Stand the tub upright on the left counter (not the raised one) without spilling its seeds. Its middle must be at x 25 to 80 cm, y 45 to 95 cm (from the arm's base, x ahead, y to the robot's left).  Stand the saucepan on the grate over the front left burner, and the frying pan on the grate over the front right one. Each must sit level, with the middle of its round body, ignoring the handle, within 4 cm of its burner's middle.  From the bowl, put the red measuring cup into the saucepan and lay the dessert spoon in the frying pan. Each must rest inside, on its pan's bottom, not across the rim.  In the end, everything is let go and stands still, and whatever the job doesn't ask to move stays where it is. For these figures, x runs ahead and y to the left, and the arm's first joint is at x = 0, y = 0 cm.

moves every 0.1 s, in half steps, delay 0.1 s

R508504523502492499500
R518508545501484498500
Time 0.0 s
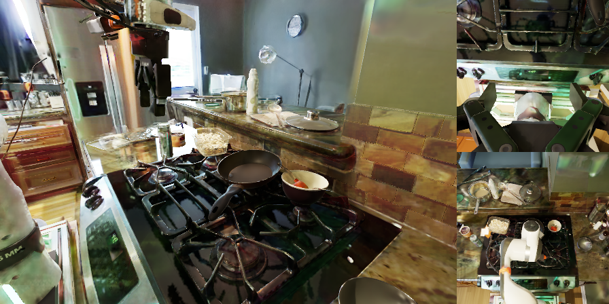C521 R458528376490600501560507420088e364453313

R528514571503474497493
R537516591503468497493
R542514600505466496494
R534508578504474499500
R536506579504474501495
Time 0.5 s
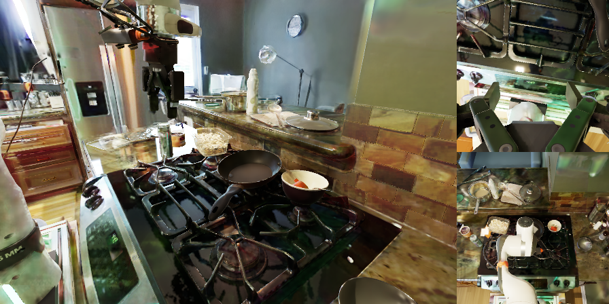C521 R462531387493600501572506430080e371450316

R538506585506472500495
R541508599508468498500
R532506578506476498500
R533508582506474500495
R536508587506470500495
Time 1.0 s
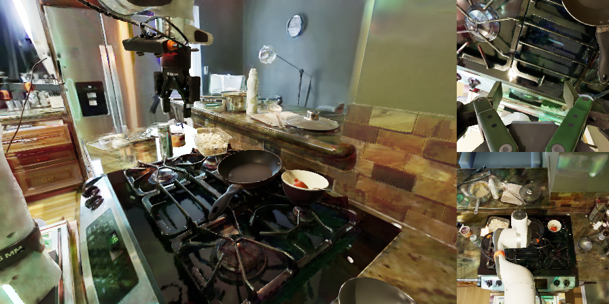C521 R467534399493600502582506443075e381447323

R541508599508466500500
R534506580506476500500
R535508584506474500495
R537508589506472500495
R540508599508468500500
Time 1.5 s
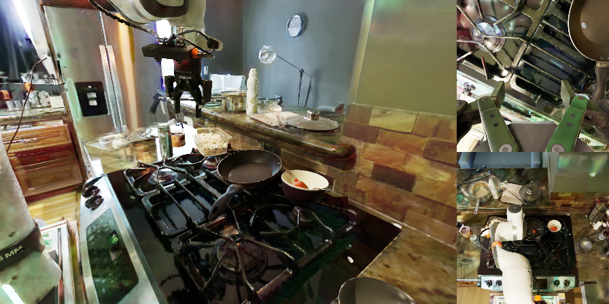C521 R473536412493600503590507458068e391445331

R532506580506476500500
R535508584506474500500
R537510589508472500500
R540510601508468500500
R533508582506476500500
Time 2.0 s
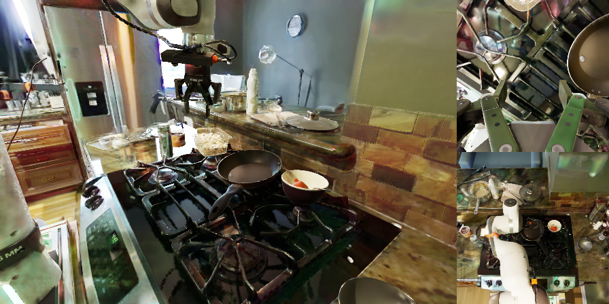C521 R478538425493600504596508474065e400445340

R534510586507474502491
R537510591509470502491
R543510602509466502492
R535508584508476500500
R536510587507474502495
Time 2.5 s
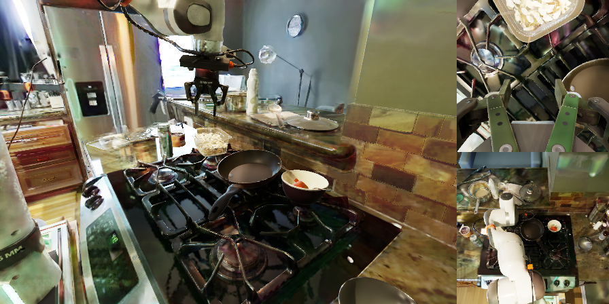C521 R483541439492600505599508492056e408448350

R537510591509472502495
R541510603509468502495
R533506582507476502500
R531510585505474505500
R533510589505470505500
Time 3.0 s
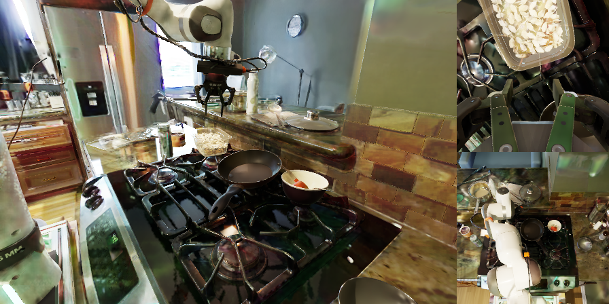C521 R489544452491599508599508508051e416453360

R535508596505466505500
R527506578505474505500
R525518576504476507491
R524528579504474507491
R525534582504472507493
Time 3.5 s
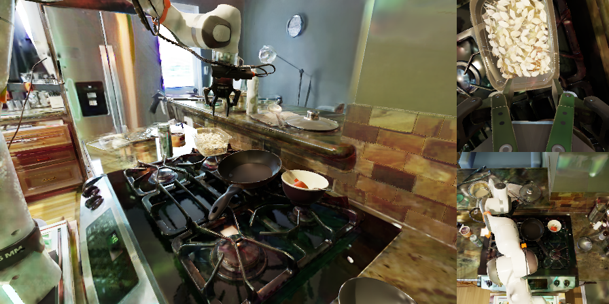C521 R494548465490599509597508525046e424460369

R521528571504478507500
R515534554504484505500
R507534540504490505500
R502532529501492504500
R499528525503494503500
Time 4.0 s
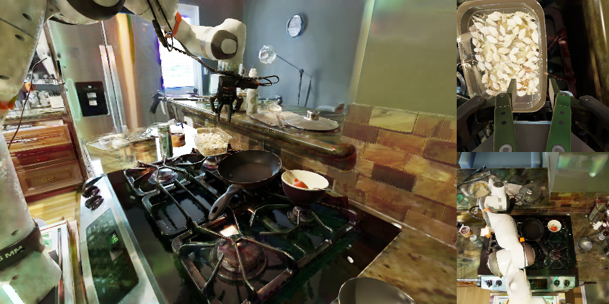C521 R496556474487599508593510535042e430468377

R501522525502494501500
R502518522504496501500
R504514524504496501500
R506514523506496500500
R506514523506496498500
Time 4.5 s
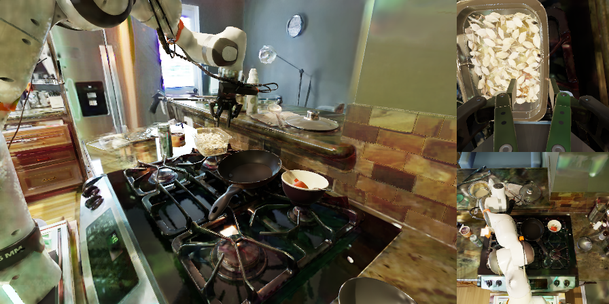C521 R495561475485599507592511537042e432470379

R504514524506496498500
R504510522
R503504520
R505500517
R506496515
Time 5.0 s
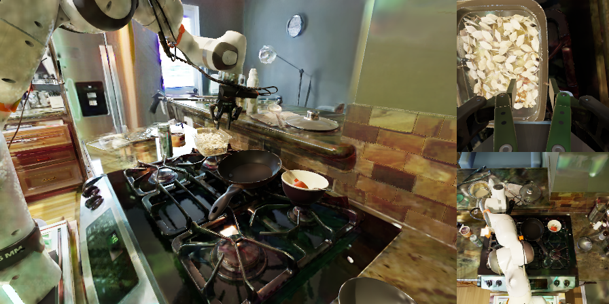C521 R495563476485599507592511538042e432471380

R506496515
R504496514
R503498510
R500500508
R499502504
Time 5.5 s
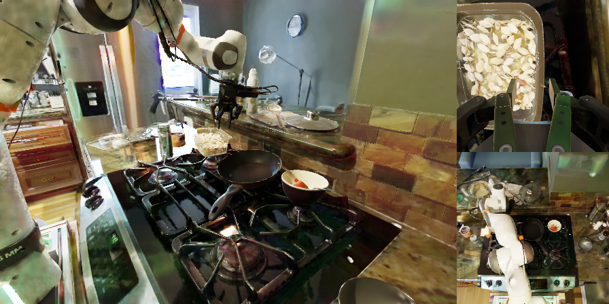C521 R496563478486599509592510539042e433472380

hold
hold
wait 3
R498512499
R496524501
R494536502
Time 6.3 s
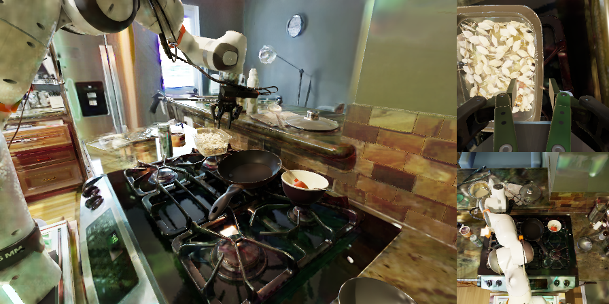C521 R496563479486599509592510539042e433472380

R492546500
R491544498
R489540497
R490524494500500500460
R492512492500500500460
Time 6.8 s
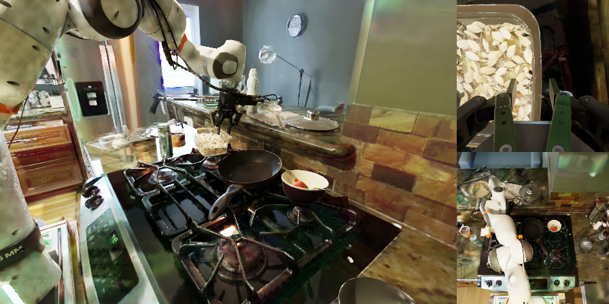C521 R496570480486599509592510539041e434474382

R494504491500500500460
R494502491500500500469
R494502491498500501479
R493500489498500501488
R494500491
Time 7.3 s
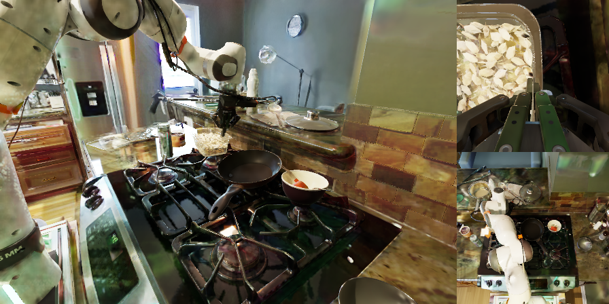C521 R495571480486599509592510539003e434475382

R494500491
R495500491
R496500493
R496500495
R499500496
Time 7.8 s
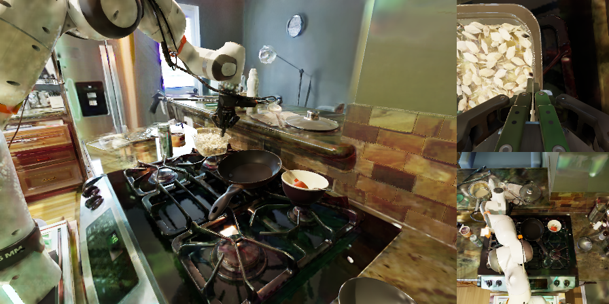C521 R495571480485599509592510539003e434474382

hold
R497484497
R495470495
R484448494
R473426493501500502497
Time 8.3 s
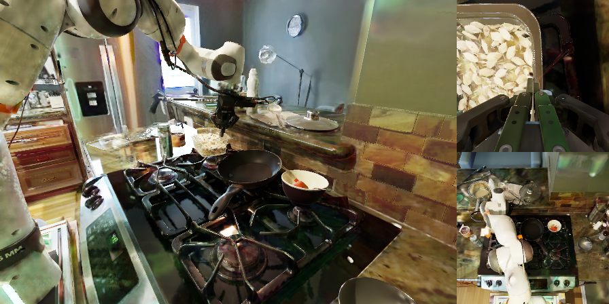C521 R494571479485599509592510539003e433473381

R469420492
R464422489
R473442491497502505497
R481462493497504505497
R488476495497504505497
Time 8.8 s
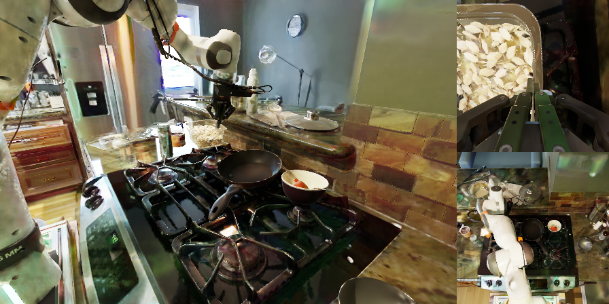C521 R490561478486598509591510540003e430468378

R493484498497504505497
R494484500497504505497
R494482500497504505497
R497480503
R502482506
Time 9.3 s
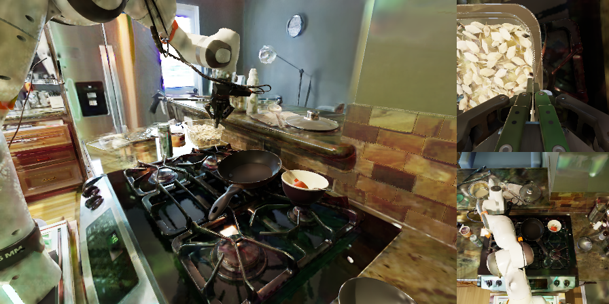C521 R489561477484598508591512539003e430468378

R504488505
R504496505
R503502503
R503506503
R503506503
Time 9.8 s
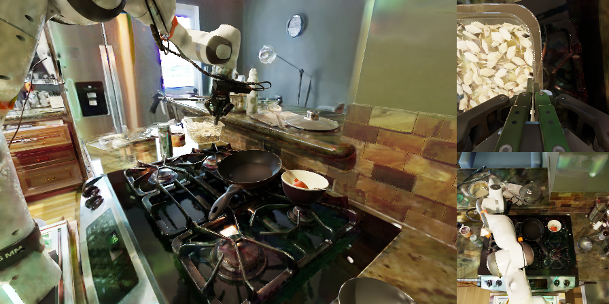C521 R489558477483598508591512538003e429468378

R503506503
R503506503
R503506503
R503504503
hold
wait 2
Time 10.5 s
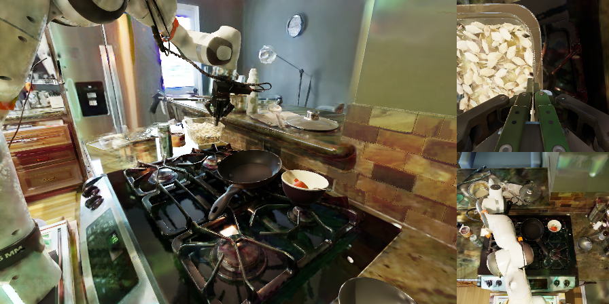C521 R489559478483598508591513538003e430468378

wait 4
R482480495
R464462491
R433428481501500498497
R403400473
R376388472
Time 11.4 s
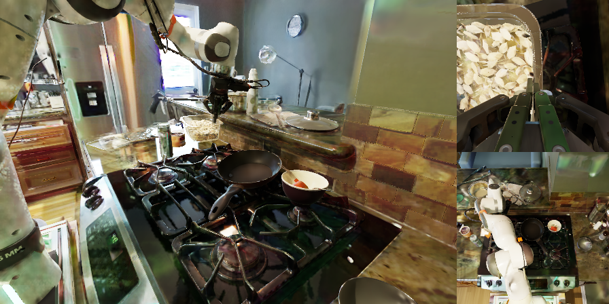C521 R486554479483598509591512539003e428466377

R358388473
R365418485
R381448495
R398472505
R428490503
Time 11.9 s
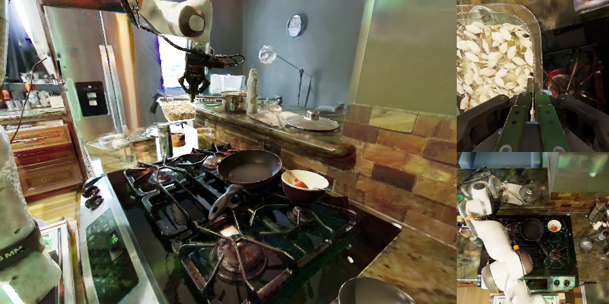C521 R463536481484598509591511539003e417457370

R435498512
R433500520
R426498533
R438498530
R440500537
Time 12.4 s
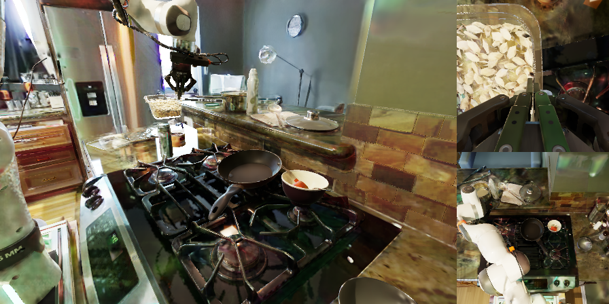C521 R449535486482598509591513539003e414456371

R442500545
R441500556501502496497
R454502550500502494497
R452502552500502494497
R449502557500502494497
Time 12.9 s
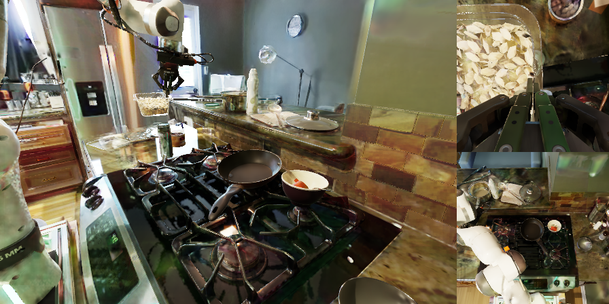C521 R436534493482598509591514539003e411458374

R440502562500502494497
R452502552500500494497
R450508553
R449514555
R442518560
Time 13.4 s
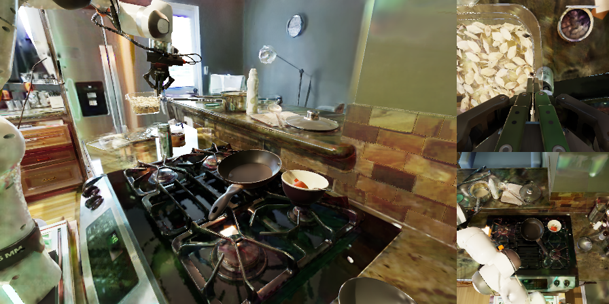C521 R424534502482598509591513539003e410461380

R455516550
R456532545
R460548544
R460558544
R464574543503502495497
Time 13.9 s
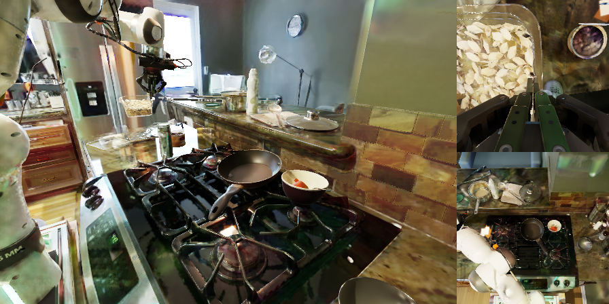C521 R413539509482598507591514539003e409465386

R469584539505502495497
R478584533505502495497
R484588525505502495497
R486592518505500495497
R489586511504500493497
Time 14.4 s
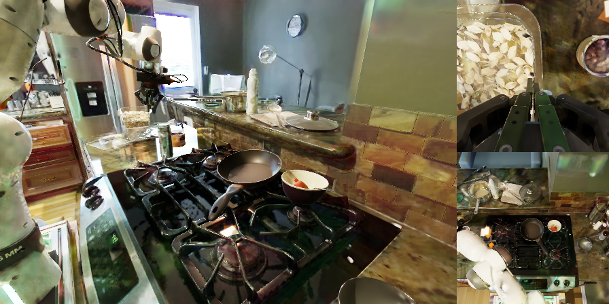C521 R407554515482598507591514538003e408471392

R488590508504500493497
R486592508504500493497
R487586506504500493497
R487580506505500495497
R491568505507500494497
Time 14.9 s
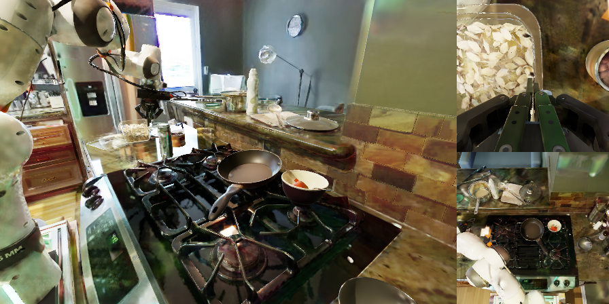C521 R405571516482598507592514538003e409475396

R493556506506500492497
R495546504504500493497
R495538504504500493497
R497528503504498493497
R499524502504498493497
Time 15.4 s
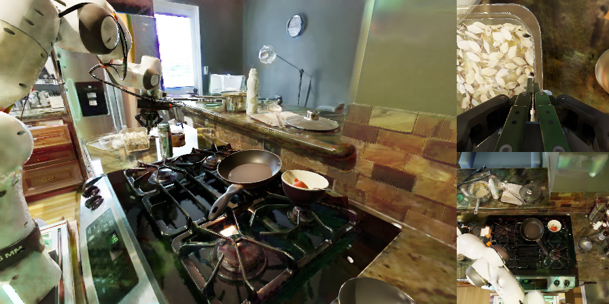C521 R403580517482598507592514537003e409479398

R501522502504498493497
R502522501504500493497
R502524501506500492497
R502526501506500492497
R502522499504498493497
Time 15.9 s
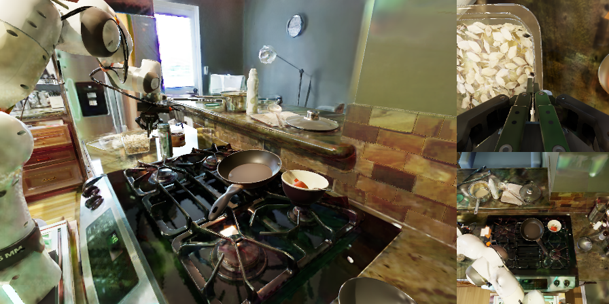C521 R403584517482598507592514537003e409480399

R502516499504498493497
R502510499504498493497
R502506501504498493497
R502504501504498493497
R502504501504498493497
R504504499505500495497
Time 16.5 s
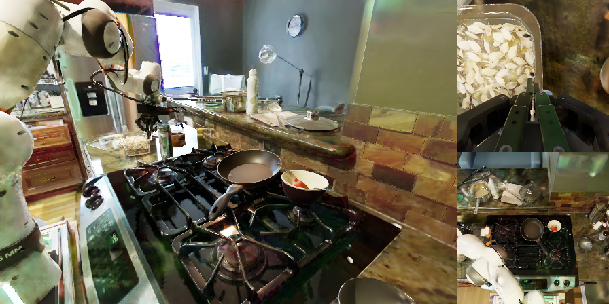C521 R403585517482598508592514538003e409481400

R503506495
R504506493
R504504491
R503502489
R501500489
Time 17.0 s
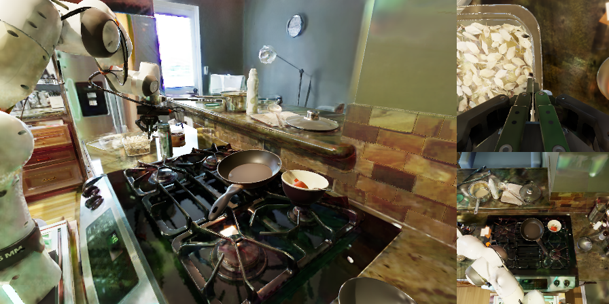C521 R403586518484598510592511538003e409480400

R502500491
R500500494
hold
hold
hold
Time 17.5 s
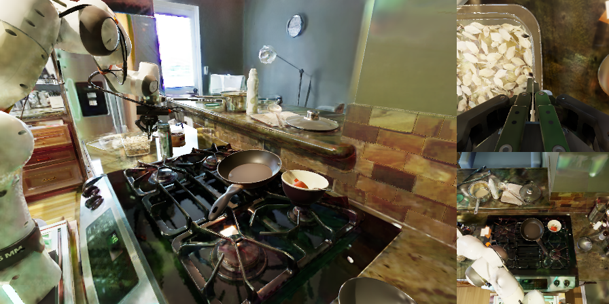C521 R403586517484598510592511538003e409479399

hold
R500500500500498500530
R500500500500498500530
R500500500500498500529
R499498502500500500520
R499496504500500500511
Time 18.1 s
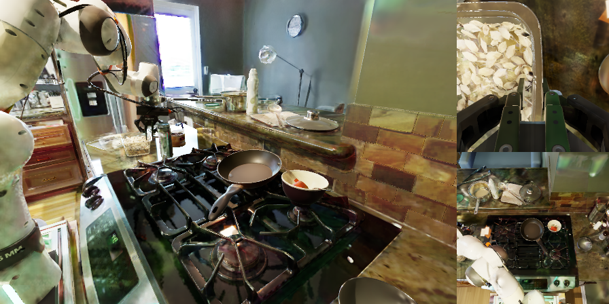C521 R403586516485598509592511538027e409479399

R499496504
R499496504
R499498502
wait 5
R504476501
R508452498
R514414492499508502500
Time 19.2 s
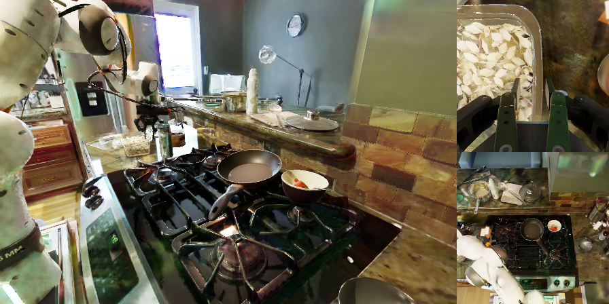C521 R403585517485598510592510538033e408478398

R519386486499516502500
R521372484501532504500
R518370483502542508500
R517376479503550510500
R516382475501552510500
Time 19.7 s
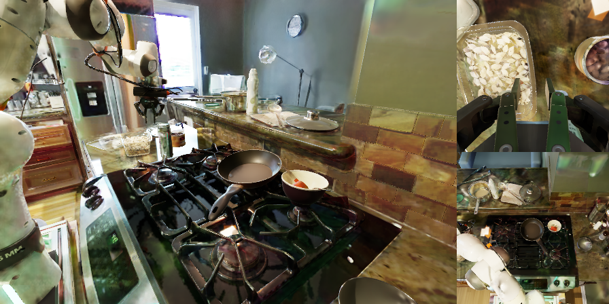C521 R407563518488598514597509524033e407471392

R515388473501552510500
R513390472501554510500
R515394473502554508500
R518396474504554507500
R529406478505552505500
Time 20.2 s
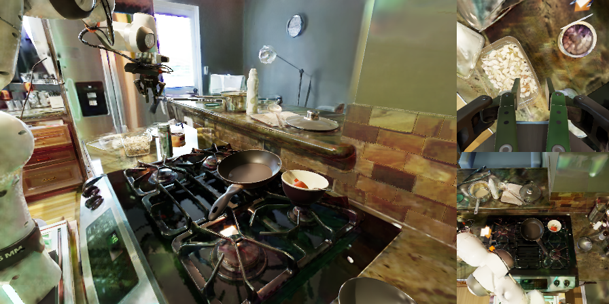C521 R412540516491597521599512491033e405463384

R540416479507552502500
R557440482510548499500
R572462484511544495500
R563484489509534494500
R569500496512530491506
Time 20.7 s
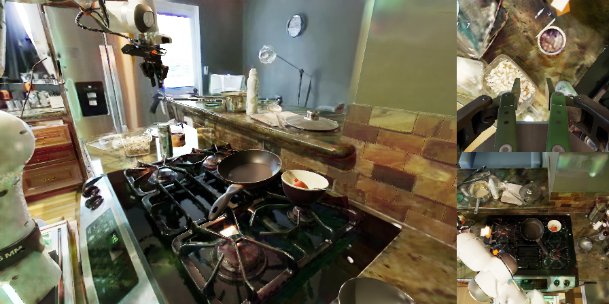C521 R423523514499596529592512462033e404458377

R575510500513528488506
R583516502515528486505
R588518503516526483500
R590518502516526483500
R587518501516524483500
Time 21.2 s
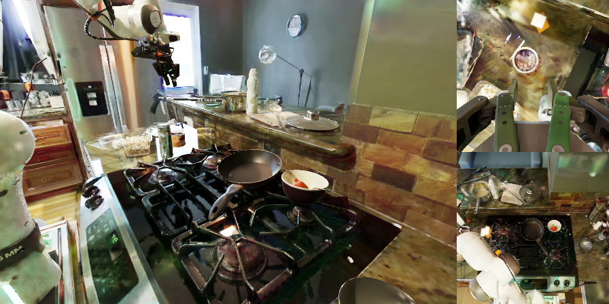C521 R439523515513593535584508447039e405457376

R560516500511518489500
R560516500511518489506
R566514505513520486506
R581516507514522484506
R560520506511516489500
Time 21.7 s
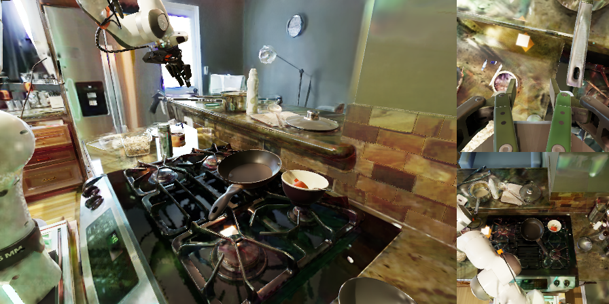C521 R455523514528588538576504435045e406457375

R563524510509516489500
R568526514511518487500
R576524519510520485500
R562524520509516487500
R549532526508510490500
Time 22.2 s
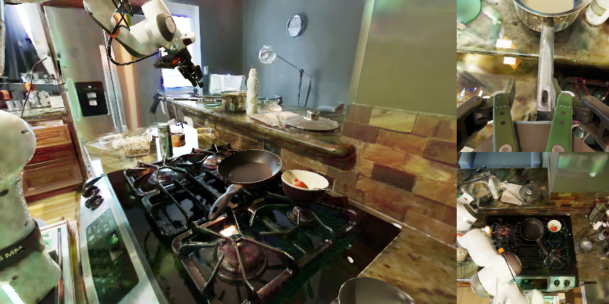C521 R470524513541583538567501426046e407458377

R538536531506506492500
R532538535505504495500
R528538534505502495500
R524534533505502496500
R521530532
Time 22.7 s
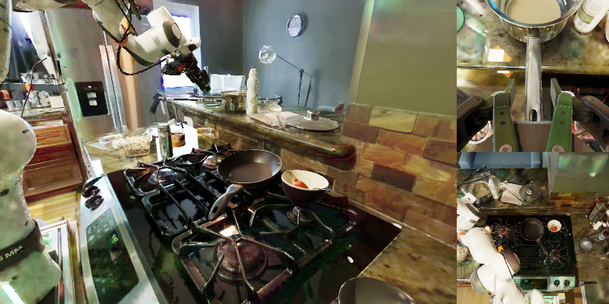C521 R477528514546581537563499422046e409461380

R518528528503500497500
R516526529
R516526527503500497500
R516526527
R511522526
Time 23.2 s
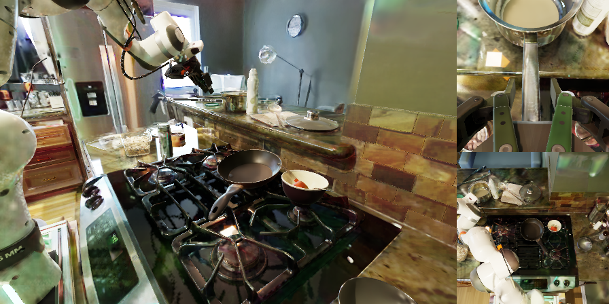C521 R480531516548580536562499422046e410463382

R509520525
R504518522
R503516520
R503516520
R503516520
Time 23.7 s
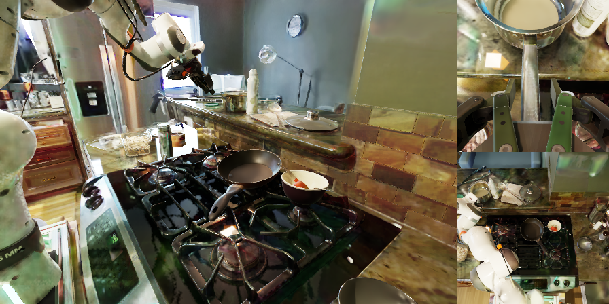C521 R481532517548580536562499421046e410464383

R503514518
R503510512
R504504507
hold
R502496499
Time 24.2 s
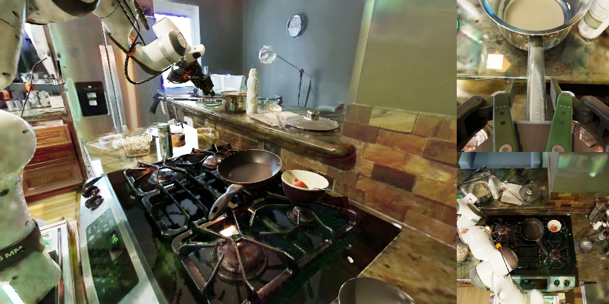C521 R481534519548579538562499422046e411465385

hold
R497500497
R497502497
R495502497
R497502497
R497502497
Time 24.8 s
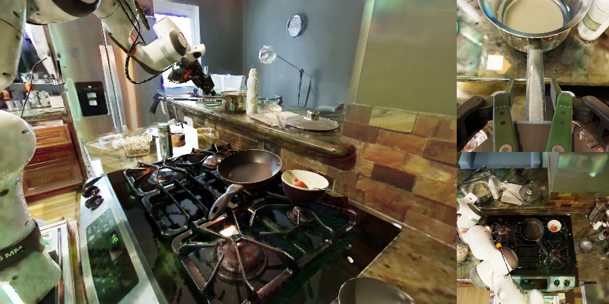C521 R481533519548579538562499422046e411465385

R497500497
R499500496
R507516504
R518532512
R528548519
R535558530
R534554534
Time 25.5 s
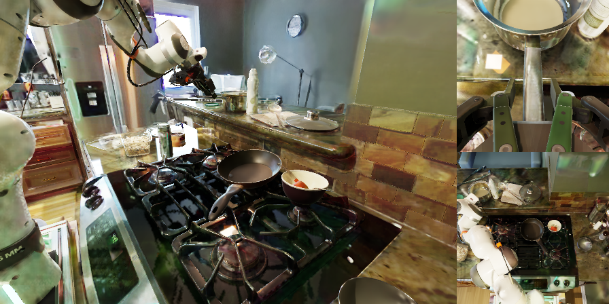C521 R483538519548580537562499422046e412467387

R531544537
R521526532502500499460
R511510526504500499460
R505500519504500499460
R502496516502500499466
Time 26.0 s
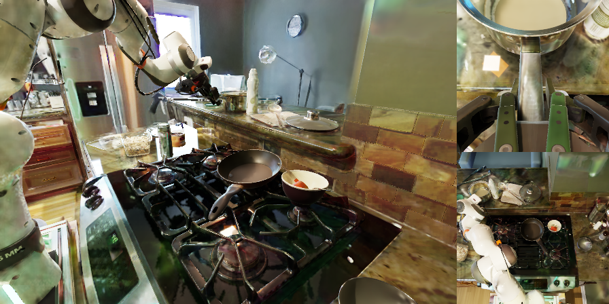C521 R488545522548579537562499421030e415472391

R501496512502500499473
R501496512502500499473
R501496512502500499473
R501496510
R500496508
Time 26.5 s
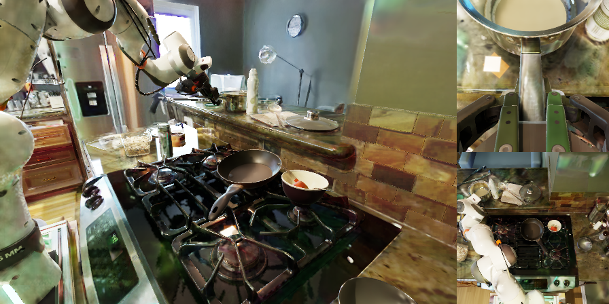C521 R488545523549579537562499421027e415472392

R499496504
hold
R500492500506500492490
R500488500512500484490
R495474497515500479490
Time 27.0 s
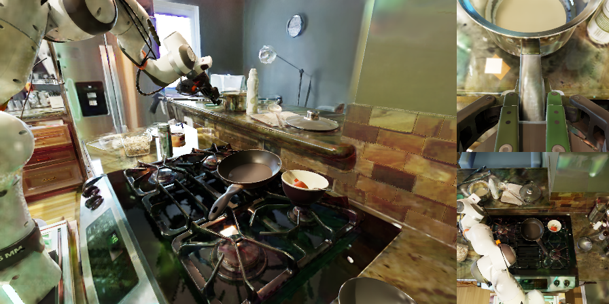C521 R488544525550578539562500421026e414473392

R491466490516500477475
R478450481510498485475
R468436474506498490476
R459426465
R456418462
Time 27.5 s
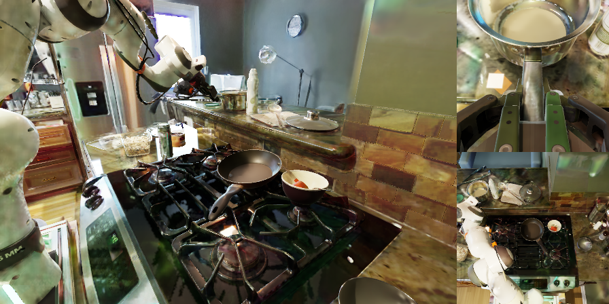C521 R486540528556569545562500422024e410472393

R470432460
R483452459
R495468460
R502478462
R503478464
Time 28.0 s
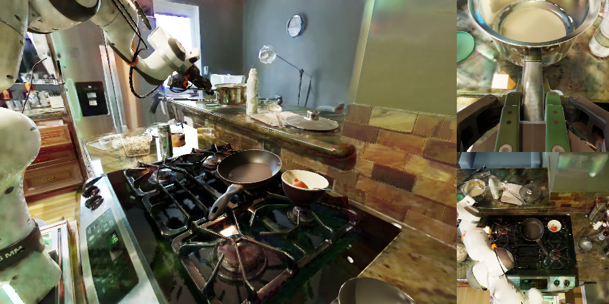C521 R481534527556569546563501422024e408468389

R501476466
R498474471
R496478478
R497486488
R497496497
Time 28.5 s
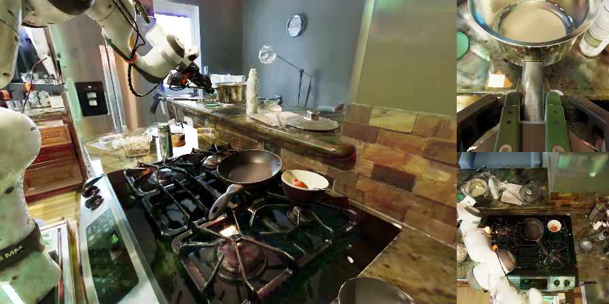C521 R481531523558568545562499422024e407465386

hold
R502506506
R502504508
R504502507
R504500507
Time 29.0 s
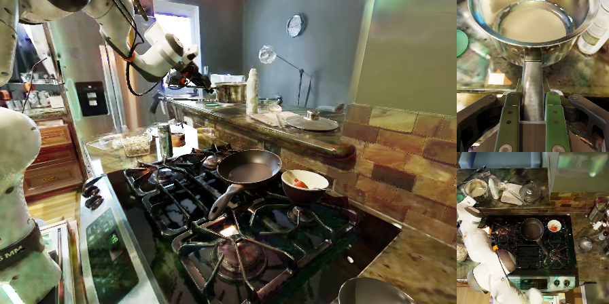C521 R481531522557569545562499422024e407464385

R504500507
R504500507
R504500507
R504500507
R495500489500488500490
R484498471500476500490
R475498447499460502490
R466496420499450502490
R460492399497446505490
R452488387498444507490
R447486384497446505490
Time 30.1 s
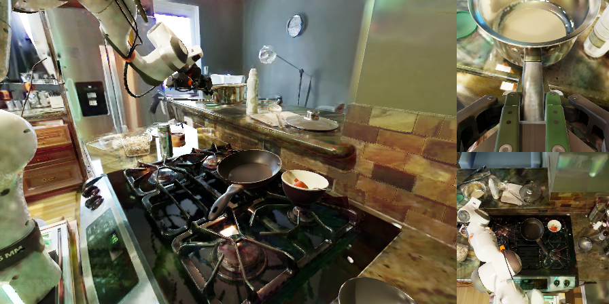C521 R480532515546569555578498437024e410460378

R453484405501458502490
R455484413502462499490
R462486430504470499490
R468488444503478497490
R477488438505478496490
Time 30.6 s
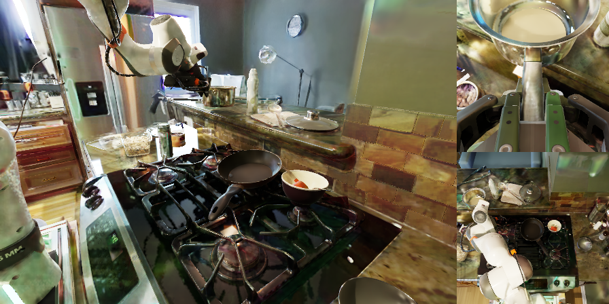C521 R475532502529572562591500458024e411453365

R480488441505482496490
R483488430505478496490
R484488434505482495490
R484488426504480493490
R480492410502476493490
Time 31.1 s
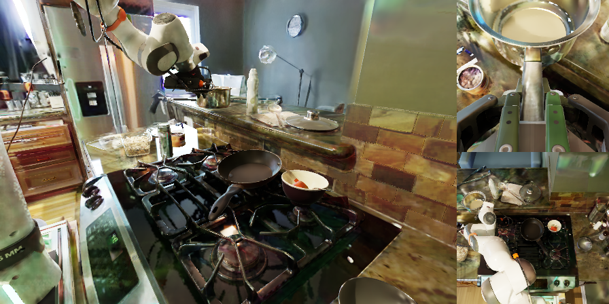C521 R474532494521572567595501469024e408450359

R475496395501472496490
R474496383501470496490
R476490405501478496490
R476490403501478496490
R474492399501476498490
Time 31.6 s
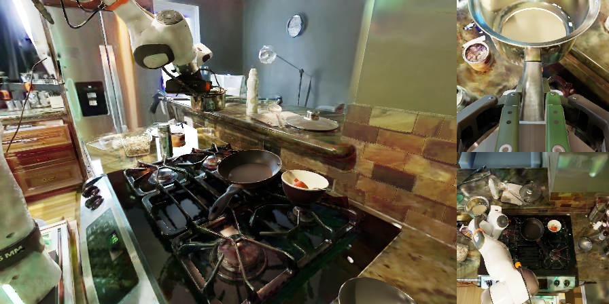C521 R473534480511571569599500485024e402447351

R472496390502470499490
R477494409504478499490
R477492407504478499490
R472492406506474498490
R468494397504470501490
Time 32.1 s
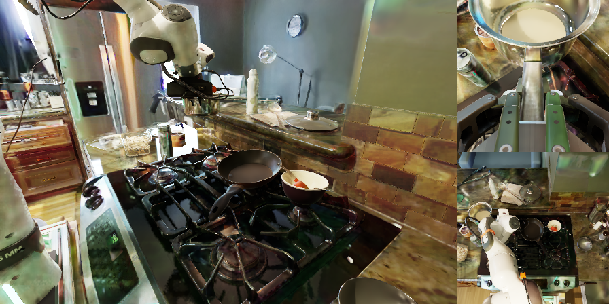C521 R471535465500572569600499501024e396446344

R473490416506478500490
R474490414506478500490
R469492411506474500490
R466496399506468500490
R472494419506476500490
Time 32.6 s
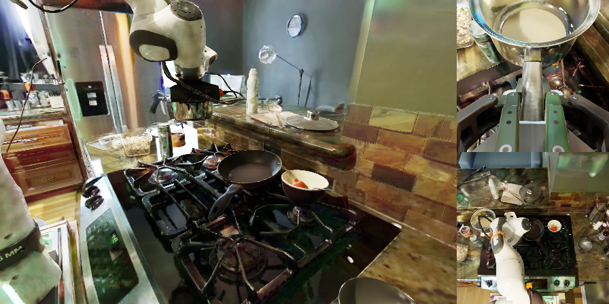C521 R470537451488572568598499518024e392445338

R470498419506480500490
R463504419506480500490
R458510408506476500490
R463504425507482502490
R461510426507486502490
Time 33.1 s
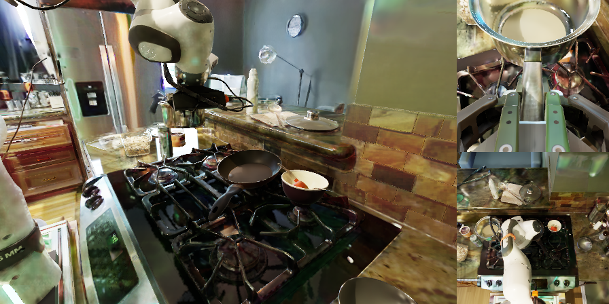C521 R468540436479573565595499532024e390445333

R457516427507488502490
R453524420507486502490
R457516435507490502490
R457518435509492502490
R455522434509494502490
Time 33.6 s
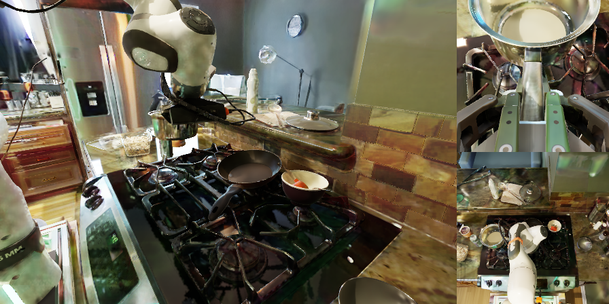C521 R465547423474573563592500539024e388445330

R451530426509494502490
R455520440509496502490
R456526444509496502490
R455532448511498501490
R457536448511498501490
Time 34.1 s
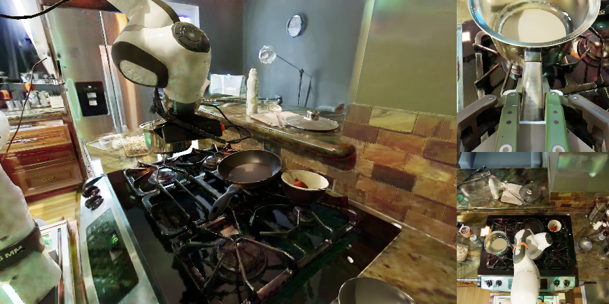C521 R461555412472574562591500542024e386445328

R462524461509498502490
R470524475509500502490
R478524487508500500490
R482526495508502500490
R487528497508502500490
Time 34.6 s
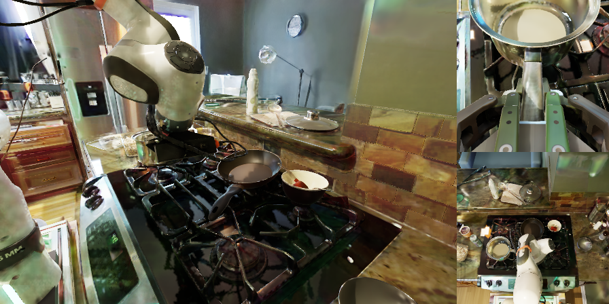C521 R457562405470573561590501544024e386445328

R490526501510504499490
R491518505511504501490
R491516506511504501490
R492514508511504501490
R492514510508506500490
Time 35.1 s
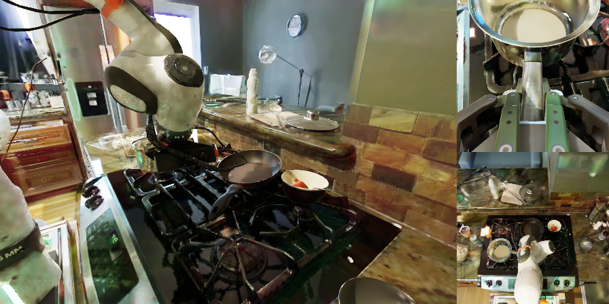C521 R456567404469573561589501545024e389445329

R491514511508506500490
R490512509508506500490
R490510509508504500490
R489510507506504500490
R489508507506504500490
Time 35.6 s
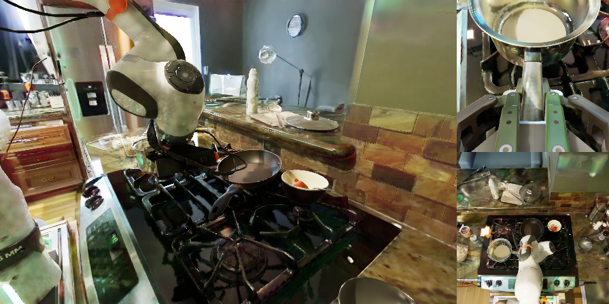C521 R457569404469572562590500544024e391445330

R489508507506504500490
R489508507504504501490
R489506507
R491502505
R495500504
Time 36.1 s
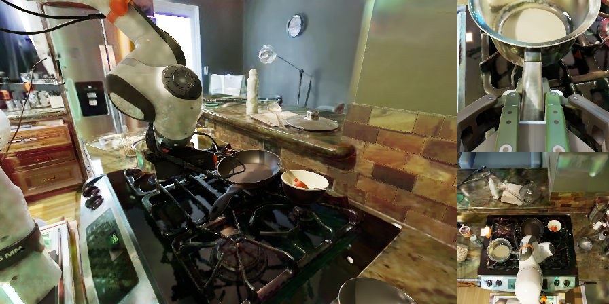C521 R456570405470571564590500543024e391445330

R496498501
hold
hold
hold
hold
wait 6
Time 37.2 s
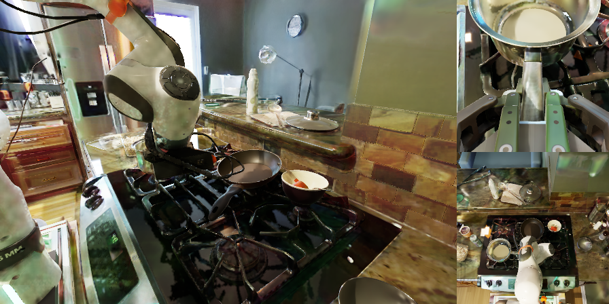C521 R456570405470571564590499543024e391445330

hold
hold
hold
R500500500500500500528
R500500500500500500528
R500500500500500500528
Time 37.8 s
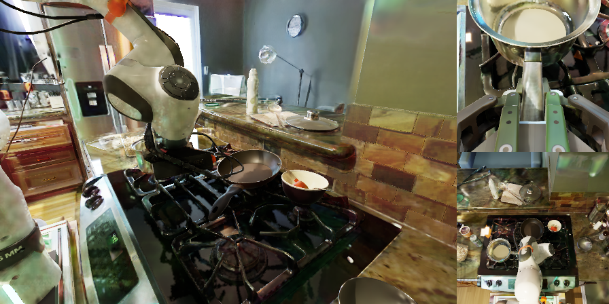C521 R455570405470571564590499543027e390445330

R500502500500500500521
R498504499501500502511
R498508499
R498508499
R499506498
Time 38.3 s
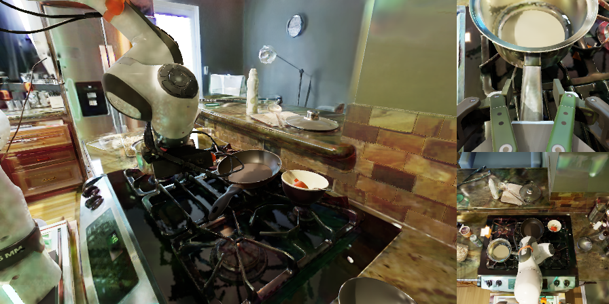C521 R455569405471571564590498543052e390445329

R500504500
hold
hold
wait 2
R510482485
R517460471
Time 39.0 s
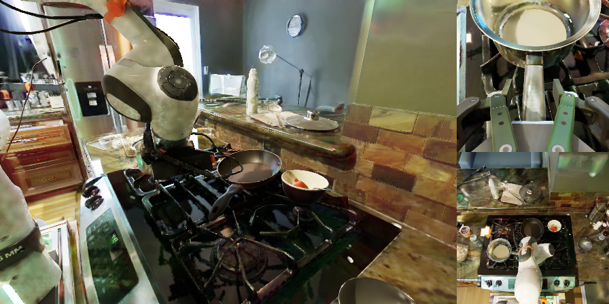C521 R455570405470571564590499543051e390445329

R537430453496502499500
R552406438493506498500
R570410460482516497500
R579426487476522494500
R565452503474520495500
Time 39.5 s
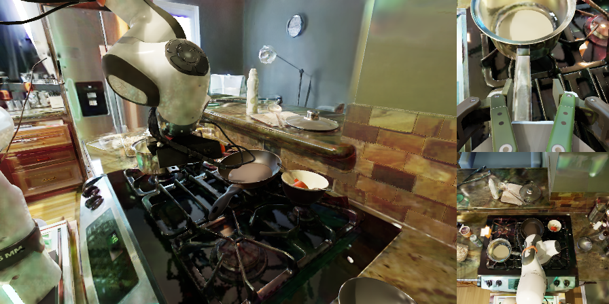C521 R463559399473572564592500538051e386445327

R569470518468522496500
R583484523464526497500
R578490520468524496500
R587492524466526499500
R596494524465528499500
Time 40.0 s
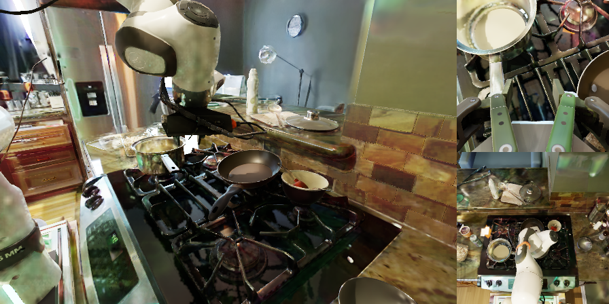C521 R474553403482582554597505524051e386445330

R589496521467524501500
R594494526467526501500
R602492530466528503500
R592492527469524502500
R598490531470526504500
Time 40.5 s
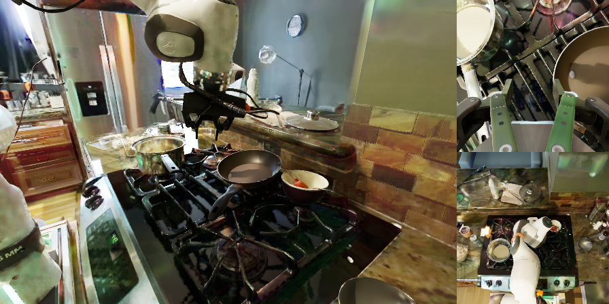C521 R487551408487591540599511507051e395445336

R600488533469526507500
R587490528471524508500
R588488534471528508500
R591490537469534507500
R580494542469540502500
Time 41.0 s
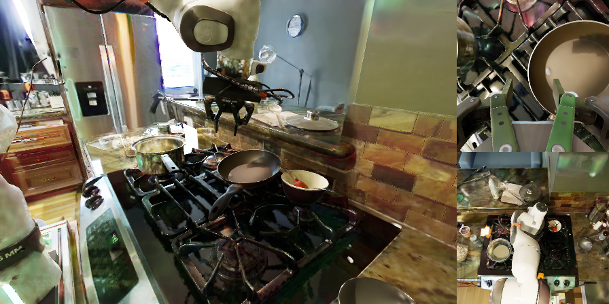C521 R501549413489596527598515488051e407447343

R569498547472544495500
R547506549474546488500
R528510550476546482500
R514512550480544472494
R505514548483544467494
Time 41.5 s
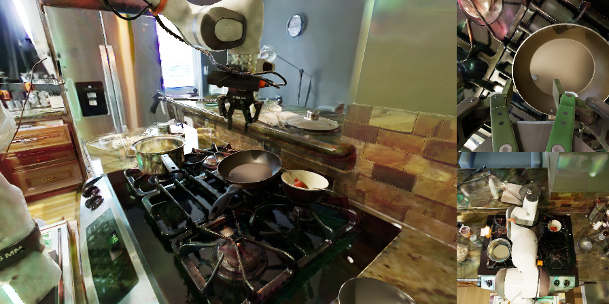C521 R509550421497599512591508460051e416449349

R491518544482542464493
R481522538484542463500
R474524534483540461500
R470524533483538461500
R470524533483538461500
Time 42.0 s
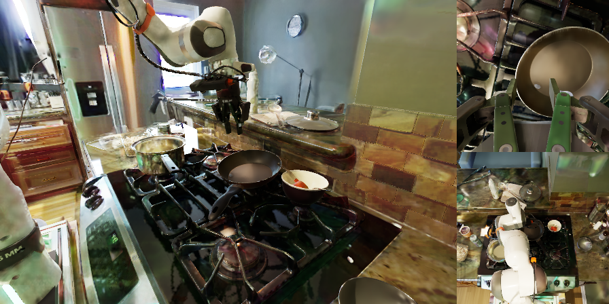C521 R505554428518598497576484437043e414450352

R470526535483538461500
R475536532480536464494
R478544525476536467494
R491530519483526476495
R508528514488518480500
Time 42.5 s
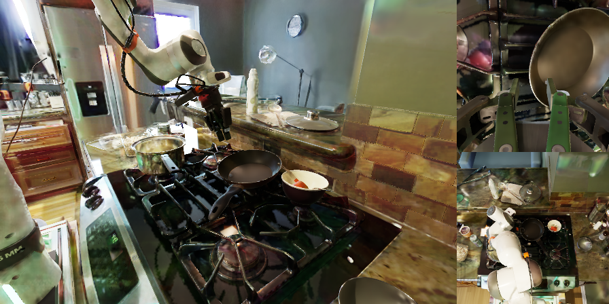C521 R498561433534591478555461426037e415451357

R521524507492512486500
R525522501492510488500
R523520500493508489500
R521516502494506491500
R519512503495504491500
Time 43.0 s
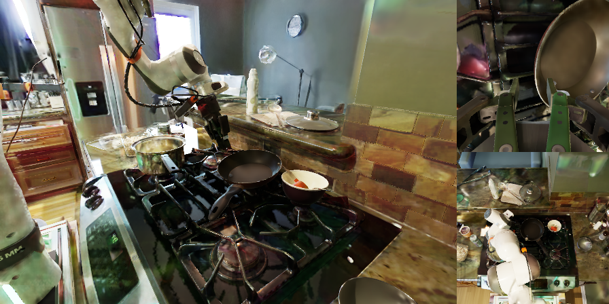C521 R498568433537588471546455424037e419454362

R518510505495504491500
R516508506495504491500
R516510506495502491500
R514506506495502491500
R512500507496500493500
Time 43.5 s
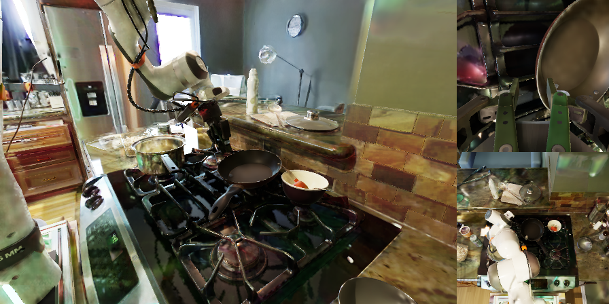C521 R500572432538587469544454423037e421456364

R512494507496500493500
R512490507496500493500
R512488507496500493500
R510490508498500494500
R508492506
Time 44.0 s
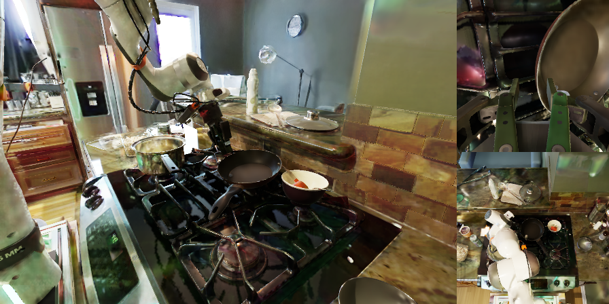C521 R500572432539586468543452423037e421456364

R505496505
hold
hold
hold
hold
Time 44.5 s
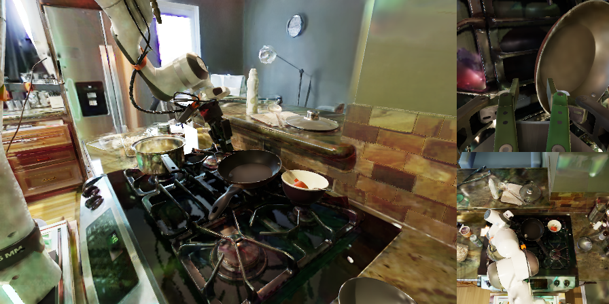C521 R501571433540586467542451423037e422457365

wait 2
R505512495
R510522491
R513534488
R515540488
R516540491
R515536496
R510526499504498501463
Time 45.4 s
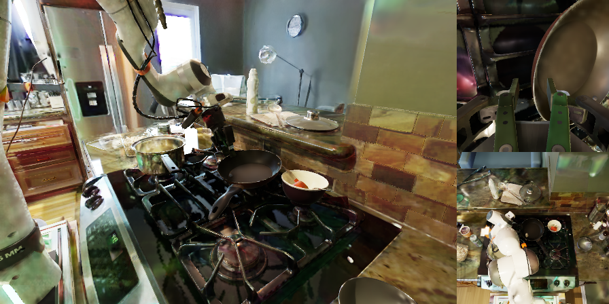C521 R504576430540585465541449424037e424458367

R505516503504496501463
R504508507506496500465
R502506508506496500475
R502504508506498500484
R502504506506498500492
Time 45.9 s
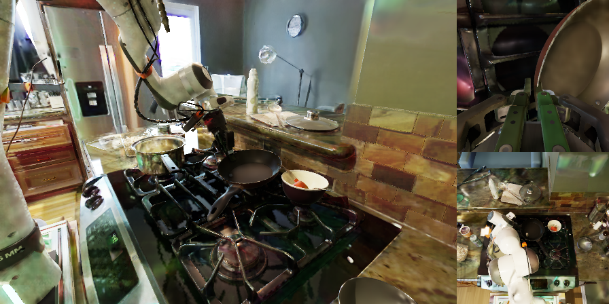C521 R504578430540585465541449425007e425459367

R501504502504498501493
R500502500504498501493
hold
hold
R497502497
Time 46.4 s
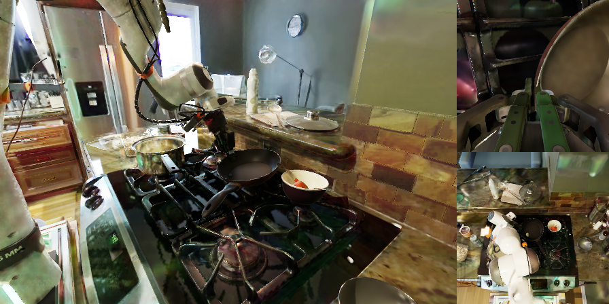C521 R505579431540585467542451424006e425459367

R496500495
R485488492492500508495
R475476490486500516495
R468474488484500519495
R468470488484502517495
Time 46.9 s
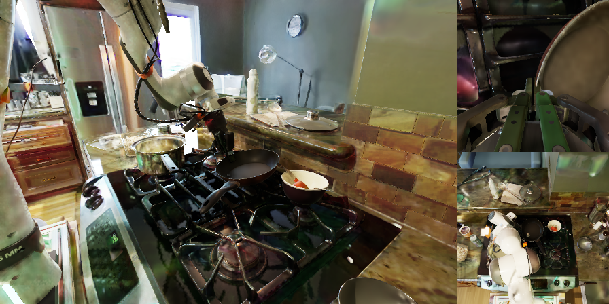C521 R504580430538587467544452424005e425459367

R475466492485502512495
R476466490485502512495
R477464492485502512495
R479464491487500512495
R484464496488500509495
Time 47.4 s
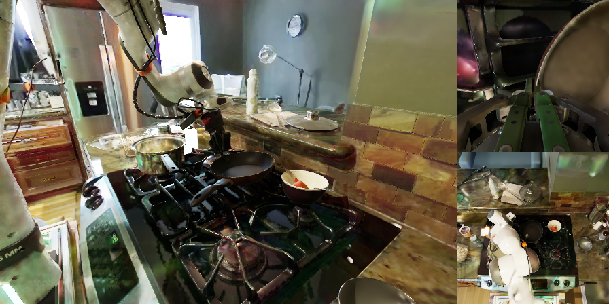C521 R499579429532587463547451427005e425459367

R489466497489500507495
R493468496491502505495
R493468498493502504495
R493468498493502504495
R495472497493502504495
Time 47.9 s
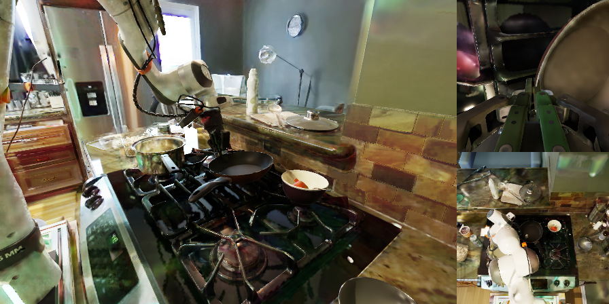C521 R498578429530587461549451428005e425459367

R496478495492502502495
R496490493
R496498495
R497504497
R498504499
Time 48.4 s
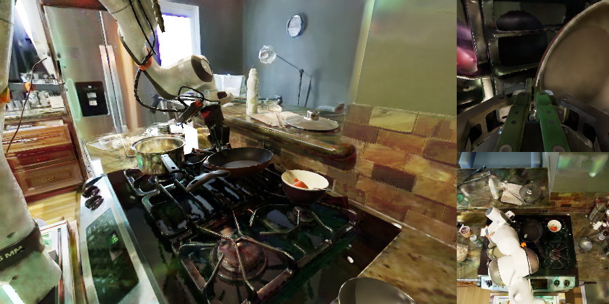C521 R498574428528586458549450429005e424458367

R499504498
R501504498
R501504498
R501504498
R502504499
R500504500
R500504500
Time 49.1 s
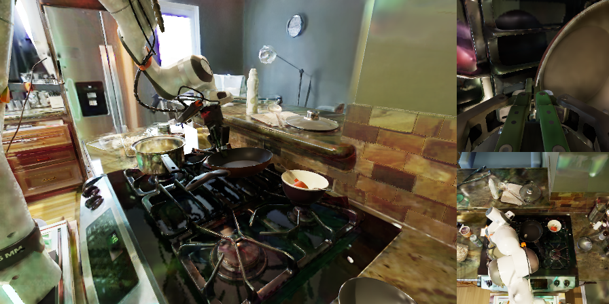C521 R498574428528586458549449429005e424458367

R500504500
R500504500
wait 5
R496500476504502501495
R491500453505502503495
R486496425507504504495
R480490406510504506495
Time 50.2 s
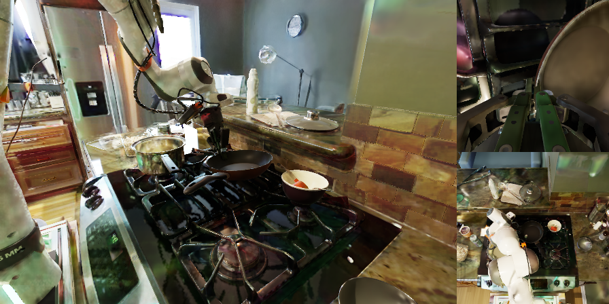C521 R497576425527586457548449429005e423458366

R478484396512504507495
R481482416510502506495
R479482417510500506495
R477484415510500506495
R477486407512500505495
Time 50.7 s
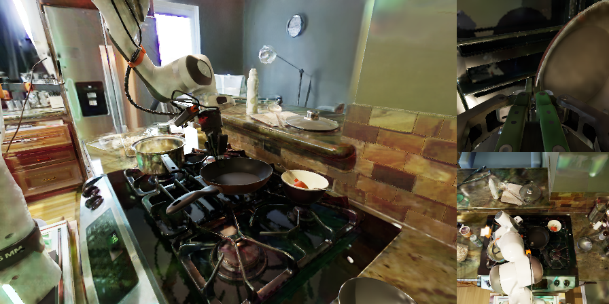C521 R495576409521589459547454425005e418453358

R481486422509500504495
R486486419509500502495
R491486415509500502495
R494488408511502503495
R496488424509500502495
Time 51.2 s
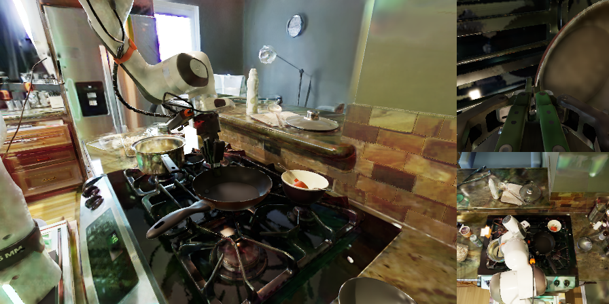C521 R492576394518590461545457422005e412449350

R501488421508502500495
R507488419506502500495
R512490414506502498495
R513490428506500498495
R513492434505500496495
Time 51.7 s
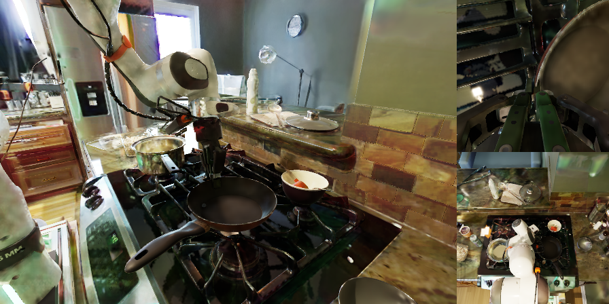C521 R493576379514591462542460419005e408447344

R516494444
R515496448503498495495
R516496452
R516494458503496495495
R516492467503496495495
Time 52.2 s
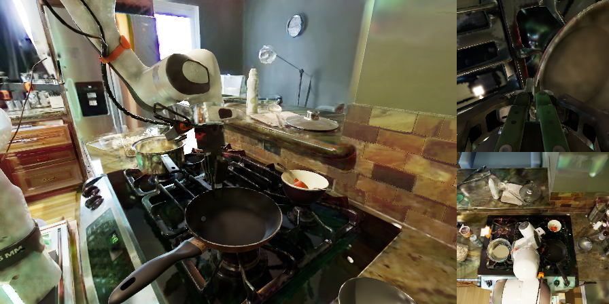C521 R494577369512592462540461417005e406446342

R515494477503496495495
R513498486501494496495
R512504491501494496495
R512508492501494496495
R514512492500494494495
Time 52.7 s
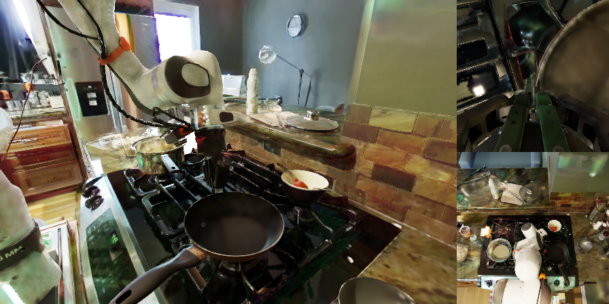C521 R495578366512592463540461417005e406446341

R514508492500494494495
R515506494501496496495
R515502496
R516500498
R516498498501498496495
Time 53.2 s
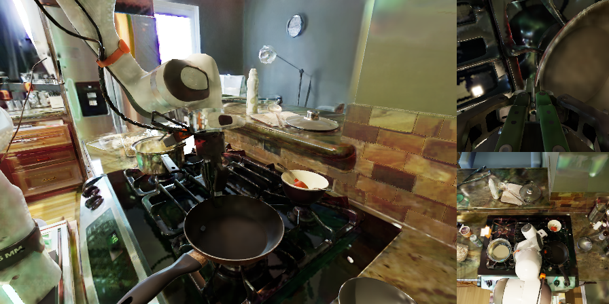C521 R494580365512592463541461417005e407446341

R516498498501498496495
R514498498
R510500499
R505500503
R501500504
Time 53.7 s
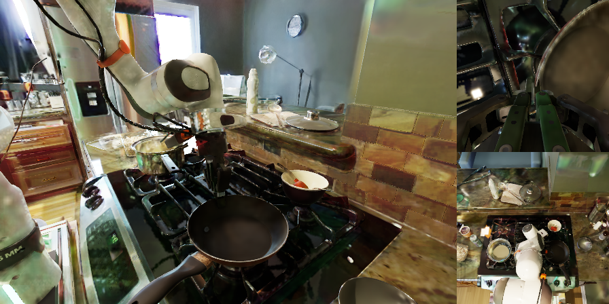C521 R496580364514592464541461417005e407446341

R501500504
hold
hold
hold
hold
R502498499499500498525
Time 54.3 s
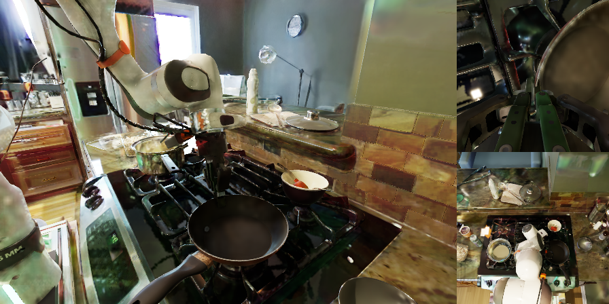C521 R496580365514592463541461417005e407446341

R502498499500500500525
R501498502500500500524
R496502501501500502515
R491506498501500502506
R491506498
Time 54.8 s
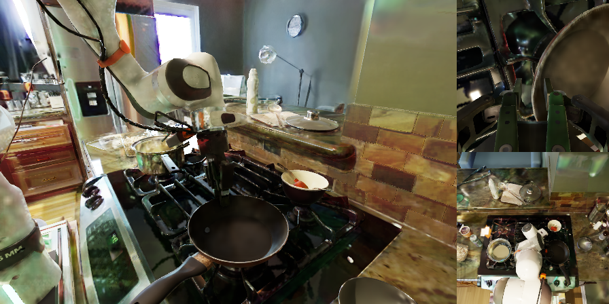C521 R498579365515592463541460418030e407446341

R491506498
R491506498
R491506498
R494504500
R496502501
hold
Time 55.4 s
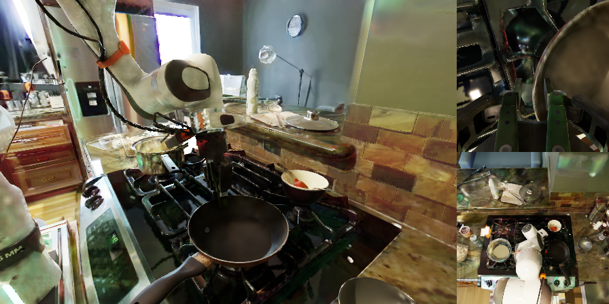C521 R497580364515592463541460418030e407446341

R495478512
R493456519
R505424519504490501500
R519396516507480504500
R541392499512470505500
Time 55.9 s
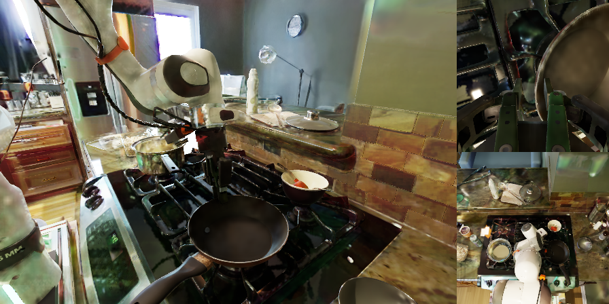C521 R497576367515592465543462418030e405446340

R556400485515462508500
R565414472515456510500
R570426468516454512500
R575434471516452514500
R579438476516452514500
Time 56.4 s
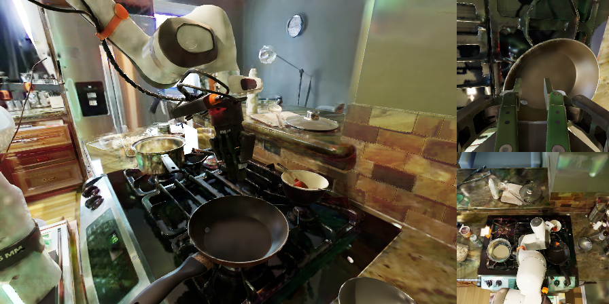C521 R508560363517596478563472428030e399445335

R584444481514450515500
R587452484512450515500
R592464489509450516500
R597474492507448517500
R601484497505448517500
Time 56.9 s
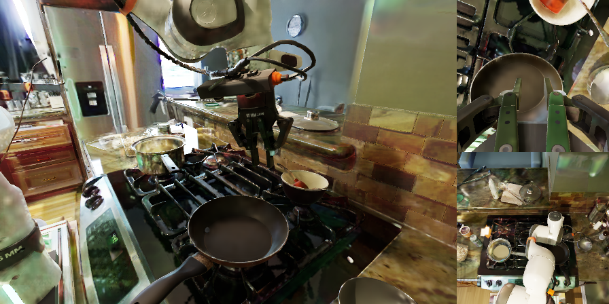C521 R521550358514599493584484449030e403446334

R605490498504448515500
R610496501502448516500
R612500500500448516500
R612512498500450515500
R605520496497454513500
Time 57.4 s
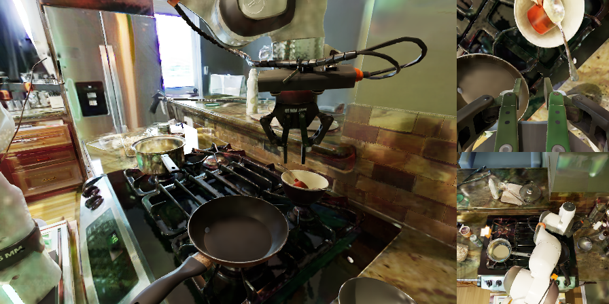C521 R537548357507600500597493478030e418449340

R590524494499464511500
R567532496498474509500
R547532498500482506500
R533530499500488506500
R523524500499492504500
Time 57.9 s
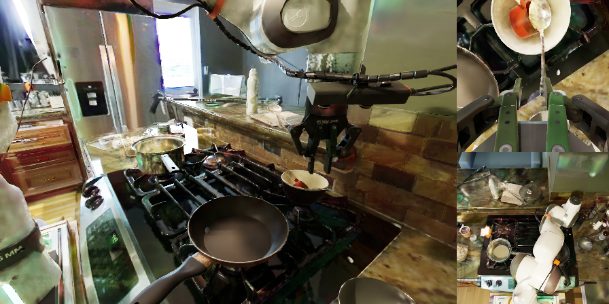C521 R549554356502600500600498497030e432455345

R521520501501494504500
R517516502
R519514501501496502500
R519514501
R519516503500494500500
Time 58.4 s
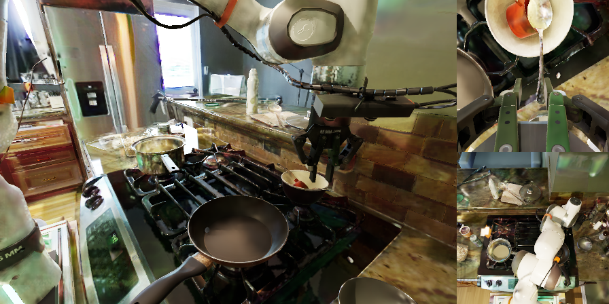C521 R550558356500600500600500499030e435458346

R519512503
R519506503
R519502503
R519498503
R518498503
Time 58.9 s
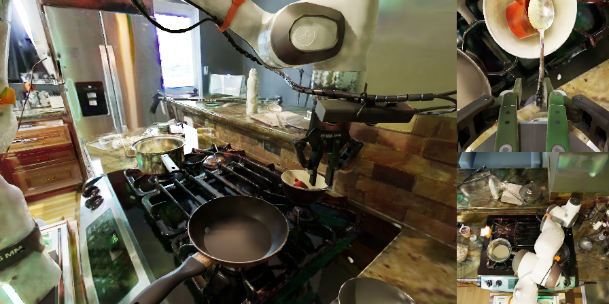C521 R550560356499600499600501501030e436458346

R518498503
R515500502
R511502501
R506502500
R504502501
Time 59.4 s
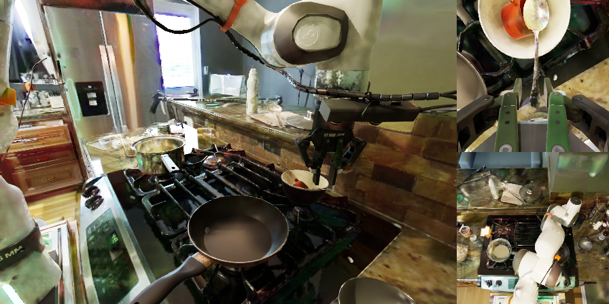C521 R552560356500600500600500502030e437459346

hold
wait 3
R498510501
R498520501
R498530499
R498536499
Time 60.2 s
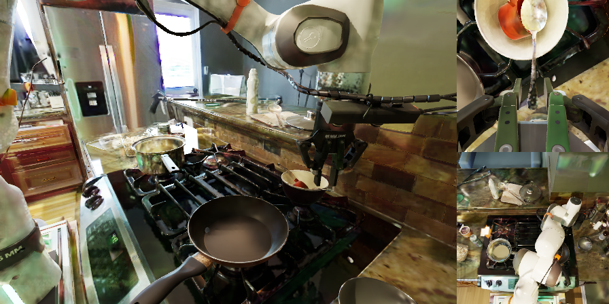C521 R553561357500600500600500502030e438460347

R495534497500500500490
R493528498500500500490
R492522500500500500492
R492518500
R490512501
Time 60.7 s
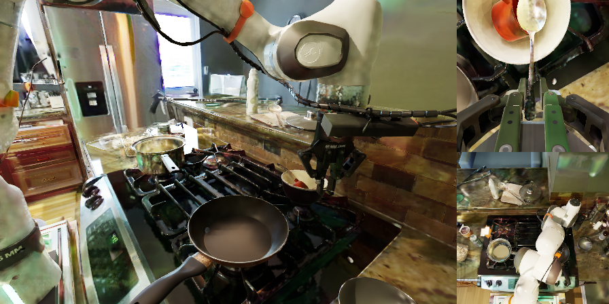C521 R554566356500600500600500502020e440461347

R489506499
R489502499502500499491
R489498499502500499491
R489494499502500499481
R489492499500500500489
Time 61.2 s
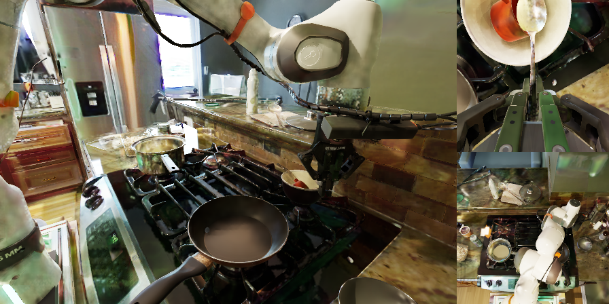C521 R554567356500600500600500502010e441461348

R490488501500500500490
R490484501500500500491
R490468501500500500491
R489450499
R487418499
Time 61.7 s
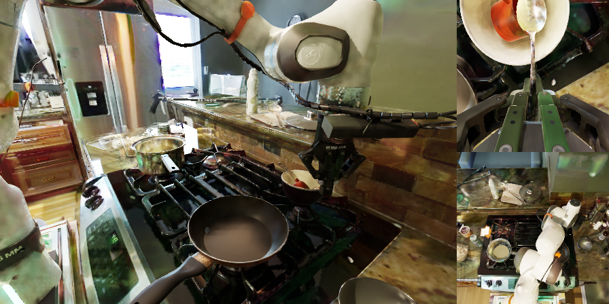C521 R555566357501600500600499502009e440461347

R483394498
R480386495
R477390492
R478424489
R478458487495502504491
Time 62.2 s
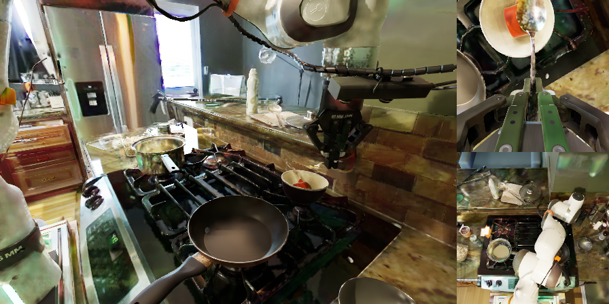C521 R555549358502600502600498502009e437459346

R480482487495502504491
R480494487493502506491
R480496487493502506491
R480496487493502506491
R483494490495502504491
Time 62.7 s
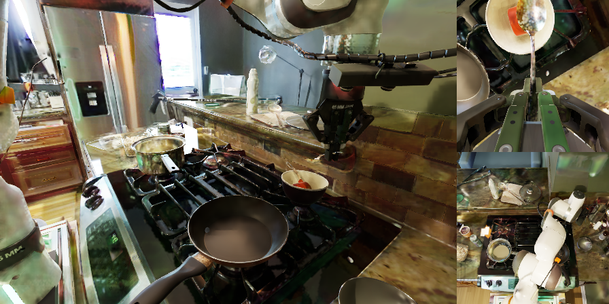C521 R554546357501600502600499503009e436458345

R488492495
R491492498
R494494500
R494498502
R497502503
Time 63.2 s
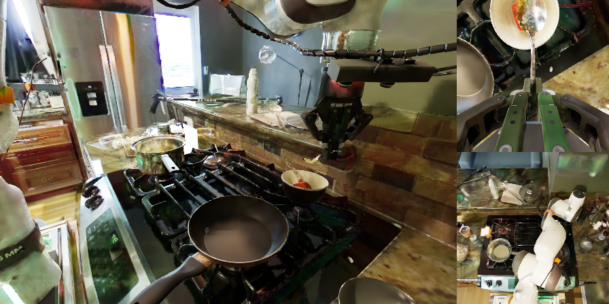C521 R553545356500600500600500502009e435457345

R497504503
R497504503
R499504502
hold
hold
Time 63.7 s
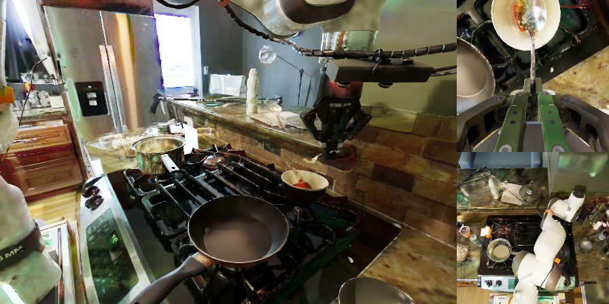C521 R553546357500600500600500502009e435457345

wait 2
R482502488506500498491
R465502477510502499491
R442504464518500499491
R428504457524500498491
R424504457528498496491
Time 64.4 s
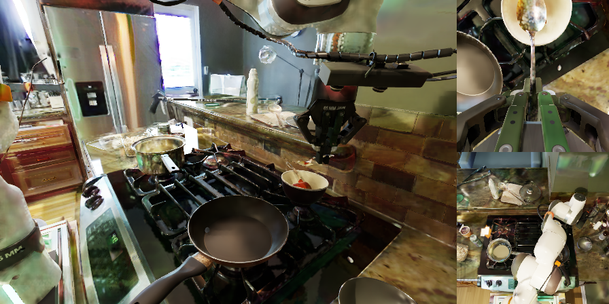C521 R547547353498600502600502501009e431455343

R418504456529498494491
R416504459529498494491
R417504461529498494491
R417506463529498494491
R421506461529498492491
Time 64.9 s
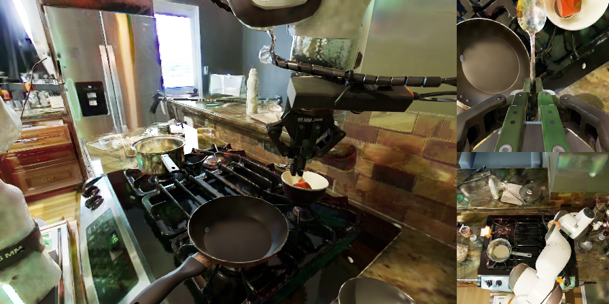C521 R531548344497599517600503500009e418449336

R425508460529498492491
R430520463526498491491
R435532466525498491491
R445536472520500490491
R457550479516500491491
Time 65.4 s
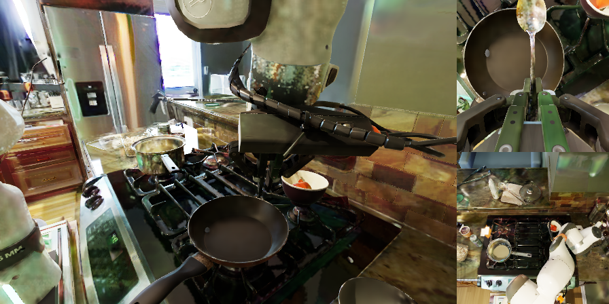C521 R516553336496595531600504501009e407446330

R469562484514500490491
R480558487510500491491
R489566489506500492491
R497566488504500491491
R503566489504500491491
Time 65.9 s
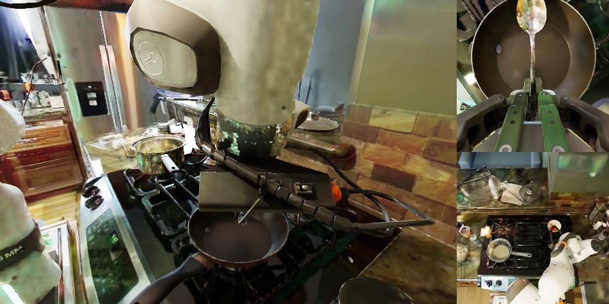C521 R507565334496593536600503501009e405446329

R511548489502500493491
R515542488502500493491
R519538486502500493491
R519536486502500493491
R519534486500500494491
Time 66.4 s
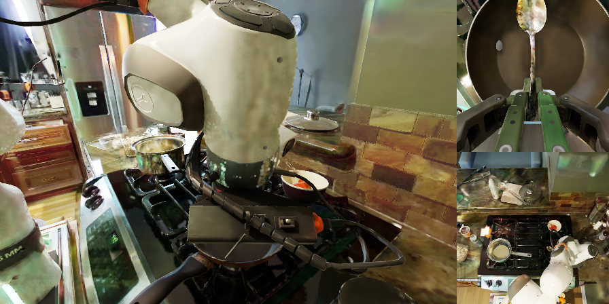C521 R504573334497593537600503502009e408446329

R521530486500500494491
R522522488500502494491
R524520489500502492491
R524520489500500492491
R525522491502500493491
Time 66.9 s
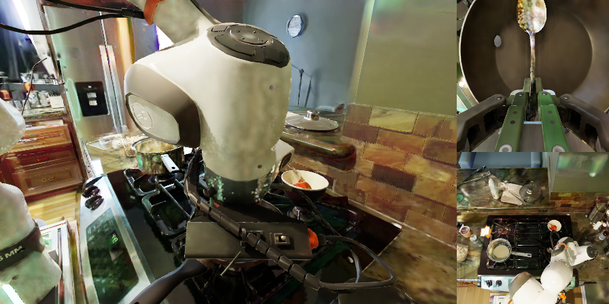C521 R503578333497593537600503501009e411447330

R525522491502500493491
R526516491500500494491
R526512489500500494491
R526506491500500494491
R526506491500500494491
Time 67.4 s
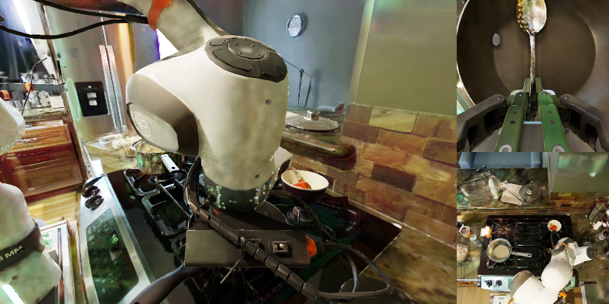C521 R503580333497593538600503502009e412447331

R526506491500500494491
R526506491500500494491
R523506492
R519504493
R513502494
R507500496
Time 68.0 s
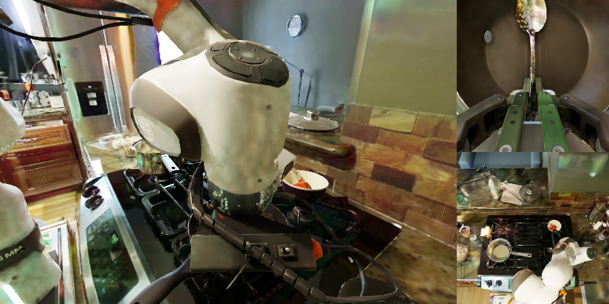C521 R506581333499593538600500502009e414448331

R503498497
R499498498
hold
R496498499
R496498499
R496498499
R496498501
R496498501
R497498503
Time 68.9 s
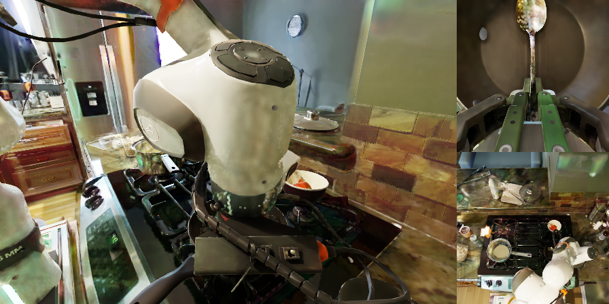C521 R507581332500593538600500501009e415448331

R497498503
R497498503500500500519
R497498503500500500519
R497498503500500500518
R497498503500500500510
R497498503
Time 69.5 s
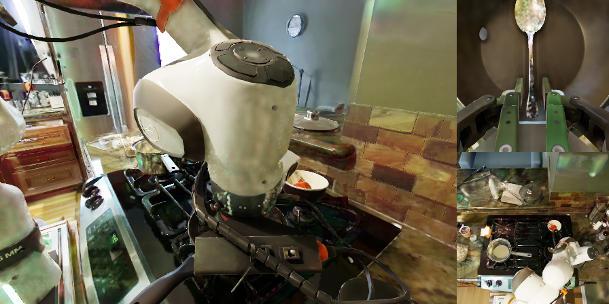C521 R507581332500593538600500501027e415448331

R497498503
R496498501
R496498501
R496498501
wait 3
R498474494
R499452488
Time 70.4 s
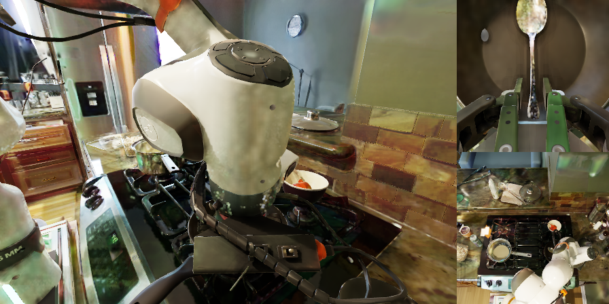C521 R506581332500593538600500502027e414448331

R506420498498498499500
R513396509495496497500
R527406538492492494500
R535426561490490492500
R540450578488486493500
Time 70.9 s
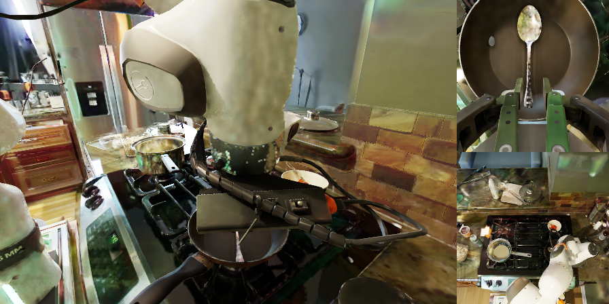C521 R508567334502594534600496505027e405446329

R533474566489490497500
R538480564488490495500
R545480565487488491500
R553476573484488488500
R548480562487490489500
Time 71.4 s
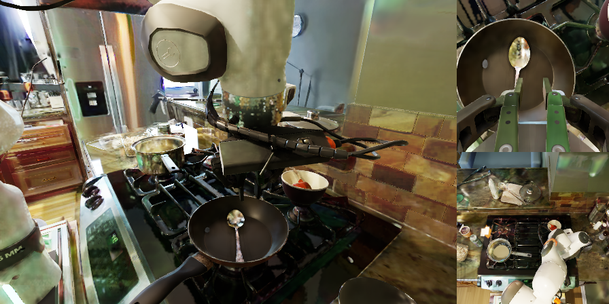C521 R513560347503596528599492515027e402445331

R549480565489490489500
R551480567488490487500
R556476576488488485500
R548484563489490489500
R552484569489490489500
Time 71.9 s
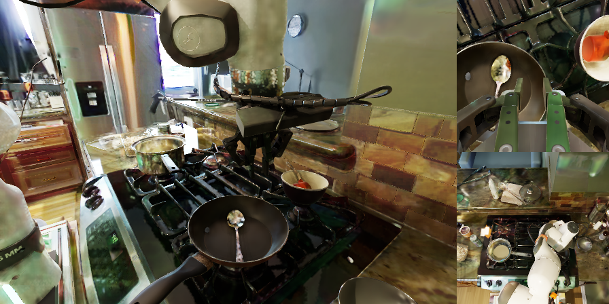C521 R518555359509597522596486525027e402445333

R556486570489490489500
R563484580488488487500
R556492568491490488500
R559494573491490488495
R562496576491490488495
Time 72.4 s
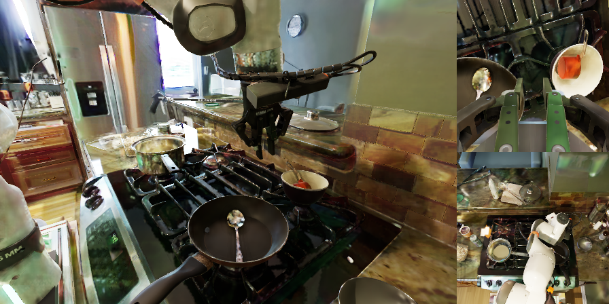C521 R524549371515597517592480534027e404446335

R567494585490488486500
R559500571491492490500
R563520570493492489500
R566538567493492489500
R568548566494494491500
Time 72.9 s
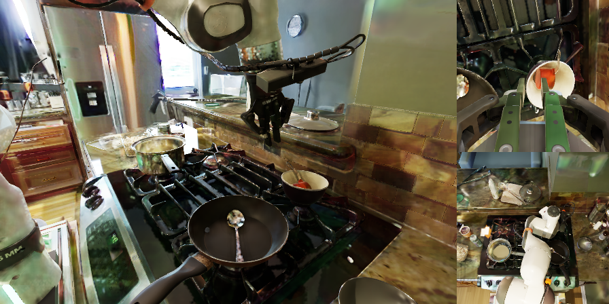C521 R530546383522597513587475542022e408446339

R559546556496496493500
R554548545
R546548533
R542548526
R538544525
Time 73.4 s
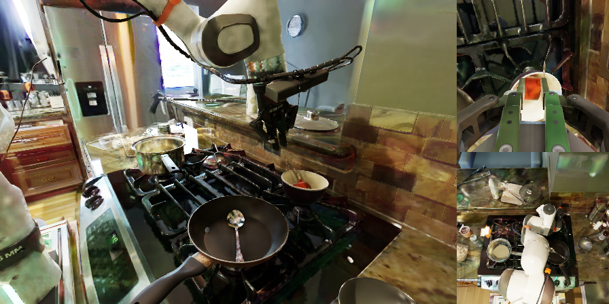C521 R536552389525596512585473545022e415448343

R536540525
R534536526
R532536525499500498500
R532536525
R530536525
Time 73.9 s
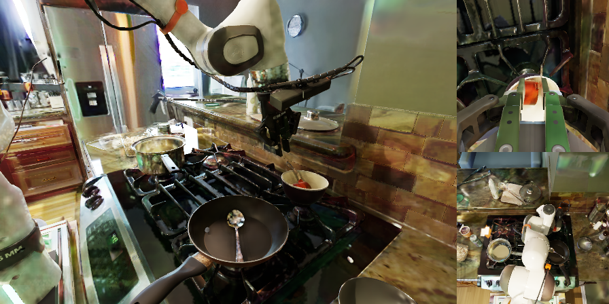C521 R538556390525596511585473545022e419450345

R527532522
R526526520
R524522518
R522518519
R521518517
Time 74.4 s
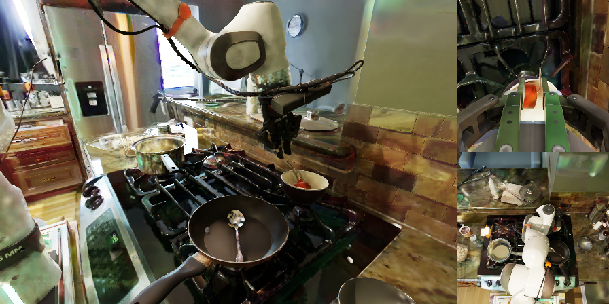C521 R539558391525596511585472546022e421451346

R521518517
R519518516
R513514511
R509508504
R504502499
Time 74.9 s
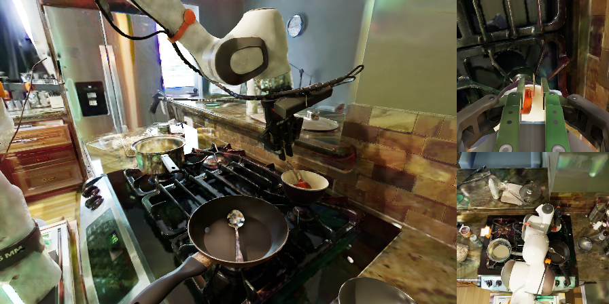C521 R541560394526596511585472546022e423452347

R501496496
R497494497
R495496497
R494496500
R494498500
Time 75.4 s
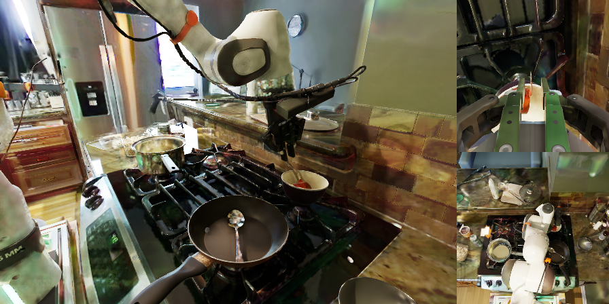C521 R543560393526596511585472545022e424452348

R494498500
R493498498
R493498498
R493498498
R496508499
R501520502
R503530503
R507538504
R510538508500500500492
R512536507500500500492
R512532507500500500494
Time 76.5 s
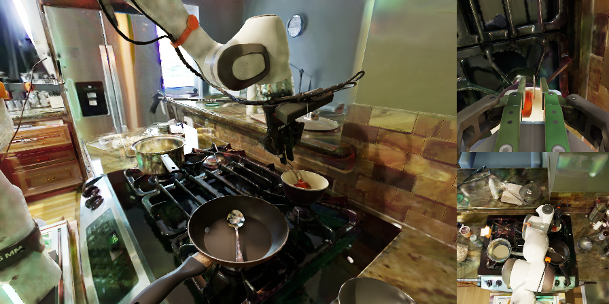C521 R542564393525596511585473545017e425453348

R512528507
R512520507
R512514507
R510508508
R510506508
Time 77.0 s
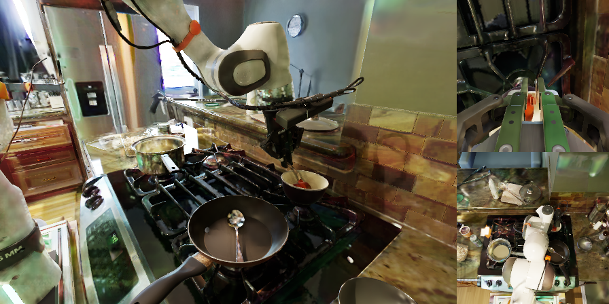C521 R542566393525596510585473546014e427454349

R510504508502500499490
R510502508502500499490
R510500508502500499487
R510496506502500499495
R510492506
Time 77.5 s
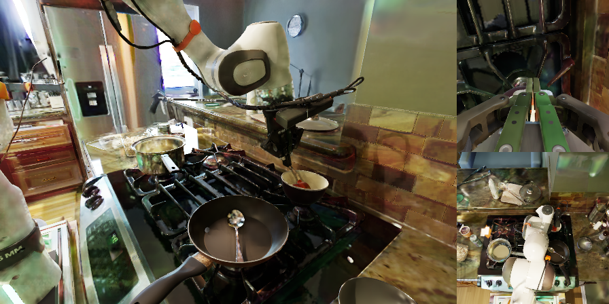C521 R543566394525596510585473545003e426453349

R510488506
R508470506
R508454506
R505420505
R501392502
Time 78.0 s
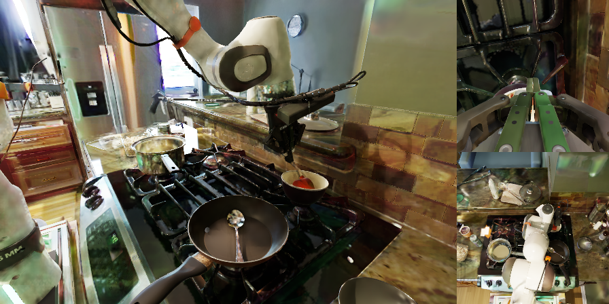C521 R544562394527596511584471545003e425453349

R498386501
R495392497
R495430497
R496466495
R499494496495500504497
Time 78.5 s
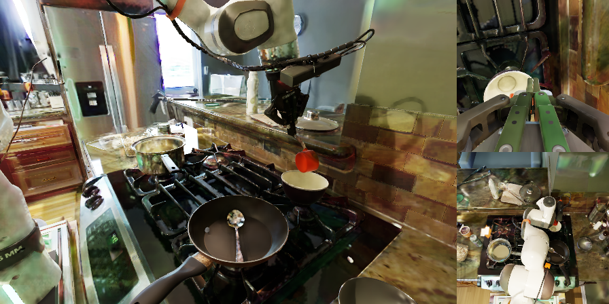C521 R544543395527595513584470545003e419450345

R499506496495500504497
R501506496495500504497
R501506496495500504497
R503504497
R506502498
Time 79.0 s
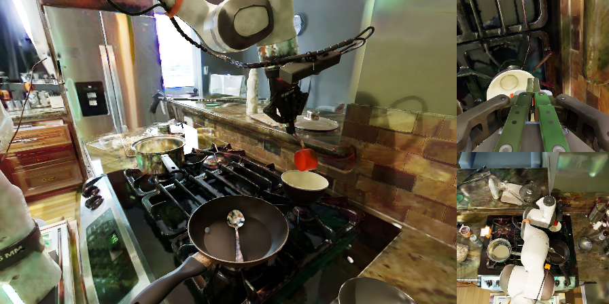C521 R543543394526596512585471545003e419450345

R507502502
R507502502
R505502503
hold
hold
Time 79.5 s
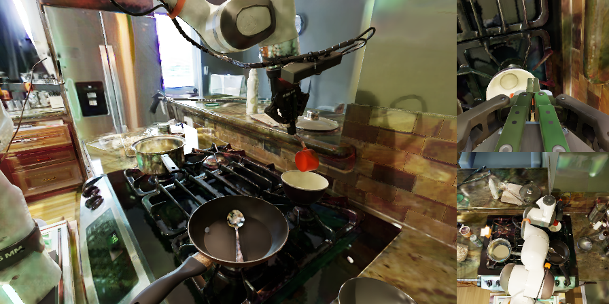C521 R544543394526596511585472545003e420450346

hold
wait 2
R474498511499500502497
R452498521497502503497
R428496534495504504497
R409492539495504504497
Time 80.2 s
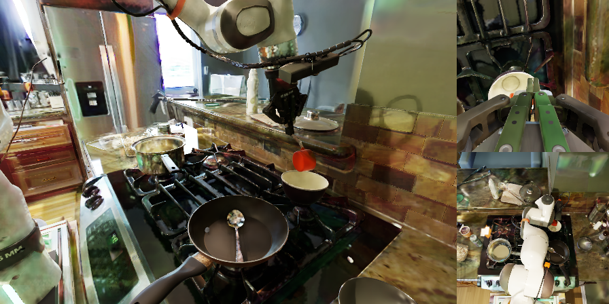C521 R542544397524597509586474545003e419450346

R396490537495504504497
R413490522
R411492516497504503497
R407494517497506503497
R399496524495506504497
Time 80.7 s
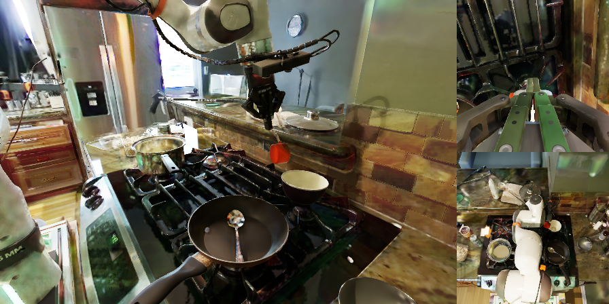C521 R529543405522597505587478544003e414448345

R414496519497504503497
R412496520497504503497
R410496518495504504497
R401496523495504504497
R415496517
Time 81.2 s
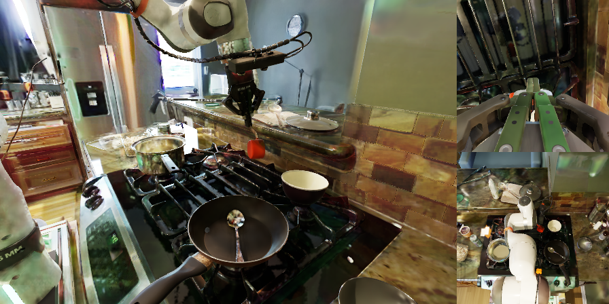C521 R515543412519598501589482541002e408447344

R414496519496504501497
R412496518495504504497
R404496522493504504497
R420496518495504504497
R418496518
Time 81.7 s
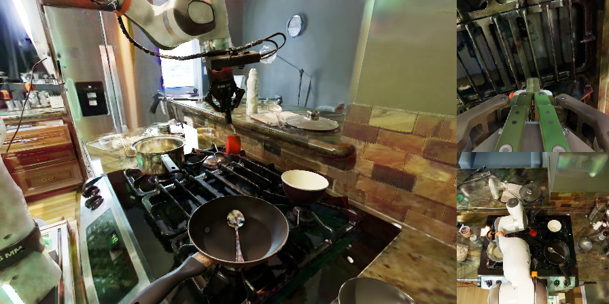C521 R501542418516599497591487539002e403446344

R416498519496504501497
R406498521495504504497
R421498515495504504497
R420498518495504504497
R418498520495504504497
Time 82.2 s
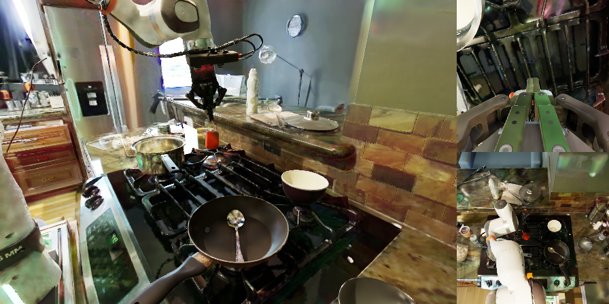C521 R487541425513599493592490537002e400446343

R409496525495504504497
R425496521
R423494523497504503497
R420494524497504505497
R411494531498506507497
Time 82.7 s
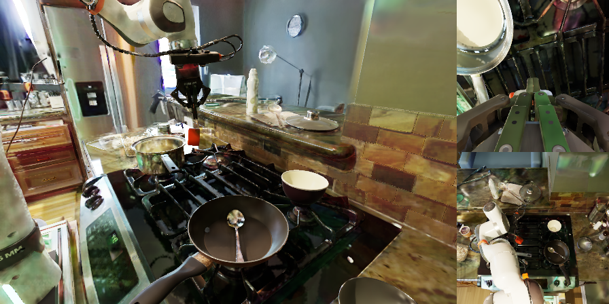C521 R474541430512599488593493535002e398446344

R424492527498504507497
R421496530498504507497
R418500533498506509497
R409504539498506509497
R426506533498504509497
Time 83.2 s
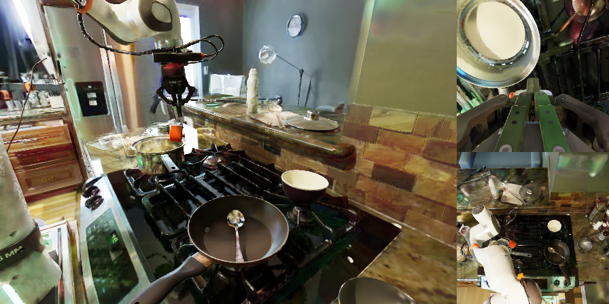C521 R460541436510598485594496533002e397446345

R432526531500502508497
R436546530500502508497
R432564531500502508497
R445558525502502506497
R456572522504502505497
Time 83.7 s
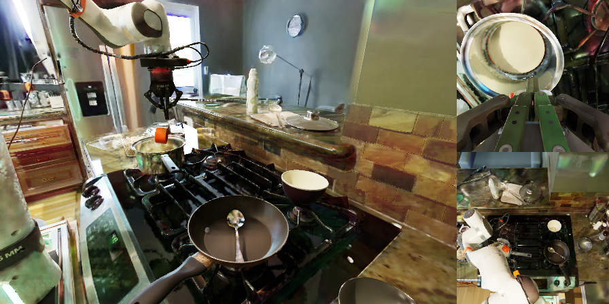C521 R448545441507598482595499532002e397446348

R467582517505502503497
R475588513507500502497
R482570509507500502497
R487564506
R493554504
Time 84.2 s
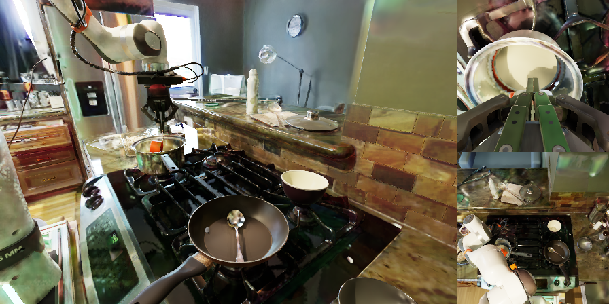C521 R443558444505598481595501530002e400447352

R495552504
R497548503
R496544501
R496536501
R496532501
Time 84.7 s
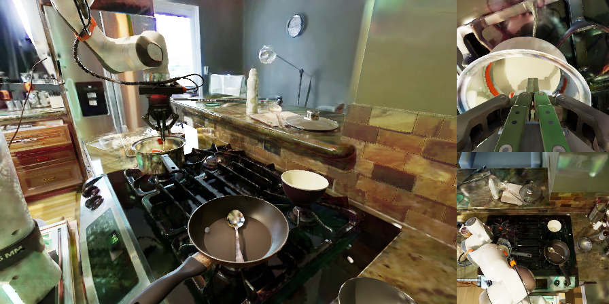C521 R443565444504598482595501530002e402448355

R496528501
R496528501
R496530501
R496526501
R496520501
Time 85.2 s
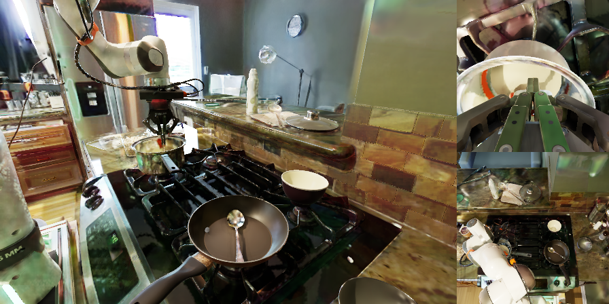C521 R443568444504598482595501530002e403448356

R496520499
R496520499
R496520499
R496520499
R496518499
R497512497
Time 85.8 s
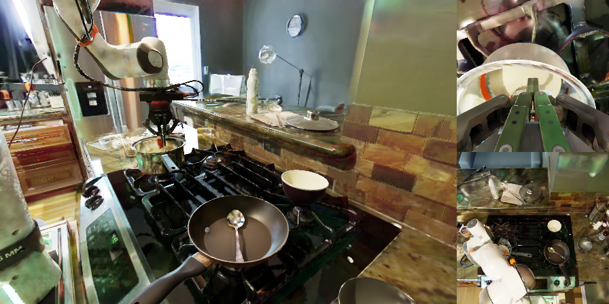C521 R442569445505598483595500531002e403448356

R499506496
hold
hold
R502496499
R502496499
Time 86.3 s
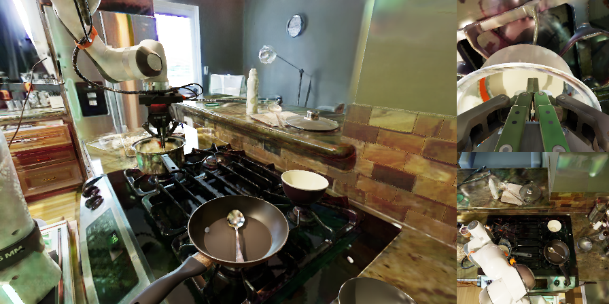C521 R442571444505599484595500531002e403448356

R502496499
R502496499
R502496499
R502496499
R502496499
R502496499
R500496500499500498523
R500496500499500498523
R500496500500500500522
R498496501500500500513
R498496501
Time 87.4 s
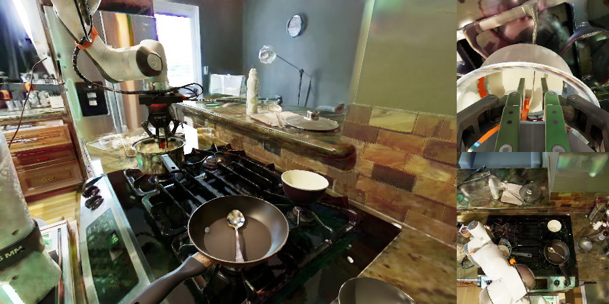C521 R442571444505599484595500531023e403448356

R498496501
hold
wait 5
R499476498
R499452498
R502416493501500502505
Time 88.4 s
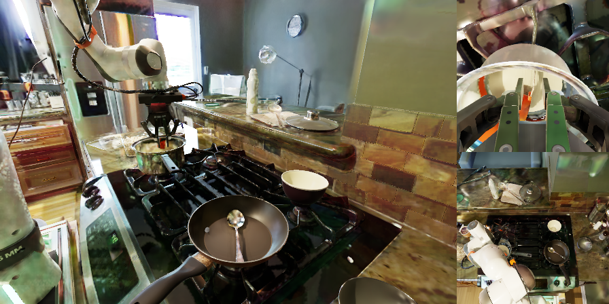C521 R442570444506599484595499531026e402448355

R504390491503500503505
R517372472510498506527
R529364453515498508523
R541364437519496509540
R544368428522496511536
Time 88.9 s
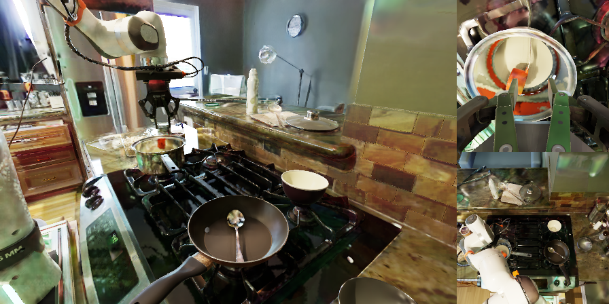C521 R445550441505599489596498529044e395446345

R537392432519496509540
R529416440517496508530
R514454459510496508521
R502484477506496507512
R497504490502496506500
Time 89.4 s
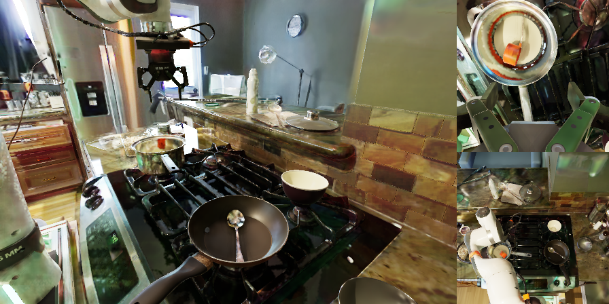C521 R452530431502600500596498529086e387445332

R498510494
R499510496
R499508498
R502506499
R502504499
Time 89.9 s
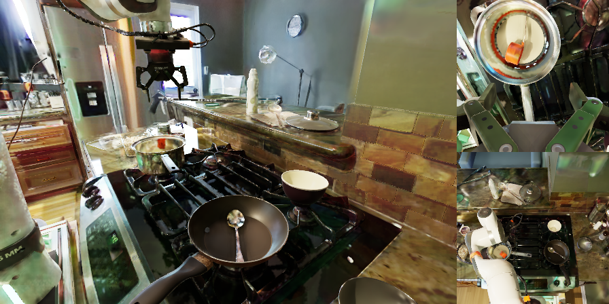C521 R452530430501600500595499530087e386445331

hold
hold
hold
hold
hold
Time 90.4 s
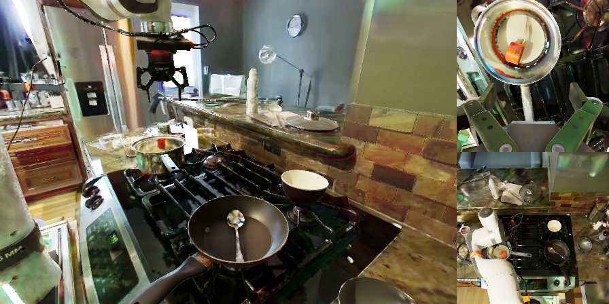C521 R452531430500600500595500531087e386445331

hold
hold
hold
hold
hold
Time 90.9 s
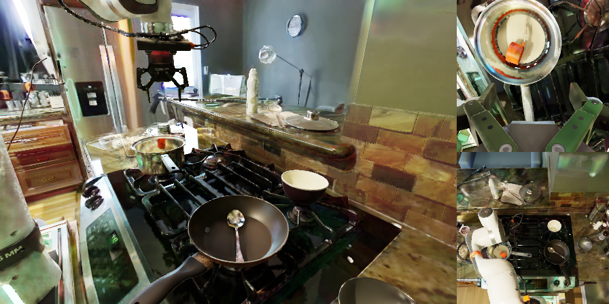C521 R452531430500600500595500531087e386445332

hold
hold
hold
hold
hold
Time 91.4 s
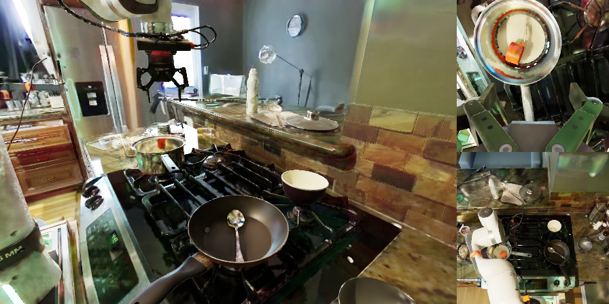C521 R452531430500600500595500531087e386445332

hold
hold
hold
hold
hold
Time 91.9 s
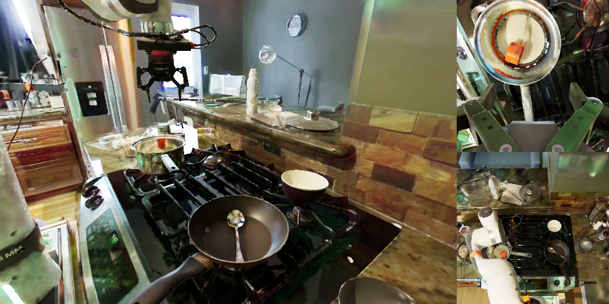C521 R452531430500600500595500531087e386445332

done
